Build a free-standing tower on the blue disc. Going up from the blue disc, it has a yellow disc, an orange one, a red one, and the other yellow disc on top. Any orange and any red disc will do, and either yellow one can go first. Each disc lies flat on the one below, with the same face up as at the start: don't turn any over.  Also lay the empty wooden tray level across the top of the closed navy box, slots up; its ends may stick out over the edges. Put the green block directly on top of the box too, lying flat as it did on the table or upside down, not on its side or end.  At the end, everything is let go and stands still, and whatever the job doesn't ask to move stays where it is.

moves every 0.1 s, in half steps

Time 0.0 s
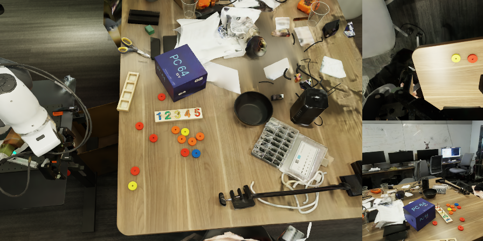C562 R414719322517596478513520597083e297621376

R509514502502504500472
R515528503504508501472
R530554506507514503475
R542572508509520502484
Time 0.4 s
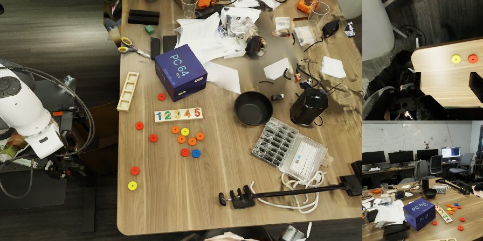C562 R415723322515597479516519597059e300620375

R540564508509516502492
R547568509509518504500
R553570508509522504500
R559574509511524504500
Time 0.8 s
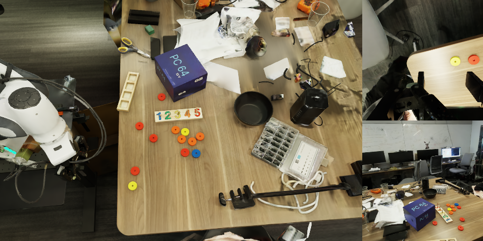C562 R419733323512598481524515596055e313616372

R563582510511524504500
R565588509511526504500
R565590509511526504500
R566592511511526504500
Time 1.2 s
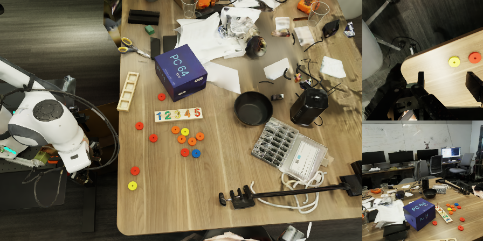C562 R426745325508599485535511593055e331615367

R566592511511526506500
R567592509511526506500
R567592509511526504500
R567592509511526504500
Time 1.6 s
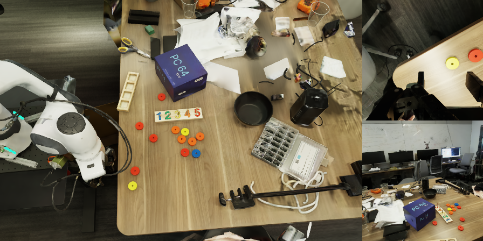C562 R433758326504599490545507589055e348617362

R565592509511526504500
R566594511511526504500
R563590510511524504500
R559582509511522502500
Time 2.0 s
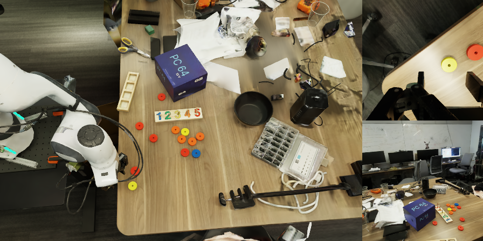C562 R440771328501600495554503584055e363623359

R548562507507518503500
R540552504506516501500
R535542503504516501500
R531536504506514499500
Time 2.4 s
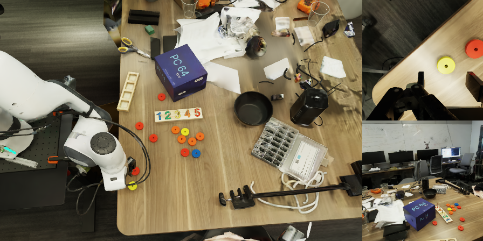C562 R444778328499600498559502581055e372628357

R527532503504512499500
R523528503504510499500
R519522502504510499500
R519518502504508499500
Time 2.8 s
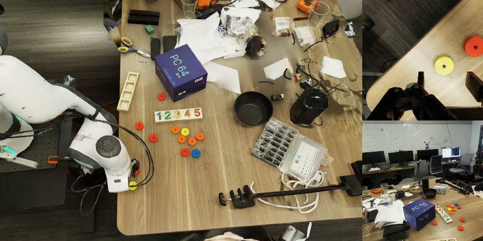C562 R447782329499600499561501579055e376631356

R519518502502506500500
R517518503502506500500
R515518501502506498500
R513514502502506498500
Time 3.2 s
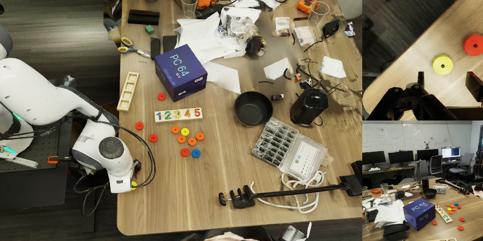C562 R448785329499600499562501579055e378633356

R511510502
R509504502
R509502502
R509502502
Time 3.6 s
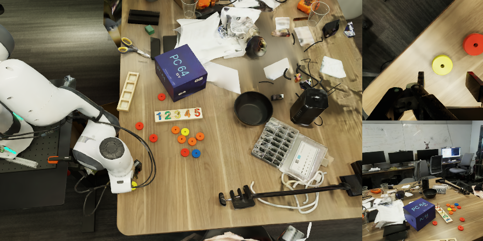C562 R449785329499600499563501578055e379633356

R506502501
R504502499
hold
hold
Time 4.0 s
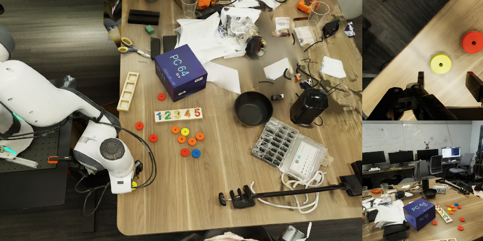C562 R449786329500600500564500577055e379634355

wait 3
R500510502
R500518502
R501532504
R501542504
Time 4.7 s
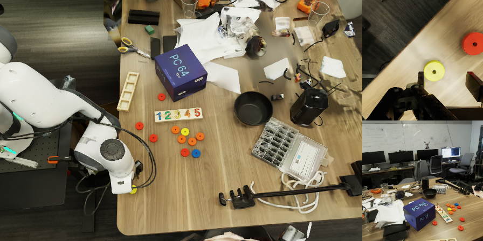C562 R449788330500600500564500577055e380635355

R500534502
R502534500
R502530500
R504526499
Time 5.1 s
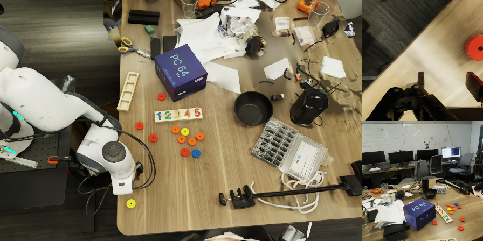C562 R449793330500600500564500577055e383638354

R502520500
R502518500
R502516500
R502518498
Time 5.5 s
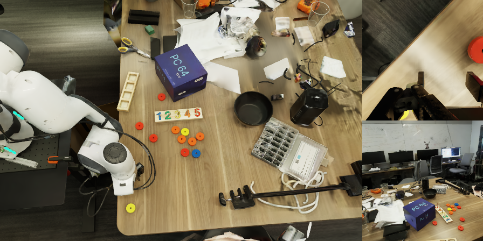C562 R449796330500600500564500577055e385640354

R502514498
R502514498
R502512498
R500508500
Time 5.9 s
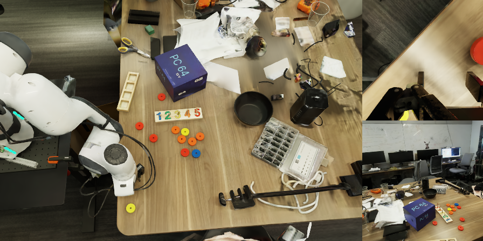C562 R450798330500600500564500577055e386641353

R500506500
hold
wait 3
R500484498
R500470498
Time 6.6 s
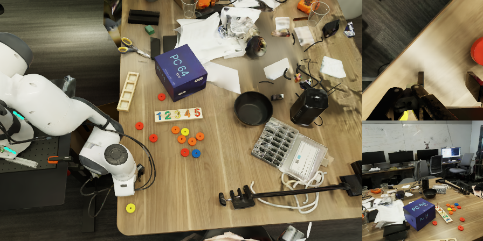C562 R450798330500600500564500577055e387642353

R500448480
R496430462
R492438438
R487454425
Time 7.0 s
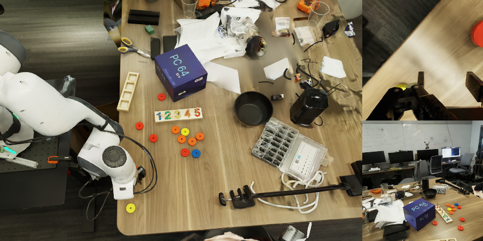C562 R452792324502600499566499575055e384639352

R485472425501494506500
R485486446501492506500
R487494458501492506500
R491502467501492506500
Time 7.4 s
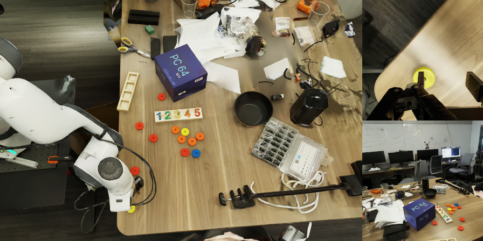C562 R451790315502600499566499575055e382639348

R492506471501492506500
R493508473501492506500
R493508475501492506500
R494506481501492506500
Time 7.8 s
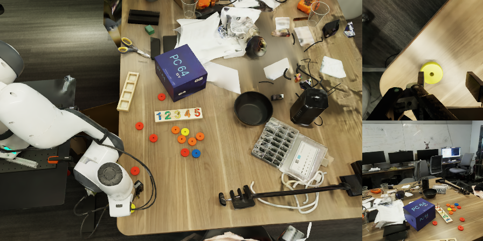C562 R451791311502600499566499575055e382640346

R494506483501492506500
R493506483501492506500
R492508481503492505500
R491506484503492505500
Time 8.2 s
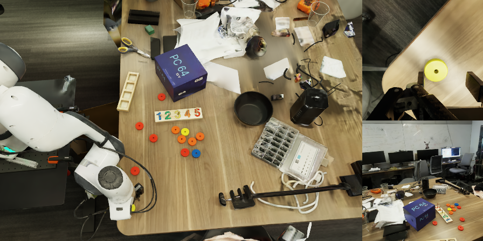C562 R451792309502600499566499575055e383641345

R491504487503494505500
R493502495503494505500
R494500501503494505500
R495498503503492505500
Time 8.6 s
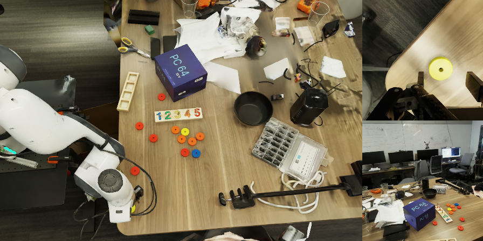C562 R451793307501600499566500575055e383642344

R495498503503492505500
R496498503501494504500
hold
hold
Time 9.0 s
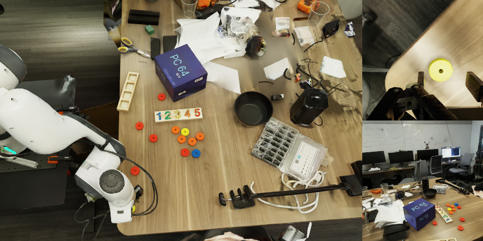C562 R451793308500600500564500577055e383642344

hold
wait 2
R498508498
R496516499
R496518499
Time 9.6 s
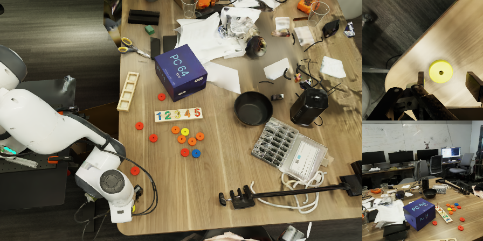C562 R450793308499600501564500577055e383642344

R496522499
R499522496
R503524495
R505520493
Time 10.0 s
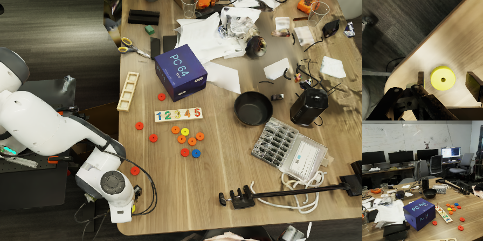C562 R449796309497600501564501577055e384643344

R507520493
R509518492
R509514492
R509510492497500495500
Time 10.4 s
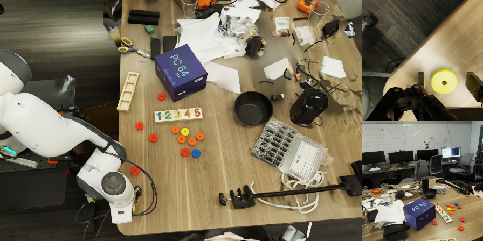C562 R449798309497600501563501577055e385644343

R509508492497500495500
R509506492
R505506495
R501504496
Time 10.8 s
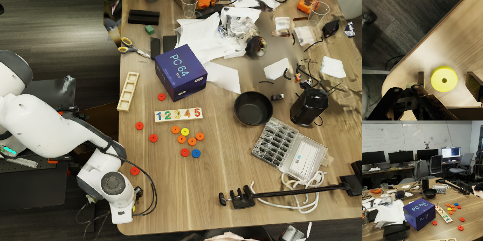C562 R450798308499600500563500577055e386645343

hold
hold
hold
hold
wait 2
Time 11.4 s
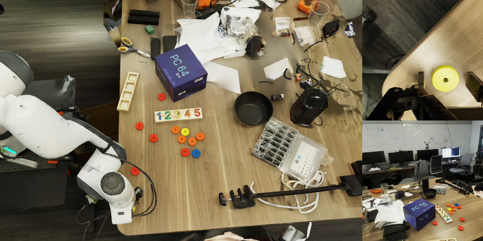C562 R450799308500600500563500577055e386645343

R498498502500500500460
R498498502500500500460
R498498502500500500460
R498498502500500500460
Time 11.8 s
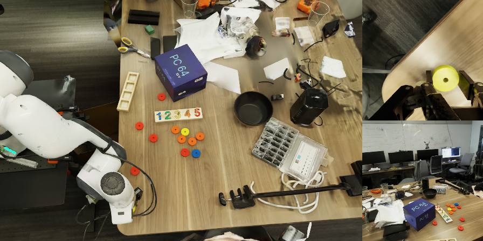C562 R450799308500600500563500577035e386645343

R498500500500500500465
R498500500500500500465
R498500500500500500465
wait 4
R500482502
R501464504
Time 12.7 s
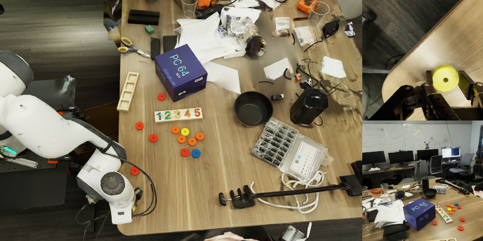C562 R450799308500600500563500577035e386645343

R523454522
R541448543
R540454549
R551466561503500504490
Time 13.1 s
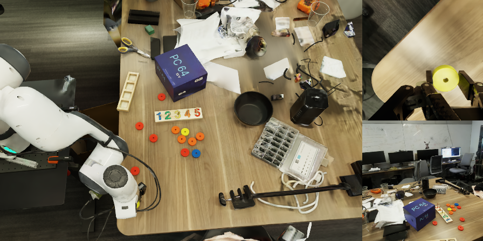C562 R454794311502600499562500579035e385643346

R560476563
R568482566501502506490
R555488552501504506490
R560494553501504506490
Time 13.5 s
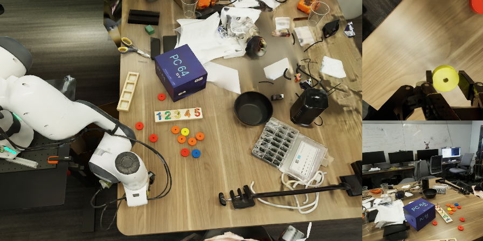C562 R463790321502600500560499580035e387642351

R564500552501504506490
R573504557501504506490
R562508545501504506490
R565508548501504506490
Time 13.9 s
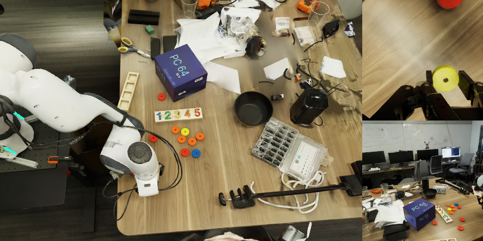C562 R471789328502600500559499581035e389644354

R570510551499504506490
R577508558499504506490
R565508548499504504490
R565508550499504504490
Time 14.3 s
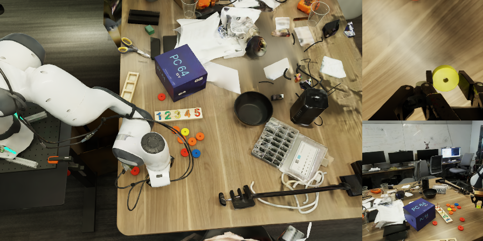C562 R481789337502600500558498581035e393648358

R567508550499504506490
R574508554499504506490
R564508544499504506490
R567510548499504504490
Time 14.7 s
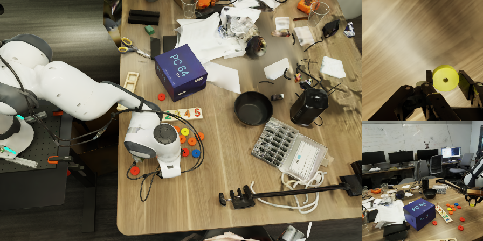C562 R489789344502600501557498582035e396651361

R569510549497504507490
R575510556497504507490
R564510544497504505490
R566512546497504505490
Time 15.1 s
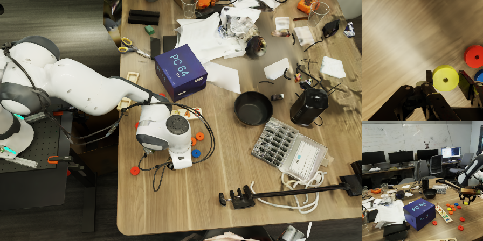C562 R498789354502600502556498583035e400657364

R566516546497504505490
R569516547497504507490
R561514539495504505490
R553518532495504505490
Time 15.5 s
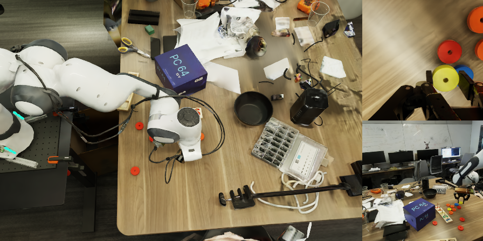C562 R506789361502600502556497583035e403663367

R546520525495504505490
R540522518495504505490
R535520513495504505490
R531518510495506505490
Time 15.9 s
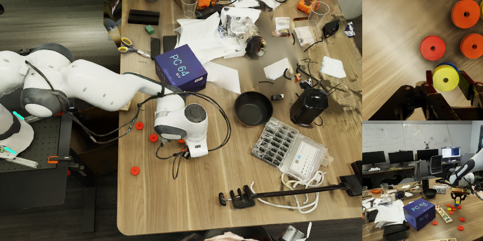C562 R512791365502600502555497584035e406669369

R524514505495506505490
R516516501495506505490
R510520498495506505490
R505524497495506505490
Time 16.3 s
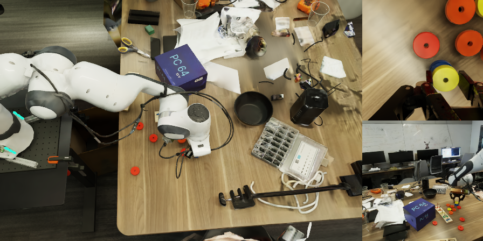C562 R514793366502600502554497584035e407672369

R504526497495506505490
R503520495495506505490
R503514495495506505490
R503508495495506505490
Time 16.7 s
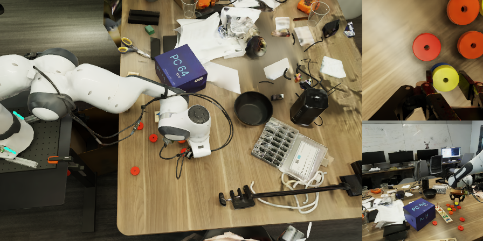C562 R514795367501600502554497584035e407675369

R503504495495506505490
R503504495495506505490
R501504496495506505490
R502504498496506503490
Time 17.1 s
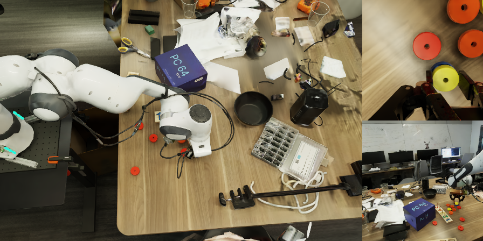C562 R514795366500600501556499583035e408675369

R502504498
R502504498
hold
hold
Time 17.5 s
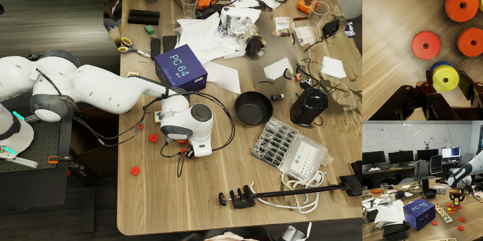C562 R514796366499600500557500582035e408677369

hold
hold
hold
R498502498500500500521
R498502500500500500521
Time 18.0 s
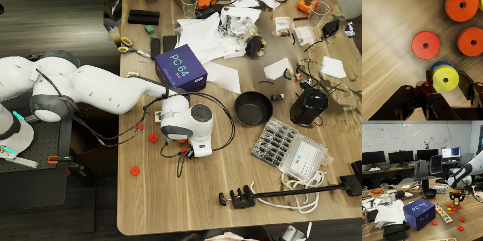C562 R514796366499600500557500582038e408677369

R498502500500500500521
R498500500500500500515
R500482500500500500507
R500464502
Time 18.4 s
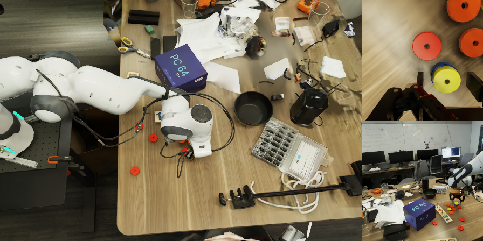C562 R514796366499600500557500582056e408676369

R482454522
R462446542
R439454563
R423466575
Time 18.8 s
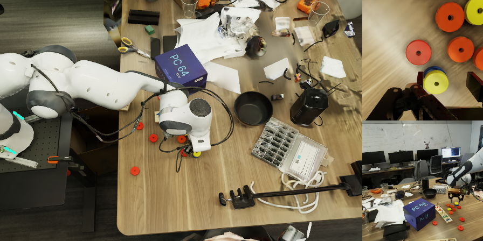C562 R513792370499600501557499582056e407673370

R419476575
R415486574
R419488565
R425490554
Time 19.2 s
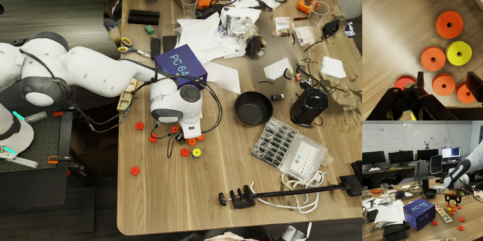C562 R503792384498600501557500582056e404664375

R440486537
R450488526
R457488521
R463490520
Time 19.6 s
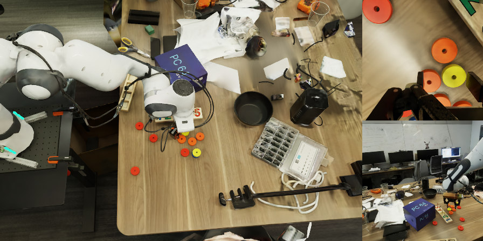C562 R497792389498600501557501582056e402660378

R467492519
R471492516
R476490511
R477490509
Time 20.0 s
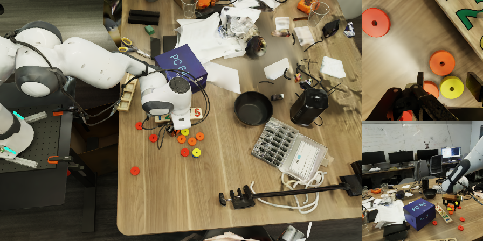C562 R494793392498600501557501582056e401659379

R479490508
R479492508
R481490508
R485488505
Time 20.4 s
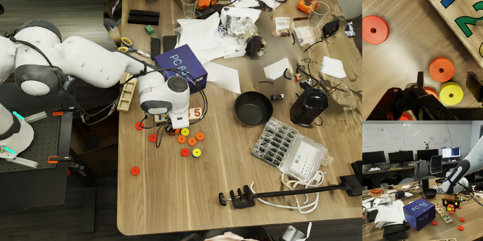C562 R493795393498600501557501582056e401658380

R488486502
R489486498
R491484498
R491486498
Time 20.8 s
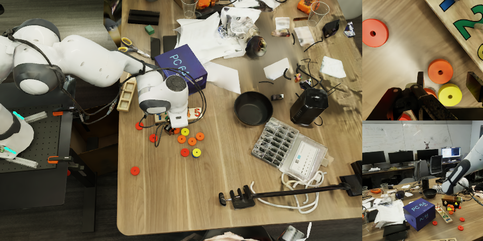C562 R492794394499600501557500582056e400657380

R493490495
R495494495
R497500496
hold
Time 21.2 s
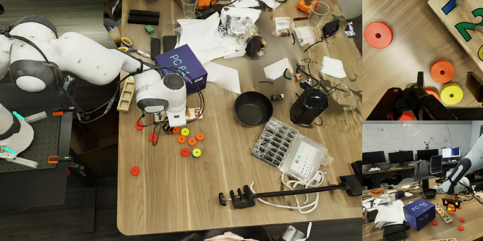C562 R491792393499600500557500582056e399655381

R502504500
R504504499
R504502501
R504502501
R504502501
R504502501
R504502501
R504502501
R507512503
R511520504
R511522504
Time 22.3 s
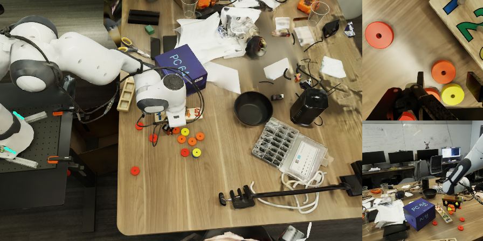C562 R491793393499600500557501582056e399656381

R511526504
R509526504
R509526502
R509522502
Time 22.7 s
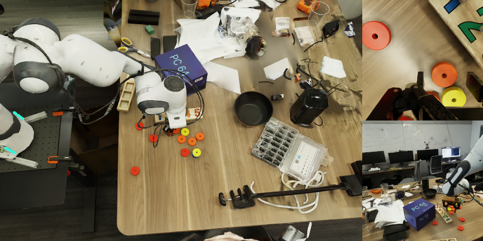C562 R491795393499600500557501582056e400658381

R505520503
R500518502
R500516502
R500512502
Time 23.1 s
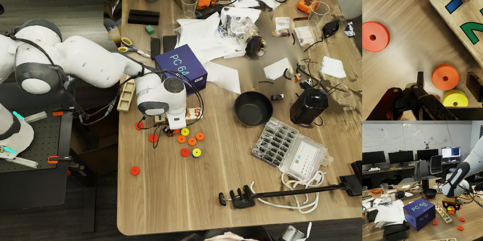C562 R491798393499600500557501582056e401659381

R502508502
R502506502
R502506502
R502506502
R502506502
R502504502
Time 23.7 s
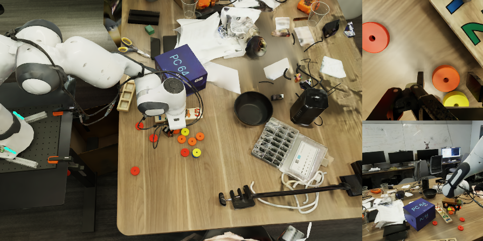C562 R491798393499600500557501582056e401659381

R502502502
hold
hold
hold
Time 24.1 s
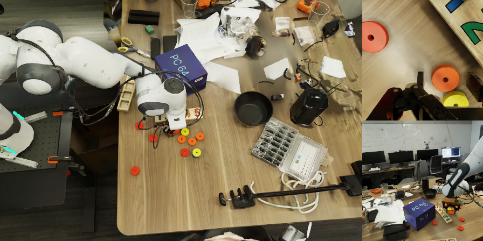C562 R491798393499600500557500582056e401659381

hold
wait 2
R498500502500500500460
R498500502500500500460
R498500500500500500460
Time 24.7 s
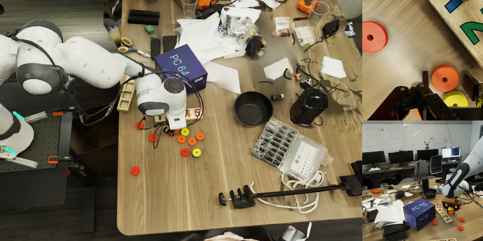C562 R491798394499600500557500582040e401659381

R500500500500500500460
R498500498500500500464
R498500498500500500464
R498500498500500500464
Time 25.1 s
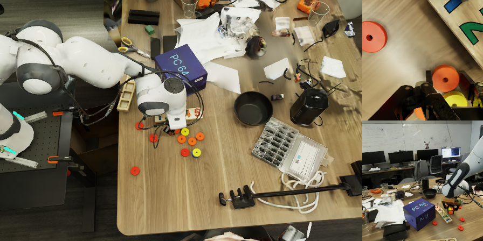C562 R491798394500600500557500582036e401659381

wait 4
R495486497
R493472493500498500490
R504456479500488500490
R513442463500478500490
R527442442500466502490
R538448427499460504490
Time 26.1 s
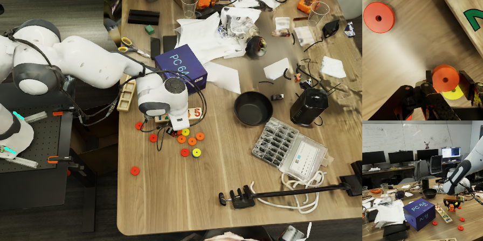C562 R494794391501600500552499586036e400658380

R540460433499464504490
R548470435501462504490
R555480438501460504490
R554490446501462504490
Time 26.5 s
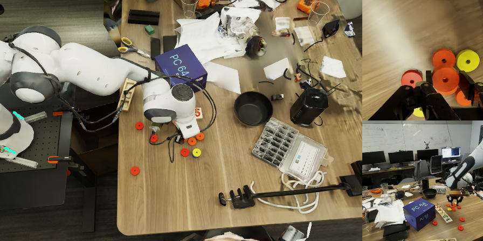C562 R501788379501600499535500594036e401659373

R556498444501462504490
R555504448501464504490
R552504453501466504490
R543504463501474504490
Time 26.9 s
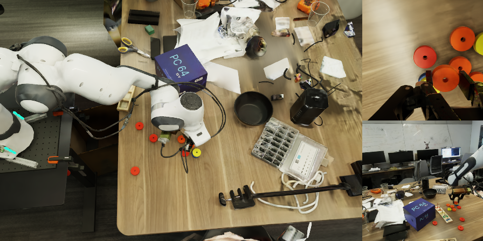C562 R508788371501600499521500598036e404664369

R537508470501476504490
R532510475501478504490
R526512478501480504490
R523510481501484504490
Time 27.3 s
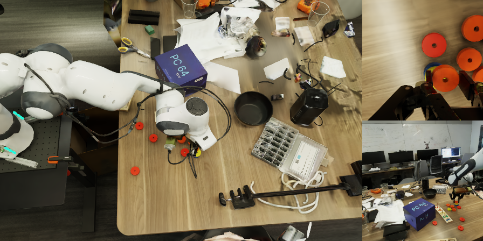C562 R512790368501600500514500599036e406669368

R521508482501486504490
R515510485501488504490
R510512488500490502490
R506516491500492502490
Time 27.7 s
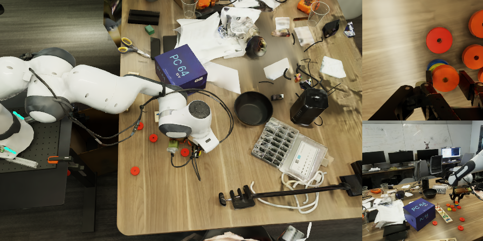C562 R514792367500600500511500599036e407672367

R505512493500492502490
R507506493500492502490
R507500493500492502490
R507498493500494502490
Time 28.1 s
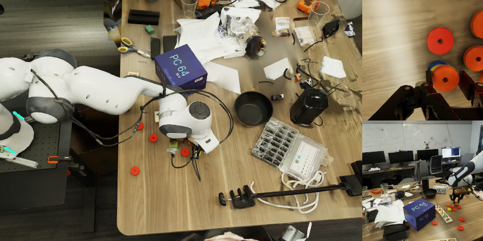C562 R514793367500600499511501599036e407674367

R505498493500494502490
R503498493500494502490
R501498494500494502490
R501498494
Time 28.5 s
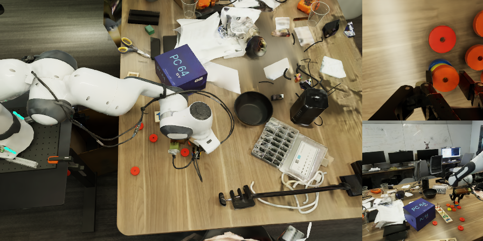C562 R514793366500600499509501600036e407674366

hold
hold
hold
hold
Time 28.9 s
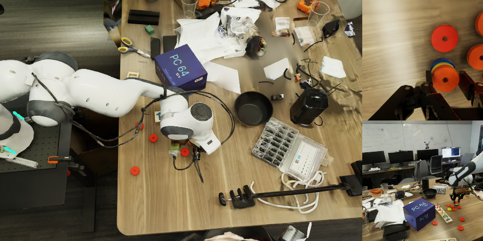C562 R514793366500600500508500600036e407675366

hold
hold
hold
R498500500500500500522
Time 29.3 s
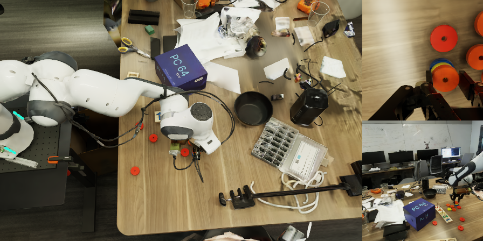C562 R514793366500600500508500600036e407675366

R498502500500500500522
R498500500500500500522
R498500500500500500515
R498484500500500500507
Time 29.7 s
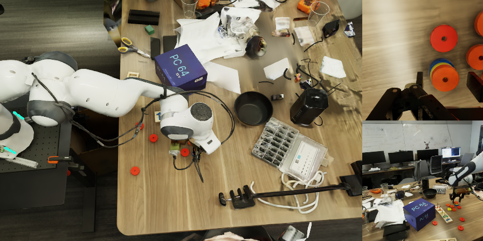C562 R514793366500600500508500600058e407674366

R498468500
R469460510500496500500
R441456520500490500500
R437464521500490502500
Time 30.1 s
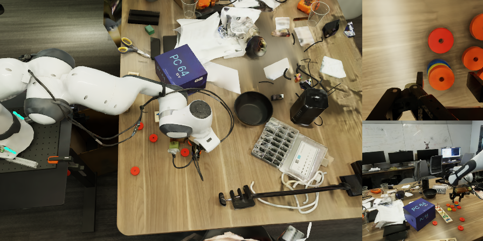C562 R513791367499600500506500600058e406672366

R419472524500488500500
R407480527500488498500
R396486529500486498500
R386490531500484498500
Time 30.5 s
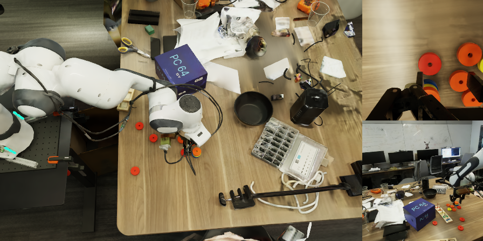C562 R502789372498600500499500600058e402661366

R382490532500484498500
R382488530499484496500
R410484520499488496500
R410486518499488496500
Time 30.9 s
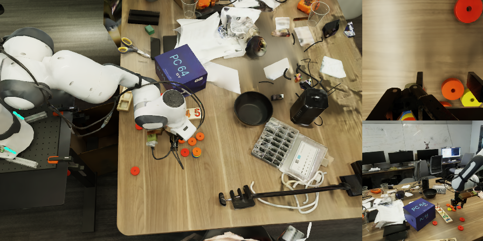C562 R489791376497600500492500600058e398653367

R414488519501488496500
R413490522501488496500
R426490517501490494500
R435490513499492494500
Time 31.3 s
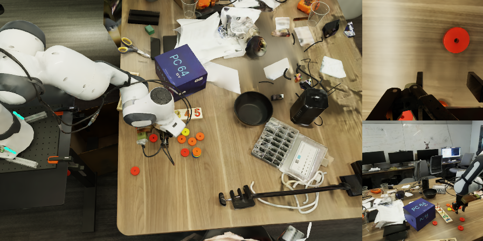C562 R479792380497600500486499599058e395648368

R445490511499494494500
R453490509499494496500
R459490508499496496500
R467490507499496494500
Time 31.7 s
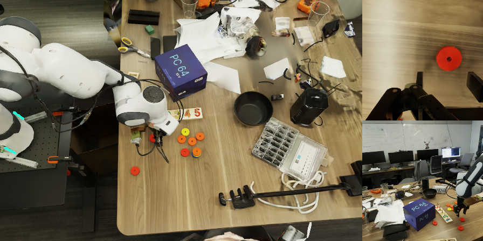C562 R473793381497600500483500599058e393646368

R475488505501498494500
R476488505501498494500
R478490504
R478490504
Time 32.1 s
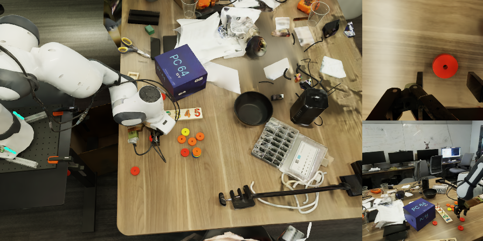C562 R470794382497600500482499598058e392645368

R478492504
R484488503
R488486502
R492484500
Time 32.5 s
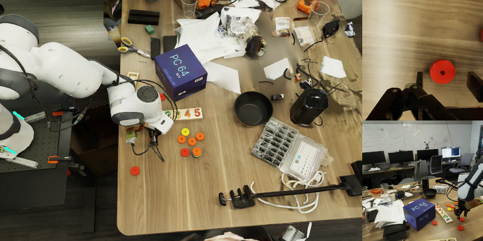C562 R468794383497600500481499598058e392645368

R494484499
R496484499
R496484499
R496486499
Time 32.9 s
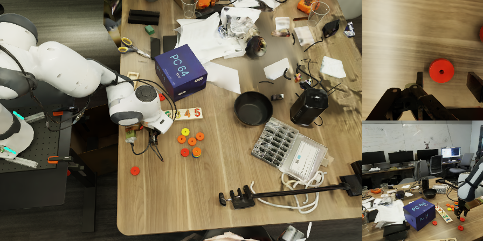C562 R468794383498600501481499598058e391644368

R495490497
R497494496
hold
hold
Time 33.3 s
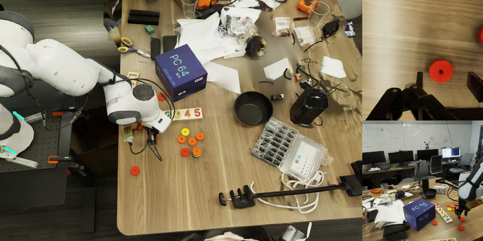C562 R467792383500600500481500598058e390642369

R502504500
R502504502
R502504502
R502504502
R502504502
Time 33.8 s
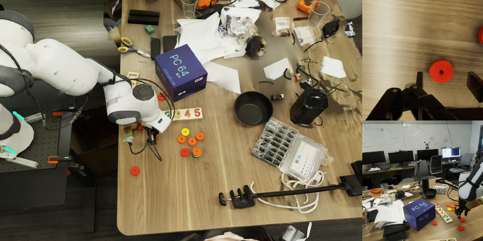C562 R467792383500600500481500598058e390642369

R502504502
R502504502
R502504502
R502514500
R502520500
R504522499
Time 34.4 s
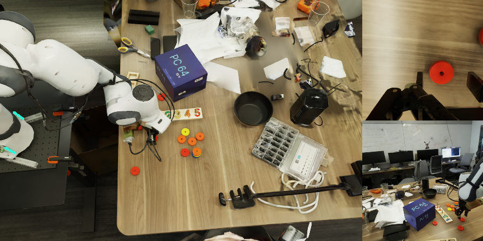C562 R467793383500600500482500598058e391643369

R504524499
R506524501
R508524500
R510518500
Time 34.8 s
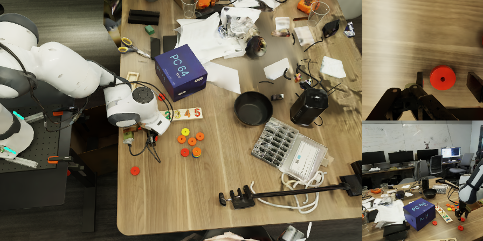C562 R466796383499600500482500598058e392644369

R510516500
R510516500
R510512500
R510510500
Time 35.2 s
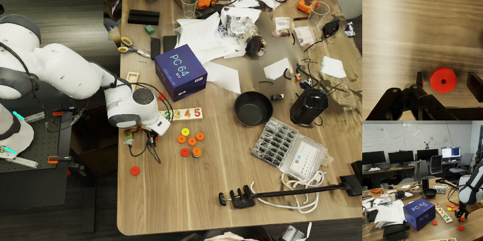C562 R466798383499600500482499598058e393645369

R510506500
R510504500
R510504498
R508504498
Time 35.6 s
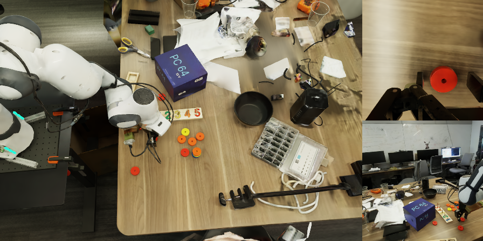C562 R467798383500600500482500598058e393646369

R506504499
R504504499
hold
hold
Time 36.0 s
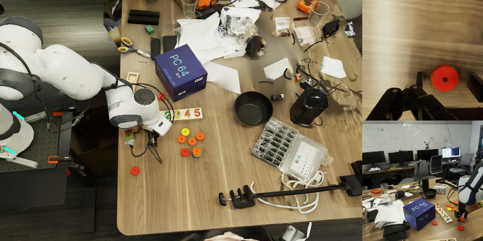C562 R468798383500600500482500598058e394646369

hold
hold
hold
R498498500500500500460
R498498500500500500460
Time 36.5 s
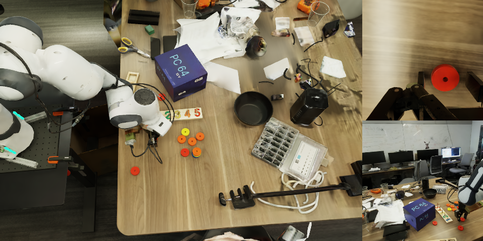C562 R468799383500600500482500598050e394647369

R498498500500500500460
R498498500500500500460
R498498500500500500463
R498500498500500500464
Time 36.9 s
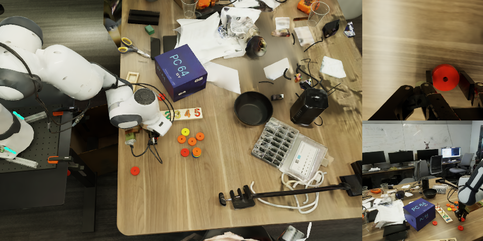C562 R468798383500600500482500598036e394646369

R498500498500500500464
R498500498500500500464
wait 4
R498484500
R500468500500498500490
R521454492500488500490
R540440486500476502490
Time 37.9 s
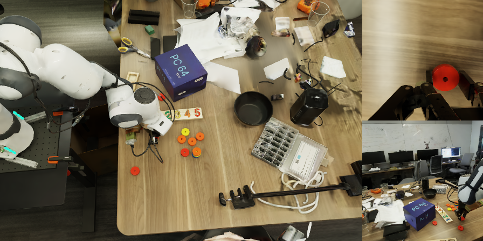C562 R469797382501600500481500598036e393646369

R560444476500466502490
R580450470501460504490
R578464470501462504490
R584478471503462504490
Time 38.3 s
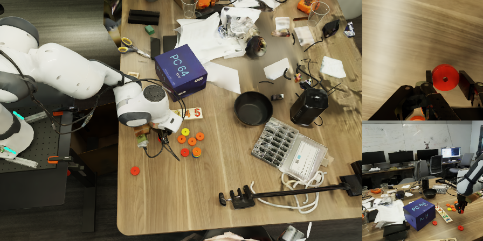C562 R479788378501600498465502594036e393645366

R591490474503460504490
R587500476505462505490
R593502475505460505490
R599504474505458505490
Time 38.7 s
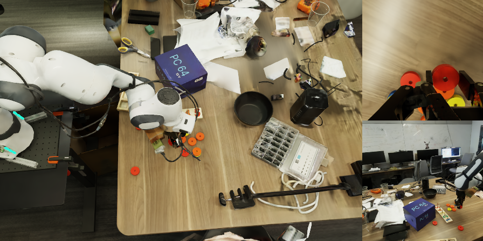C562 R491786373501600497449503586036e396651363

R595504477505460503490
R597504476505462503490
R592506479507464503490
R584508481507466503490
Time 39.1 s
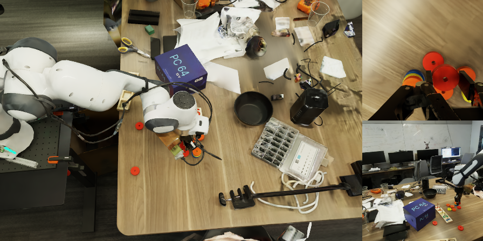C562 R503785369501600497435503576036e400659361

R567510487507474503490
R557514489507476503490
R547516491507480503490
R543516491507480503490
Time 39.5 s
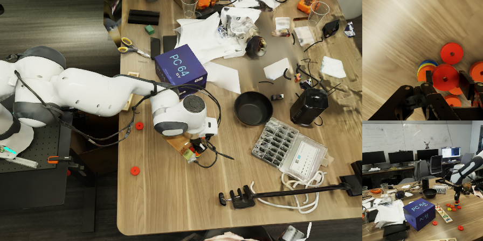C562 R510786367501600497428503569036e404666361

R537514492507484503490
R533512493507484503490
R524516497507488503490
R516518499507492503490
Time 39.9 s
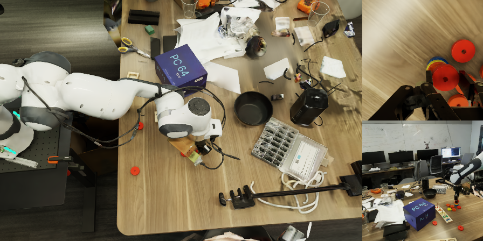C562 R514788366501600497425503566036e405670360

R510522500507494503490
R508518500507494503490
R507512503507494503490
R507506503507494503490
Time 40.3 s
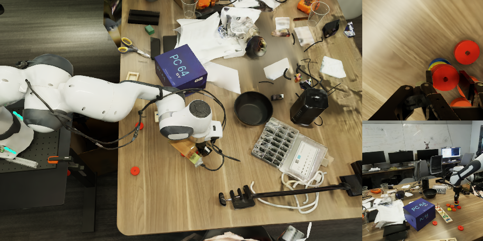C562 R514791366500600497425502566036e406673360

R507502503505494503490
R507500503505494503490
R504502501505494503490
R504502501504494501490
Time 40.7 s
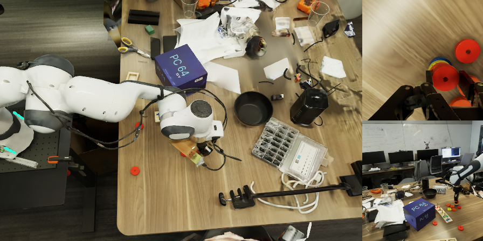C562 R515790366500600498424501565036e406674360

hold
hold
hold
hold
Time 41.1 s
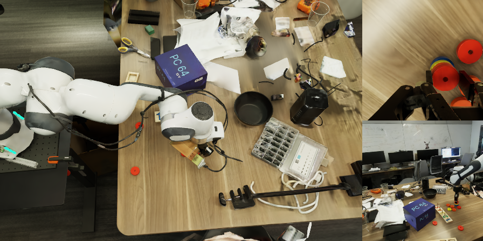C562 R515791366500600499423500563036e407675359

hold
hold
hold
R498500502500502500522
R498500502500502500522
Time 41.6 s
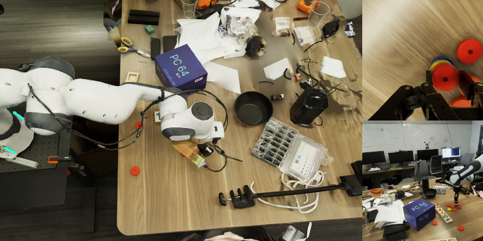C562 R515791366500600499423500563039e407675359

R498500502500502500522
R498500502500502500516
R498484502500500500507
R498470502
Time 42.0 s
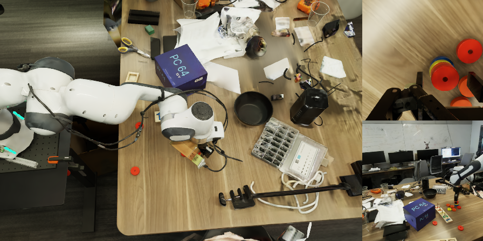C562 R515791366500600499423500563058e407675359

R493460514500490500500
R485452526500480500500
R468458545500468502500
R455470560498458502500
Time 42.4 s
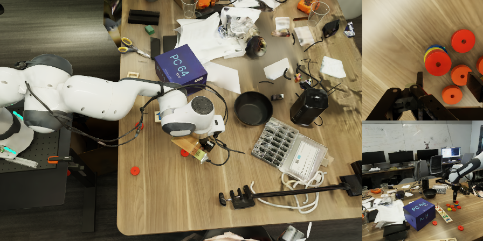C562 R515787371500600501417500556057e406672360

R444484568496452503500
R442494569496450501500
R454496546496464499500
R463504538495466497500
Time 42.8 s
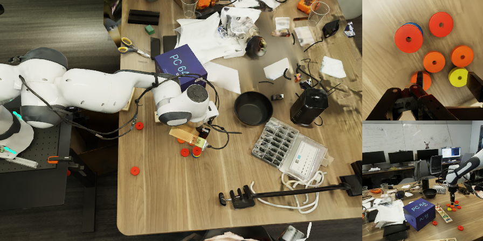C562 R509787382498600502408497539057e405668362

R469506529495468495500
R473508528497470495500
R477510525497474495500
R482508520497478495500
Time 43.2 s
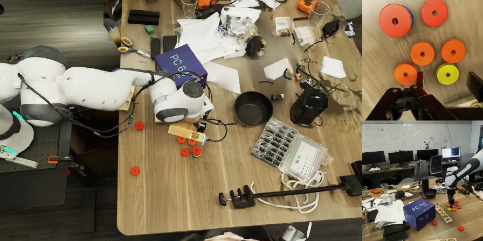C562 R505789387497600502404497526057e404667362

R487506515497480495500
R490504510497484495500
R495500505497488495500
R495502505497492495500
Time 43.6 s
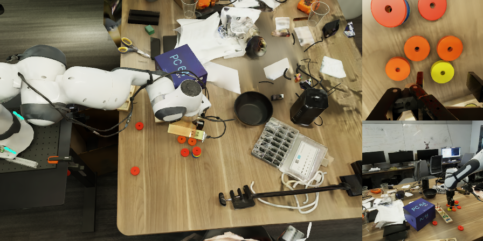C562 R503791390497600501402497520057e405667363

R497504507496494493500
R496508509496494493500
R497506507497496495500
R498502502497496495500
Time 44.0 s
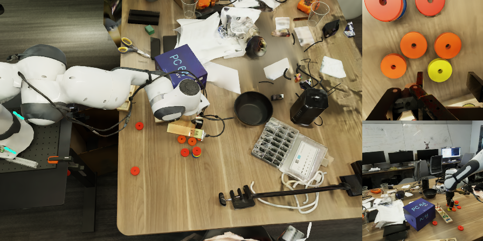C562 R502793391497600501402497518057e405667363

R502500498497498495500
R504498497497498495500
R504498497497498495500
R503498495497498495500
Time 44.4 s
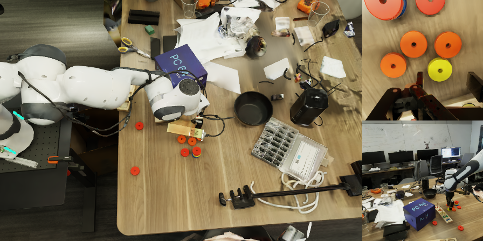C562 R503793391498600501402498517057e405667363

R501498496497498495500
R501498496
R499496494
R497494495
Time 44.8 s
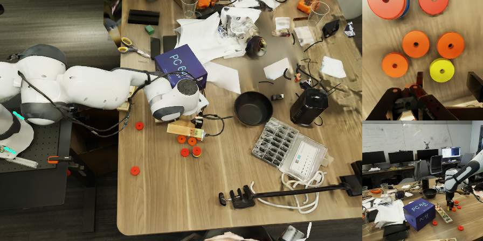C562 R503793391500600501401500516057e404667363

R497494496
R498494498
hold
hold
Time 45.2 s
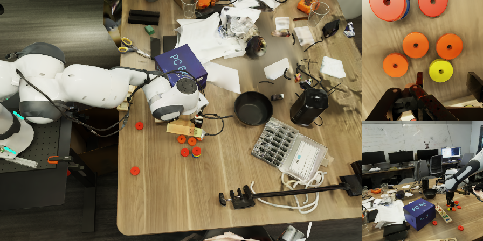C562 R503792391500600500401500516057e404666364

hold
hold
hold
hold
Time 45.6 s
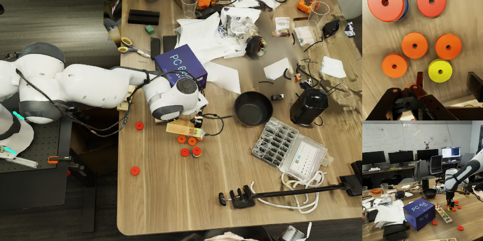C562 R502792391500600500401500517057e404666364

hold
R506512501
R511520502
R513522502
R513526504
R515528503
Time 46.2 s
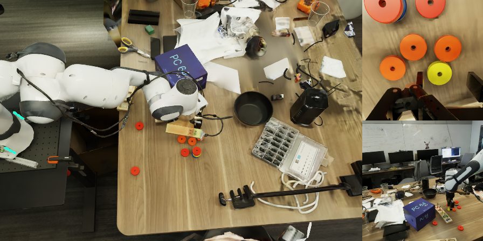C562 R502793390500600499401500516057e404666364

R517530503
R517526503
R513526504
R511526502
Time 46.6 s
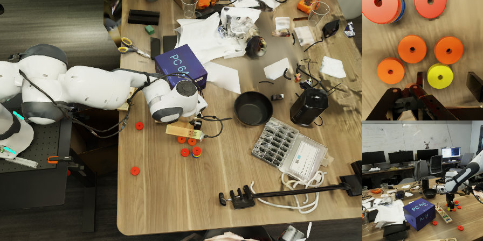C562 R502796390499600500401499517057e405668364

R511520502
R511516502
R513512504
R513512504
R513512504
R513512504
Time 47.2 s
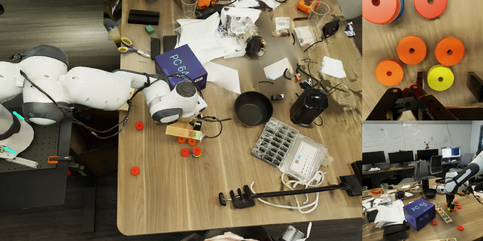C562 R502797390500600500401500517057e405668364

R511510502
R509508502
R507504503
R504502501
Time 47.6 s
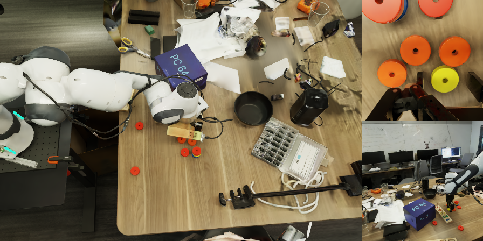C562 R503799391500600500401500517057e406670364

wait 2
R498498500
R496498501
R496498501
R496498501
R496498501
R496498501
R496498501
R496498501
R496498499
R496498499
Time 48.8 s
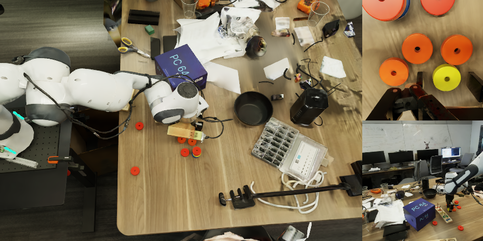C562 R504799391500600500401500517057e406671364

R496498499
R496498499498500502460
R496498499498500502460
R496498499498500502460
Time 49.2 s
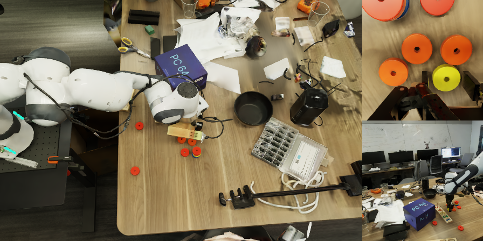C562 R503799391500600500401500517041e406671364

R498498498500500500460
R498500498500500500463
R498502498500500500465
R498502498500500500465
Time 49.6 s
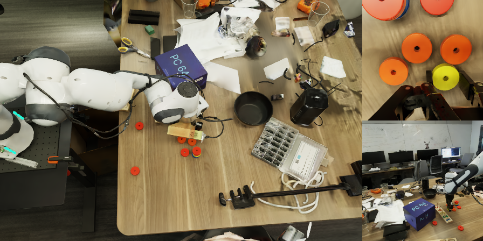C562 R503798391500600500401500517035e406670364

R498502498500500500465
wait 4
R498486498
R497472496
R500444492500506500490
R504418487500512500490
R516398466500518500490
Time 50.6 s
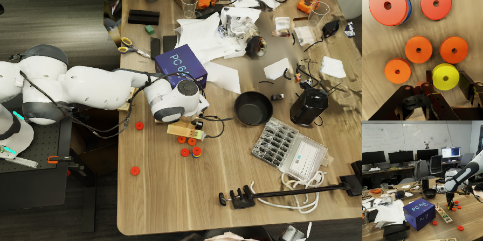C562 R504795390500600499402501518035e405668364

R522388449502522502490
R530408435504522501490
R534430428504522501490
R538452433506520501490
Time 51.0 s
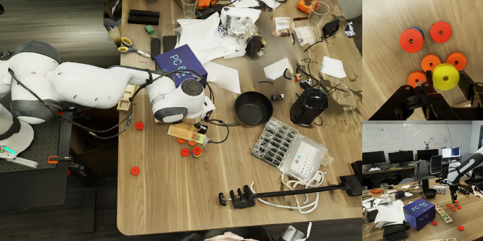C562 R508780378500600497404501529035e402662361

R541482439506520501490
R542502445506518501490
R544514454506516501490
R539518472506512501490
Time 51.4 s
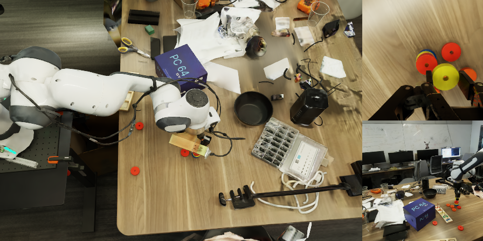C562 R511779367500600497407501536035e402663358

R535526489506510501490
R529530500506510499490
R526530505506508499490
R526528505506508499490
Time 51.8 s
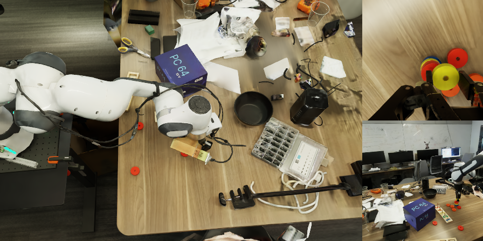C562 R512783365499600498408500539035e404667357

R527524505504508497490
R527516505504506497490
R526514507504504497490
R526516509504504497490
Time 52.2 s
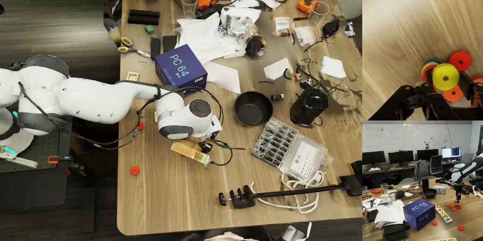C562 R512786365498600498408499540035e405670357

R526518509503504495490
R524514509503504495490
R526510509503502495490
R529504511503502495490
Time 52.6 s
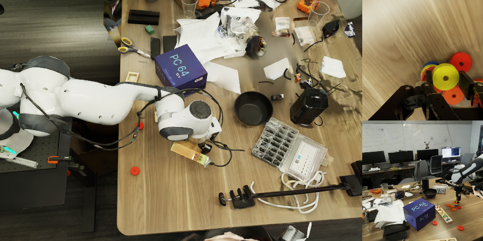C562 R511788365497600498409498541035e405671357

R529502511503502495490
R529502511503502495490
R526502509503502495490
R522502508
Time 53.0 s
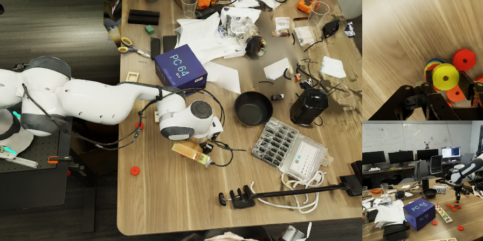C562 R513788365498600499409499542035e405672357

R515502505
R509502502
R504502499
hold
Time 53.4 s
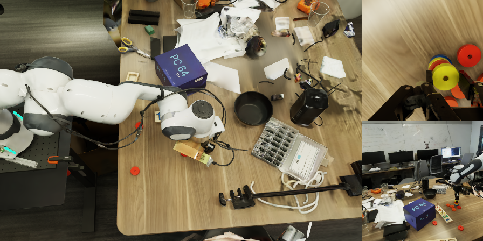C562 R515788366500600500409500542035e406674358

hold
hold
hold
hold
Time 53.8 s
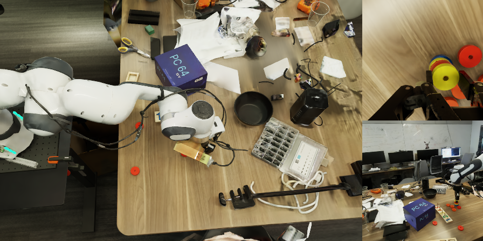C562 R515788366500600500409500542035e406674358

R498500500500500500521
R498500500500500500521
R498500500500500500521
R498500500500500500515
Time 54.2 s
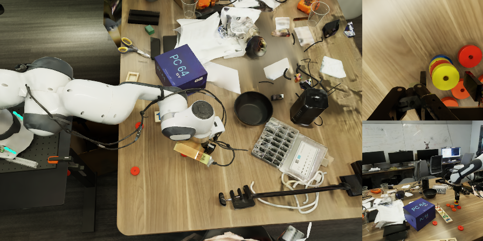C562 R515788366500600500409500542053e406673358

R496482501500500500507
R495466503
R474460522500498500520
R449456543500496502520
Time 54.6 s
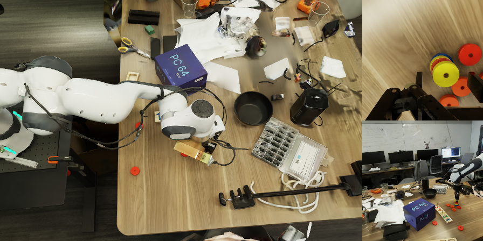C562 R515786367501600500409501541063e405672358

R442462548500494502518
R428470557500494502509
R419478561
R409482565498498502500
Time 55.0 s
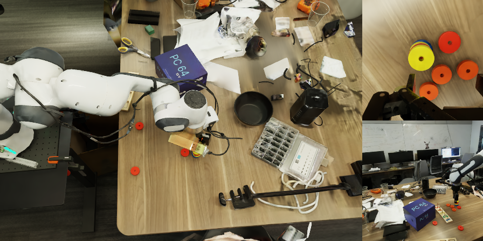C562 R509784375501600501407500537077e403664360

R422484550
R421484553496500503500
R419484555496498501500
R415484562
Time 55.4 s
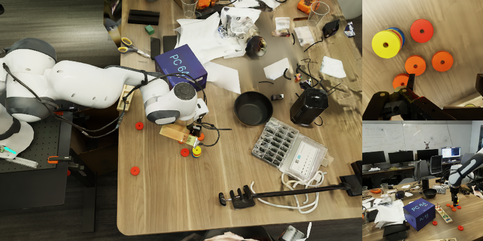C562 R501785382500600502406499534077e400658361

R428484549
R426484550494498499500
R423484552494498499500
R416486560494496499500
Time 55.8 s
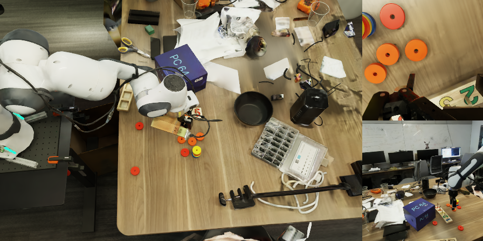C562 R492785390499600502405499532077e398653364

R430484547494498499500
R430484547494498499500
R428484549493496497500
R422484557495496497500
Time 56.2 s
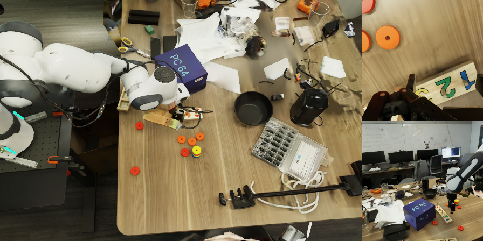C562 R482786400499600502404498529077e395648367

R434484546495498497500
R432484548493498497500
R431484551493496497500
R422486559493496497500
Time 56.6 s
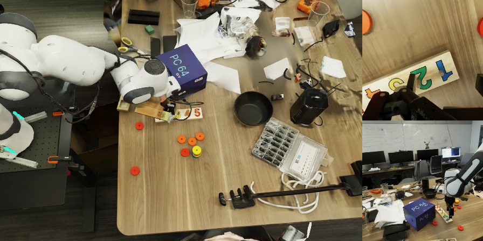C562 R473786408499600502404498527077e393645370

R436484548495496497500
R434484548495496497500
R432484548495496497500
R426486556495496497500
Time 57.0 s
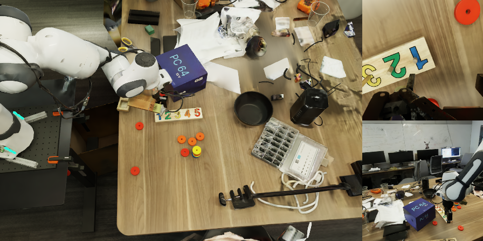C562 R465787416498600502403498524077e390643373

R438484545493498497500
R435486550493496497500
R433486552495496497500
R426488560495496495500
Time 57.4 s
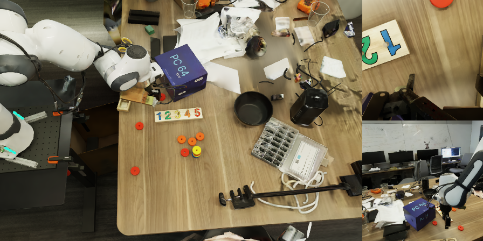C562 R457787423498600502402498522077e389641376

R440488545495496495500
R438490547495496497500
R438492547495496497500
R437494550495496495500
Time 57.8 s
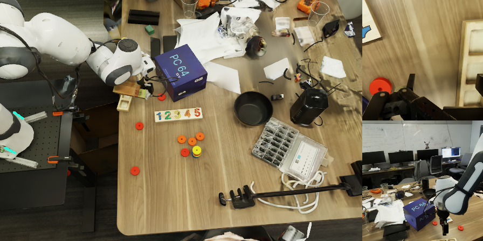C562 R447789432498600501402498518077e387640381

R445492542495498495500
R452494536495498495500
R461494528497498495500
R468496523497498495500
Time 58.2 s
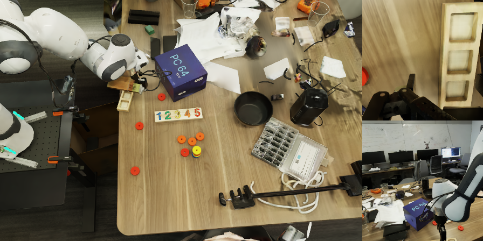C562 R441790439498600501401498516077e386639384

R471498518497500495500
R476498513495500495500
R482496510495500495500
R484496509
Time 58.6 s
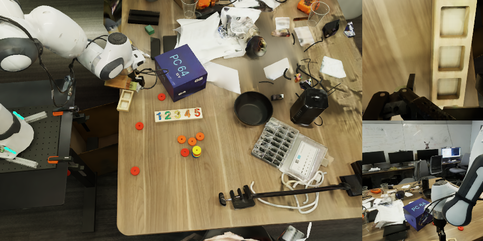C562 R438791441498600501401498516077e386639386

R486498511
R484502511
R484504511
R487502509
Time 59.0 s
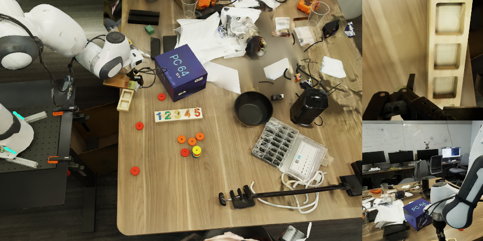C562 R436792442499600501401499515077e386639387

R491500506
R495498505
R496498503
R495498503
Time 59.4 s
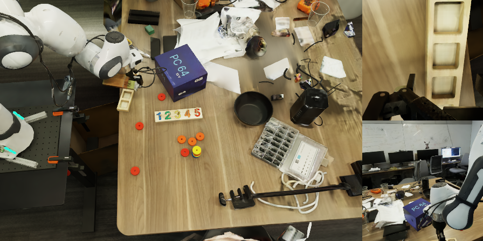C562 R436792442499600500401499515077e385639387

R495498503
R496498503
hold
hold
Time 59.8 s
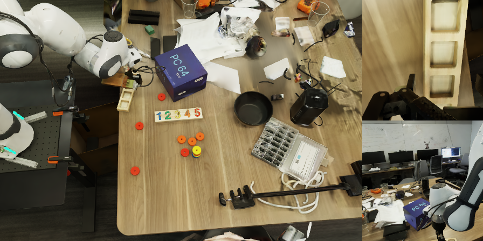C562 R435792443500600500401500516077e385639388

R502496498
R502496498
hold
hold
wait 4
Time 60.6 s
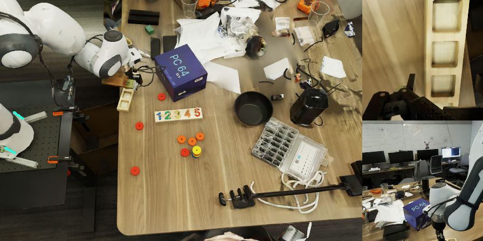C562 R435792443500600499401501516077e385639388

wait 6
R502508502
R503518504
R503526504
R503534505500498502500
R502536508
R504538511
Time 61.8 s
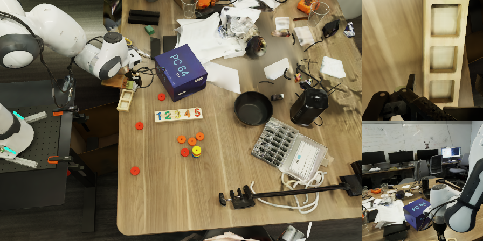C562 R435793442500600499401500515077e386640388

R509536513
R511534514
R509532513
R506530511
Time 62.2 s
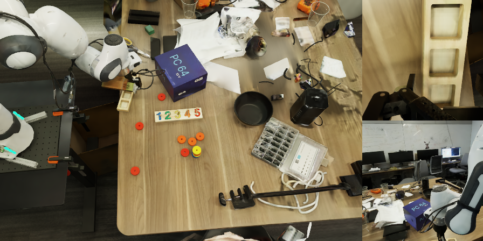C562 R434796441499600499401500515077e387642389

R506526511
R508522511
R508518511
R509516513
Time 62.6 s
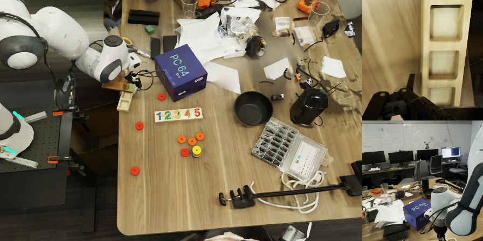C562 R434797441499600499401500515077e387642389

R509516513
R509516513
R508514511
R506512507
R505508505
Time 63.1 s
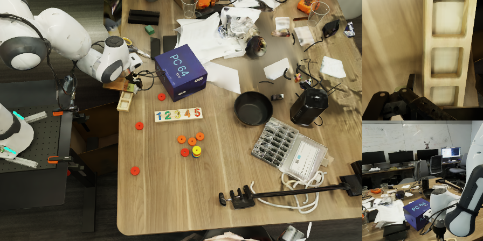C562 R435799443500600499401500515077e389644390

R502502502
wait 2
R500496498
R498496498
R498496498
R498496498
R498496498
R498496498
R498496498
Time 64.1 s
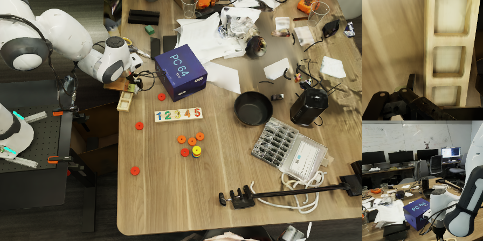C562 R435800443500600500401500515077e389645390

R498496498500500500460
R498496498500500500460
R498496498500500500460
R498498498500500500460
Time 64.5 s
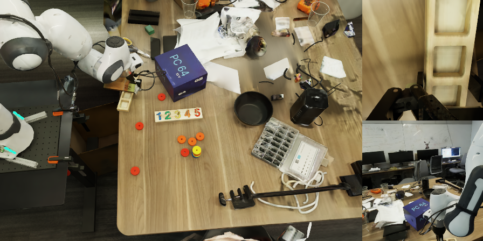C562 R435799443500600500401500515056e389644390

R497498496500500500460
R495500497500500500460
R498500498500500500460
hold
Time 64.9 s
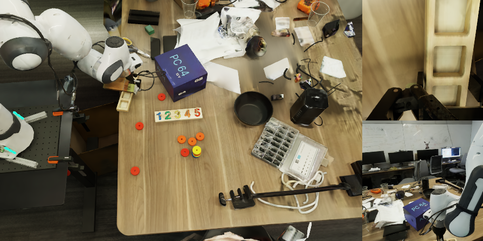C562 R435799443500600500401500515056e389644390

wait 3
R502482500
R502466500
R500436500500508500490
R496410499500516502490
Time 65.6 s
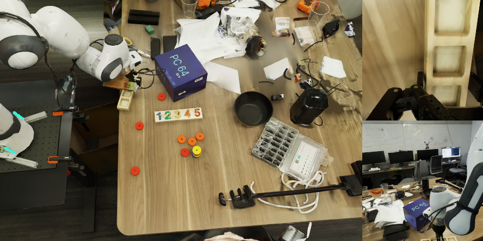C562 R436795444502600501401501516056e386641389

R493380495499526504490
R490358490497532505490
R491346487497536505490
R493342487497538505490
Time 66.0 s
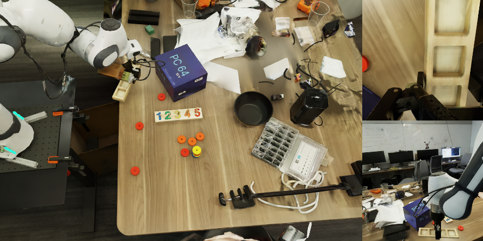C562 R437775444502600501405502532056e376631385

R512348489497538505490
R533358493499538504490
R557396499499534506490
R573430508501532506490
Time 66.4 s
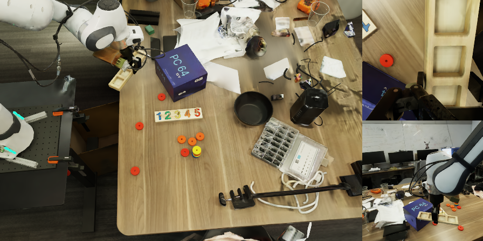C562 R443755443504600499413504548056e364623383

R583458516502530510490
R592488520504528509490
R598510523504526511490
R603526526504526511490
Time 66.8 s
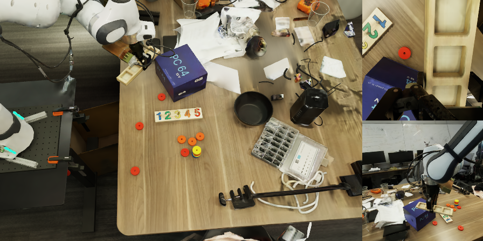C562 R455750444504600499421504561056e368626383

R578530523502518510490
R578534525500518510490
R583534526500518508490
R595534526500522508490
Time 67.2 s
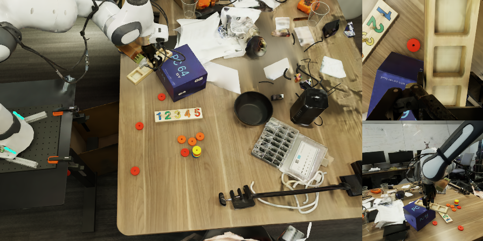C562 R464752445503600500426502567056e376631384

R576530521500516508490
R580534521500516508490
R586536519499518506490
R598538521499522506490
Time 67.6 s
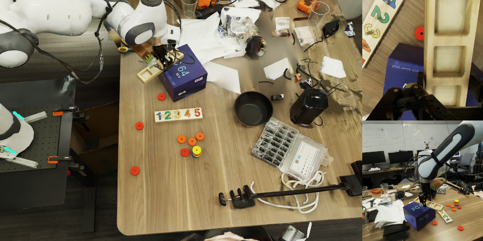C562 R477754447503600500434502575056e384638387

R577534517499516506490
R579540517500518508490
R579544517498518509490
R583544516497520507490
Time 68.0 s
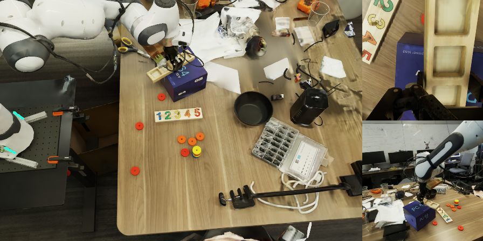C562 R487757449502600500441501581056e391646390

R570540514499516506490
R560544512499514506490
R549544511499512506490
R542542508499510506490
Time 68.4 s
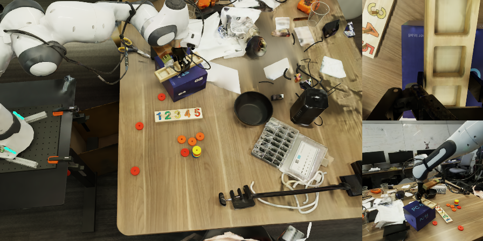C562 R495760450503600500447501585056e396654393

R536540507500508508490
R529536504498508509490
R523532503497506507490
R517534503499504506490
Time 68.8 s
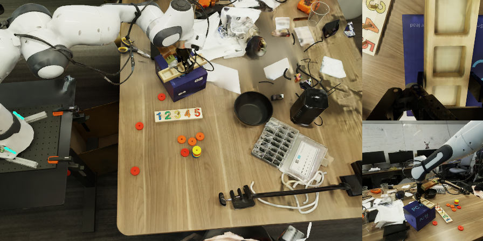C562 R499762451503600500450501587056e398659394

R510538500499502506490
R506540499499502506490
R504540497499500506490
R504534497499500506490
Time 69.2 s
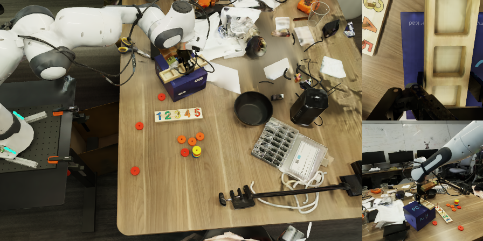C562 R500765451502600500451501587056e399661395

R504530497499500506490
R504524497
R504522497
R504522497
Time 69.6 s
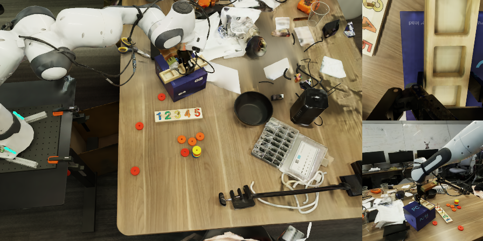C562 R500765451502600500451501587056e399662395

R502522498
R502522498
R502516500
R502508500
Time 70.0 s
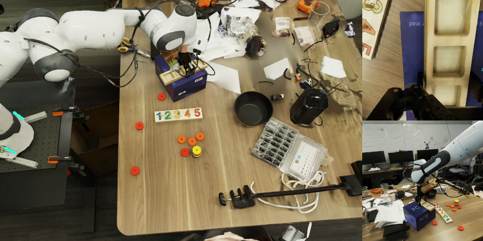C562 R500768451500600499452501587056e400665395

hold
hold
hold
hold
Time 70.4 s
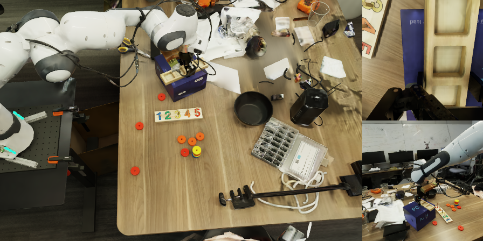C562 R501768451500600499451500587056e401666396

R496498501
R496498501
R496498501
R496498501
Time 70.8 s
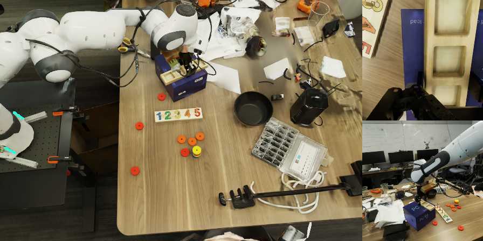C562 R501768451500600500451500587056e401666396

R496498501
hold
hold
hold
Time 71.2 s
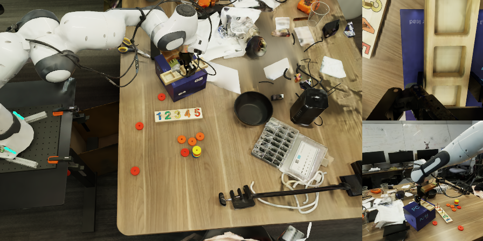C562 R500768451499600500451500587056e401666396

R498498498500500500519
R498500498500500500519
R498498498500500500519
R498498498500500500513
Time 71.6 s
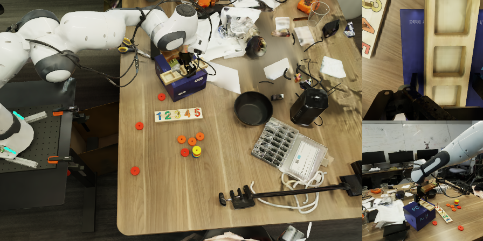C562 R500768451499600500451500587073e401665396

R498482498
R498464498
R484448520502500498491
R469438541503498495491
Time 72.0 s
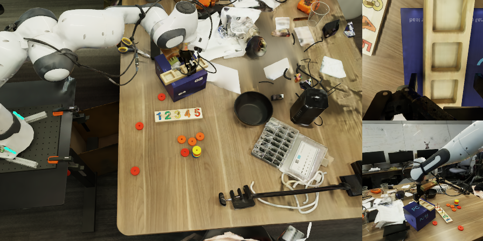C562 R501765452500600500451500587073e400664396

R453454562503498493494
R442474577503498493500
R439492584504502491500
R457502560505504493500
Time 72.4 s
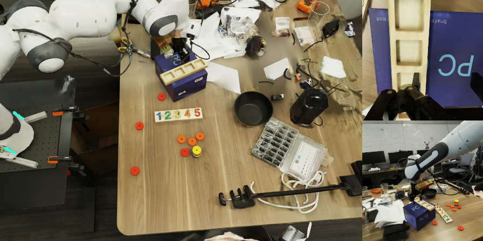C562 R494759462502600501448500585066e396658398

R460508555505504493500
R462510557504504491500
R459510569506504489500
R466506556504504491500
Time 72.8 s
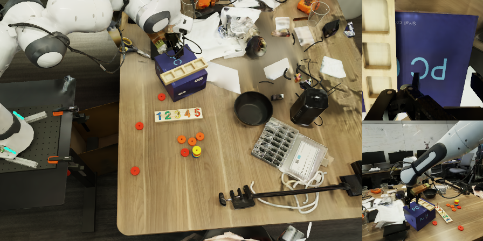C562 R488761471504600504447499585066e394657401

R463506560504504489500
R464508562504504489500
R459510571504504487500
R468508555504504489500
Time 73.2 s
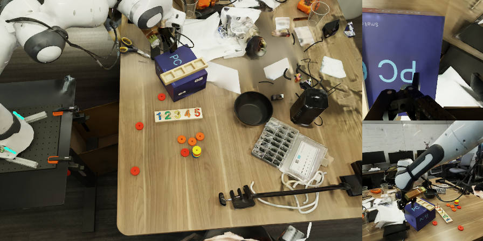C562 R480763482506600506447498584066e392656405

R467508560504502489500
R468508562504502487500
R463510571504502487500
R471508557504504487500
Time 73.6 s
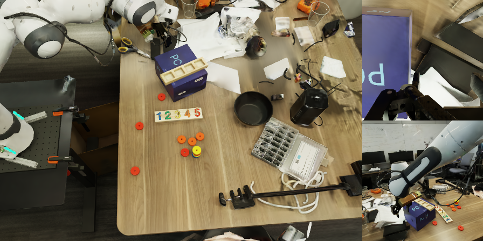C562 R474765492509599508446498584066e389656408

R469510561504504487500
R470512563504502487500
R466514572504502487500
R475514558504502489500
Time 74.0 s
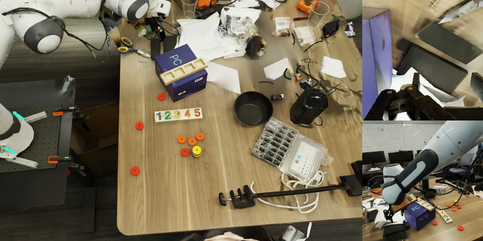C562 R467766501512599509445499583066e387656412

R474518564506504489500
R475522568505504487500
R469526578505502487500
R478522564506502489500
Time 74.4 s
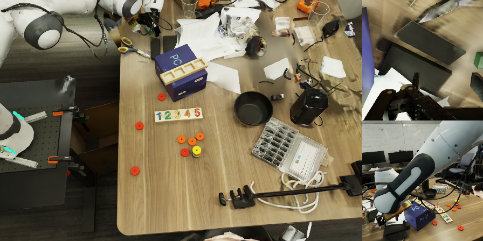C562 R461768509514598511444499583066e385657417

R477528570506502489500
R480530573505502487500
R476536582507502486500
R484530571508502488500
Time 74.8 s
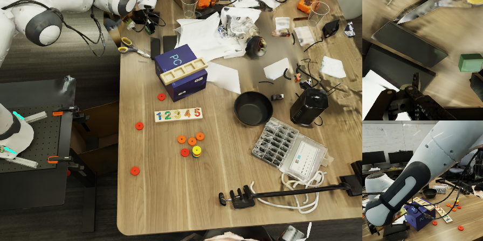C562 R455771518517598512443500582066e382659421

R484540573508502488500
R488546570508502488500
R488550572508504488500
R492544563506504489500
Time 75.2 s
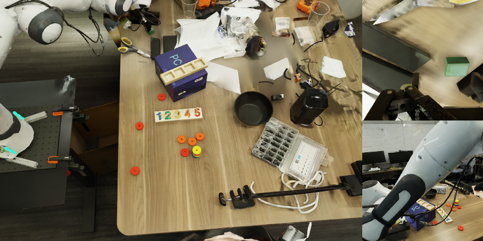C562 R451776524519597514443500582066e381663425

R497544556506502491500
R502540549506502491500
R504538542508502490500
R508534537508504490500
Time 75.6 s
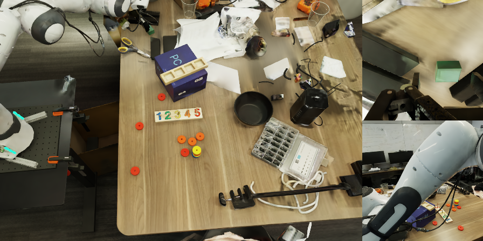C562 R448781529521597514442501582066e380668429

R505530536506504491500
R506524531507504493500
R506522531505502493500
R506524529505502495500
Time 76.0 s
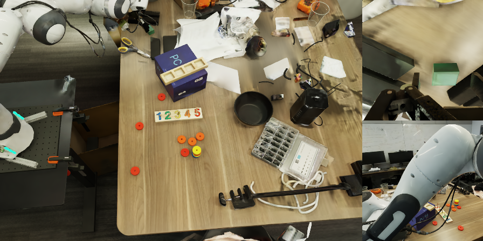C562 R448784531522596515442501582066e379670431

R506526527505504495500
R505526525505504495500
R507522523505504495500
R509516523505502495500
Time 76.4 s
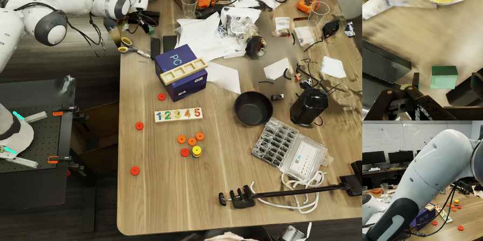C562 R447786532522596515442501582066e379673431

R508510521505502493500
R508508521505502493500
R508508519505502495500
R508508519505504495500
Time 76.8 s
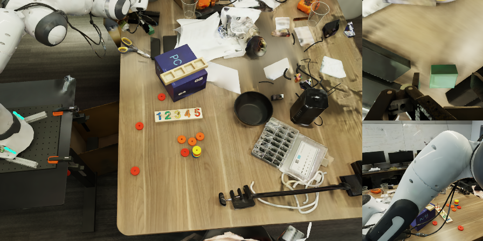C562 R448787533524596515442501582066e379673432

R505510515505504495500
R502508512
R502506508
hold
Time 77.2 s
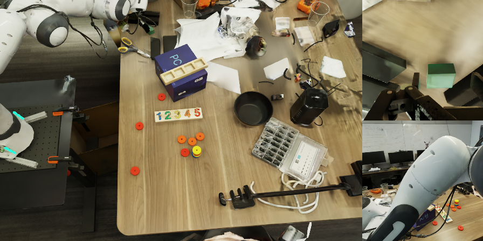C562 R448788535525595517444500583066e379675432

R504496499
R502496498
R499498496
R497498496
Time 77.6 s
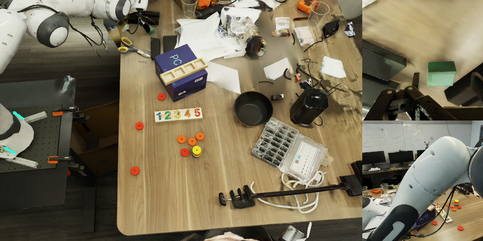C562 R449788535526595517444500583066e379676432

R497498496
R497498496
R497498496
R497498496
R497498496
R502508500498496502500
R505518503498494502500
R509528506498492502500
R514536509498492502500
R517536513500492500500
R517528513500492502500
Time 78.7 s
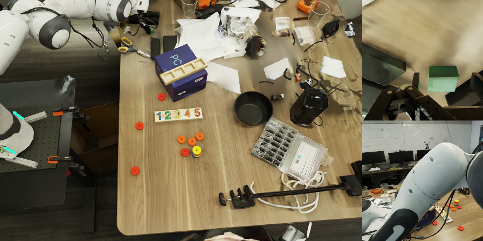C562 R449792535525595517443501582066e380679433

R517524513500492502500
R517520513500494502500
R515522513
R513520512
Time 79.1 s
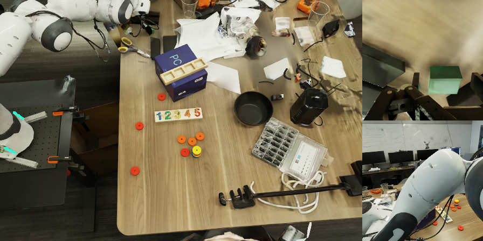C562 R451794536526595518442501582066e380682434

R510522510498494502500
R510522510498494502500
R508516509498494502500
R506512507
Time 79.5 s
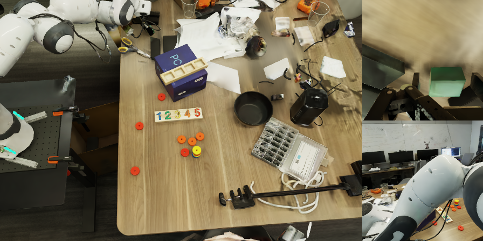C562 R452796537526595518442501581066e380685434

R504508507
R501506506
R501506506499496504500
R501506504
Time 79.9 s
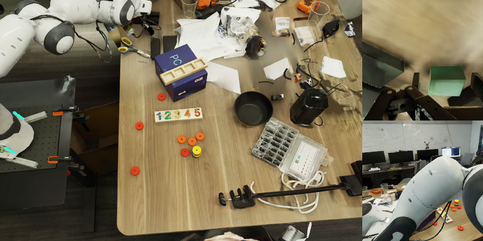C562 R452796537526595518441501581066e380686434

R498506502
R500504500
hold
hold
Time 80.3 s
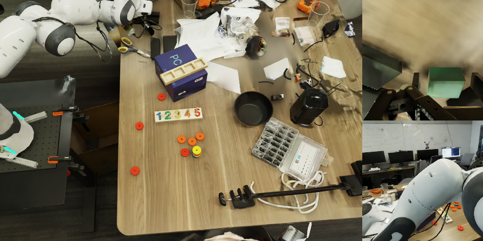C562 R452797538525595518440500580066e381688434

hold
hold
hold
hold
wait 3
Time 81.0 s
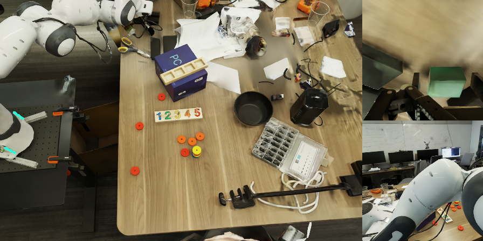C562 R452797538524595518440500580066e381688434

R498500498498500500460
R498500498498500500460
R498500498500500500460
R498498500500500498460
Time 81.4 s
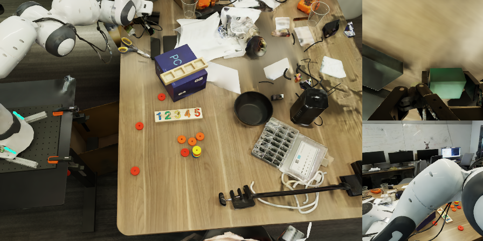C562 R452797538524595518440500580045e381688434

R500498500500500498460
R500498500500500498460
R500498500500500498460
R500498500500500498460
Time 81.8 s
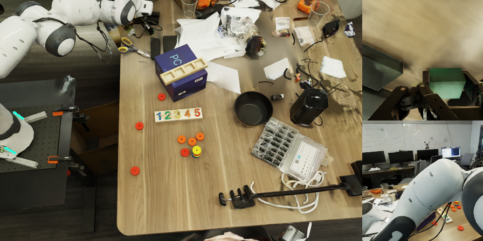C562 R452797538524595518440500580044e381688434

hold
hold
hold
R504498497
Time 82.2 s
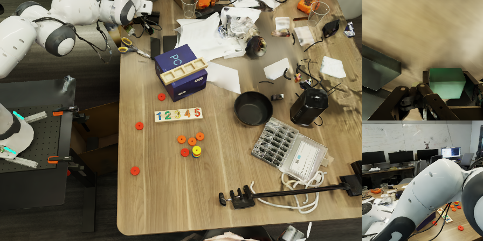C562 R452797538524595518440500580044e381688434

R504480497
R502464498
R501432494
R502406487
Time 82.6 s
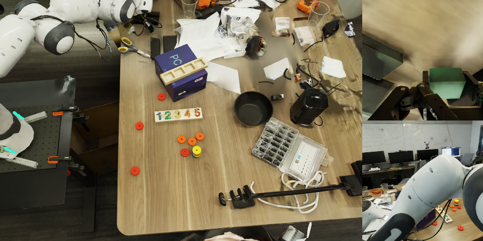C562 R453793539525595518440500580044e381686434

R510388457498504502490
R520380427497504505490
R524400405497506505490
R522422396497504507490
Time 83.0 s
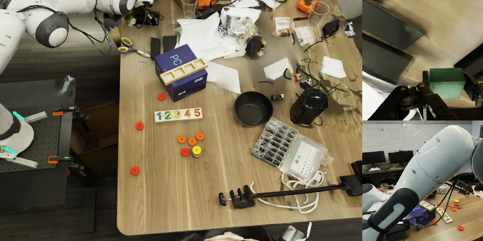C562 R459775532528594518442501582044e381671429

R514444397497502507490
R499466425499498506490
R499472433501496506490
R501474434503496505490
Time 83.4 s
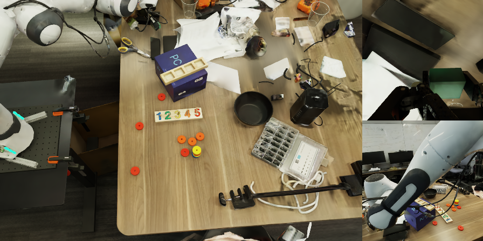C562 R463769519527595515444503583044e382660422

R510470429505496505490
R507474444505496505490
R509472441505496505490
R510470439505496503490
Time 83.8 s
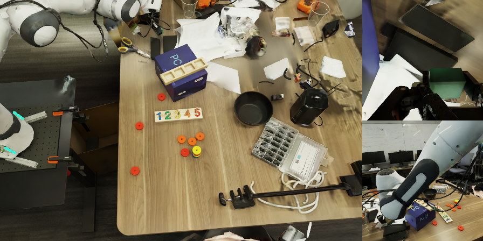C562 R467766508527595514445503583044e383655416

R515468432505496503490
R510474449505496503490
R512472447507496503490
R513470444507496503490
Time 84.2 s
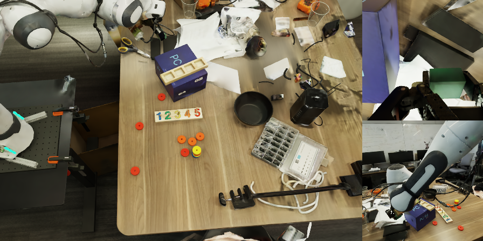C562 R471763498526595514446503584044e384650411

R518468435507496503490
R512472451506496501490
R514472448506496501490
R516472446506496501490
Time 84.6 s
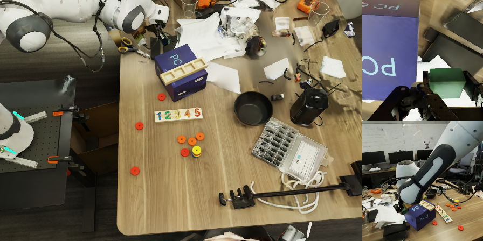C562 R476760486526596514446502584044e384646404

R520470437506496501490
R515474454506496501490
R518480449504496501490
R518488449506496501490
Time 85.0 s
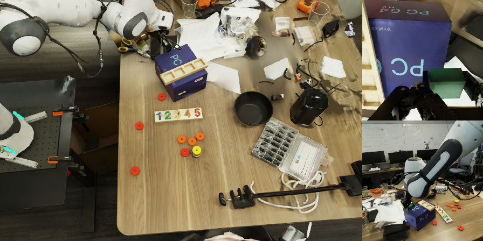C562 R479758477526596513447502585044e384643400

R520492449506496501490
R516492460506496501490
R513504473506496499490
R507510486506496499490
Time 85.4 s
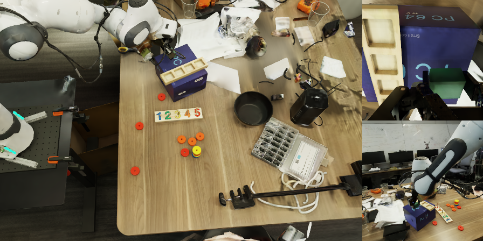C562 R483759466526596513448502585044e385642395

R504516497506496499490
R504518501506496499490
R509516502506496499490
R511514506506494499490
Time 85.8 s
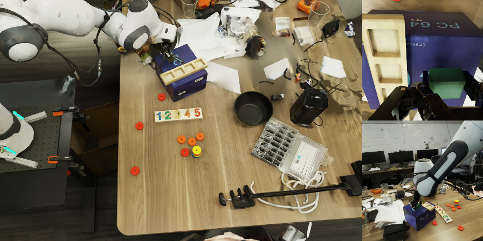C562 R483761464525596513448502586044e386642394

R512514510505494497490
R511516514505494497490
R509520516505496497490
R510520518505496497490
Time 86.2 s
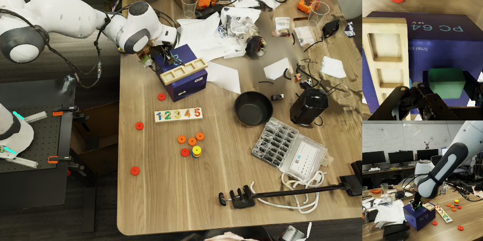C562 R483763463525596514448501586044e386643394

R512516518505496497490
R512510518504496497490
R512504518504496497490
R512500518504494497490
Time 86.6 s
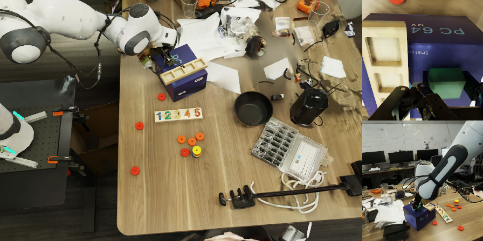C562 R482765463525596514448501586044e387644394

R512500520504494497490
R514500520504494497490
R512500518504496497490
R511500516
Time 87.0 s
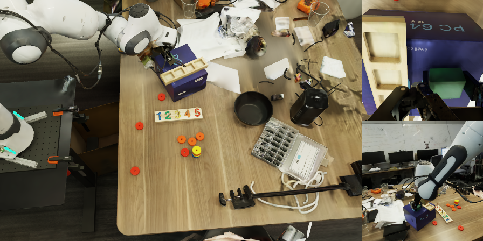C562 R483765464525596515447501585044e387644395

R507502513
R506500507
hold
hold
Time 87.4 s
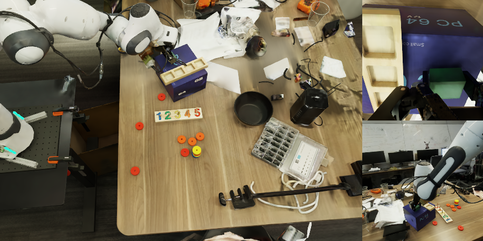C562 R484765466526595516446500584044e388645395

R499500496
R499500496
R497500496
hold
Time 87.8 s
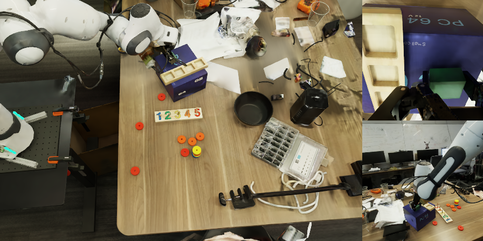C562 R484765466526595516446500584044e388645395

hold
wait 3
R498500498500500500518
R498500498500500500519
R498500498500500500519
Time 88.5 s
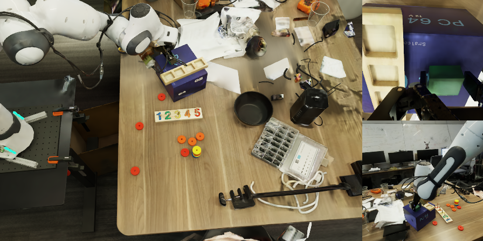C562 R484765466526595516446500584053e388645395

R498500498500500500512
R495484497
R493468495
R484440489
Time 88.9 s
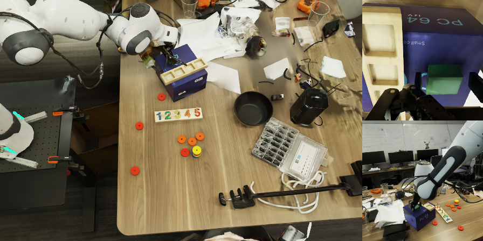C562 R484764466526595517446500584061e388644394

R474418481
R448404466
R427400451
R416412446
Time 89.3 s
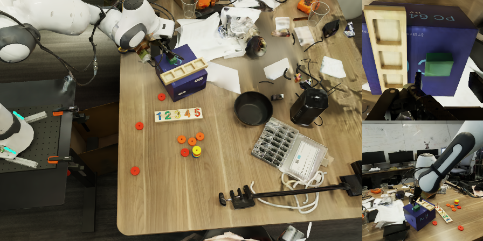C562 R481752464528594518446500584061e382637390

R411424442497502505500
R423444450497502505500
R436458458497502505500
R455474470
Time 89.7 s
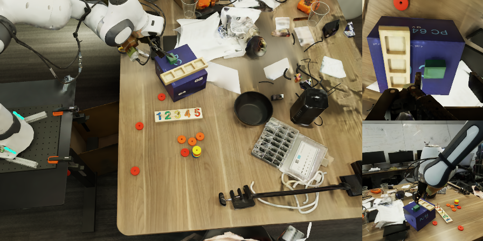C562 R473744459528595517446501584061e373629387

R469484480
R481490487
R488492492
R491490494
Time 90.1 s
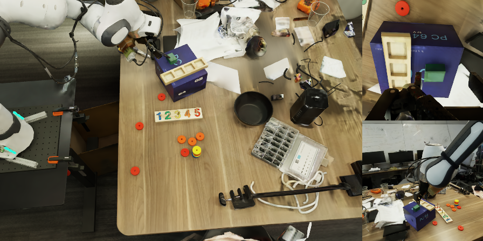C562 R470744457527595516446501584061e370627386

R491490496
R493490495
R493492495
R495494497
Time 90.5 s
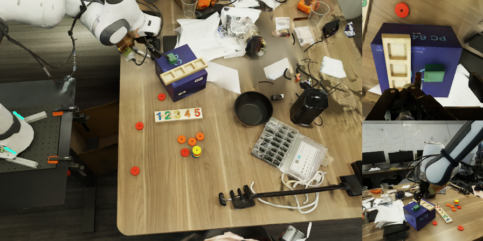C562 R469742456526595516447500585061e369626386

hold
hold
hold
hold
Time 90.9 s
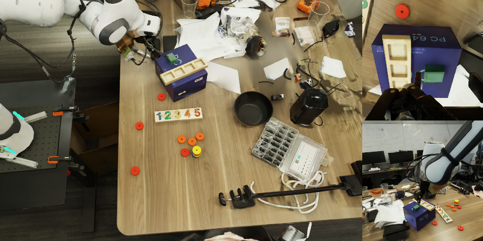C562 R469742456526595516447500585061e369626386

hold
hold
hold
hold
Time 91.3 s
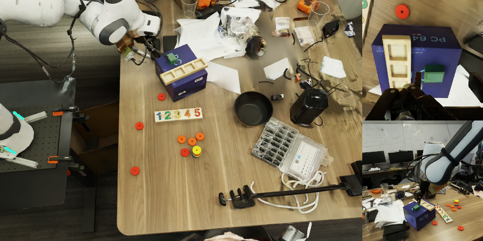C562 R469742456526595516447500585061e369626386

hold
hold
hold
hold
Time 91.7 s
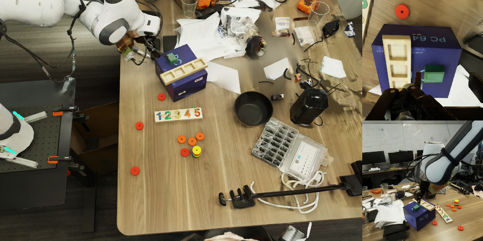C562 R469742456526595516447500585061e369626386

hold
hold
hold
hold
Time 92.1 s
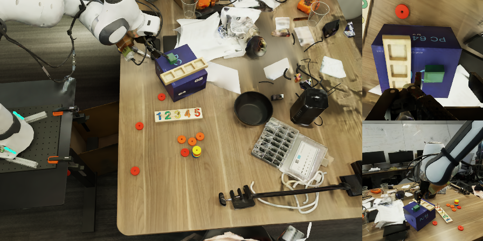C562 R469742456526595516447500585061e369626386

done
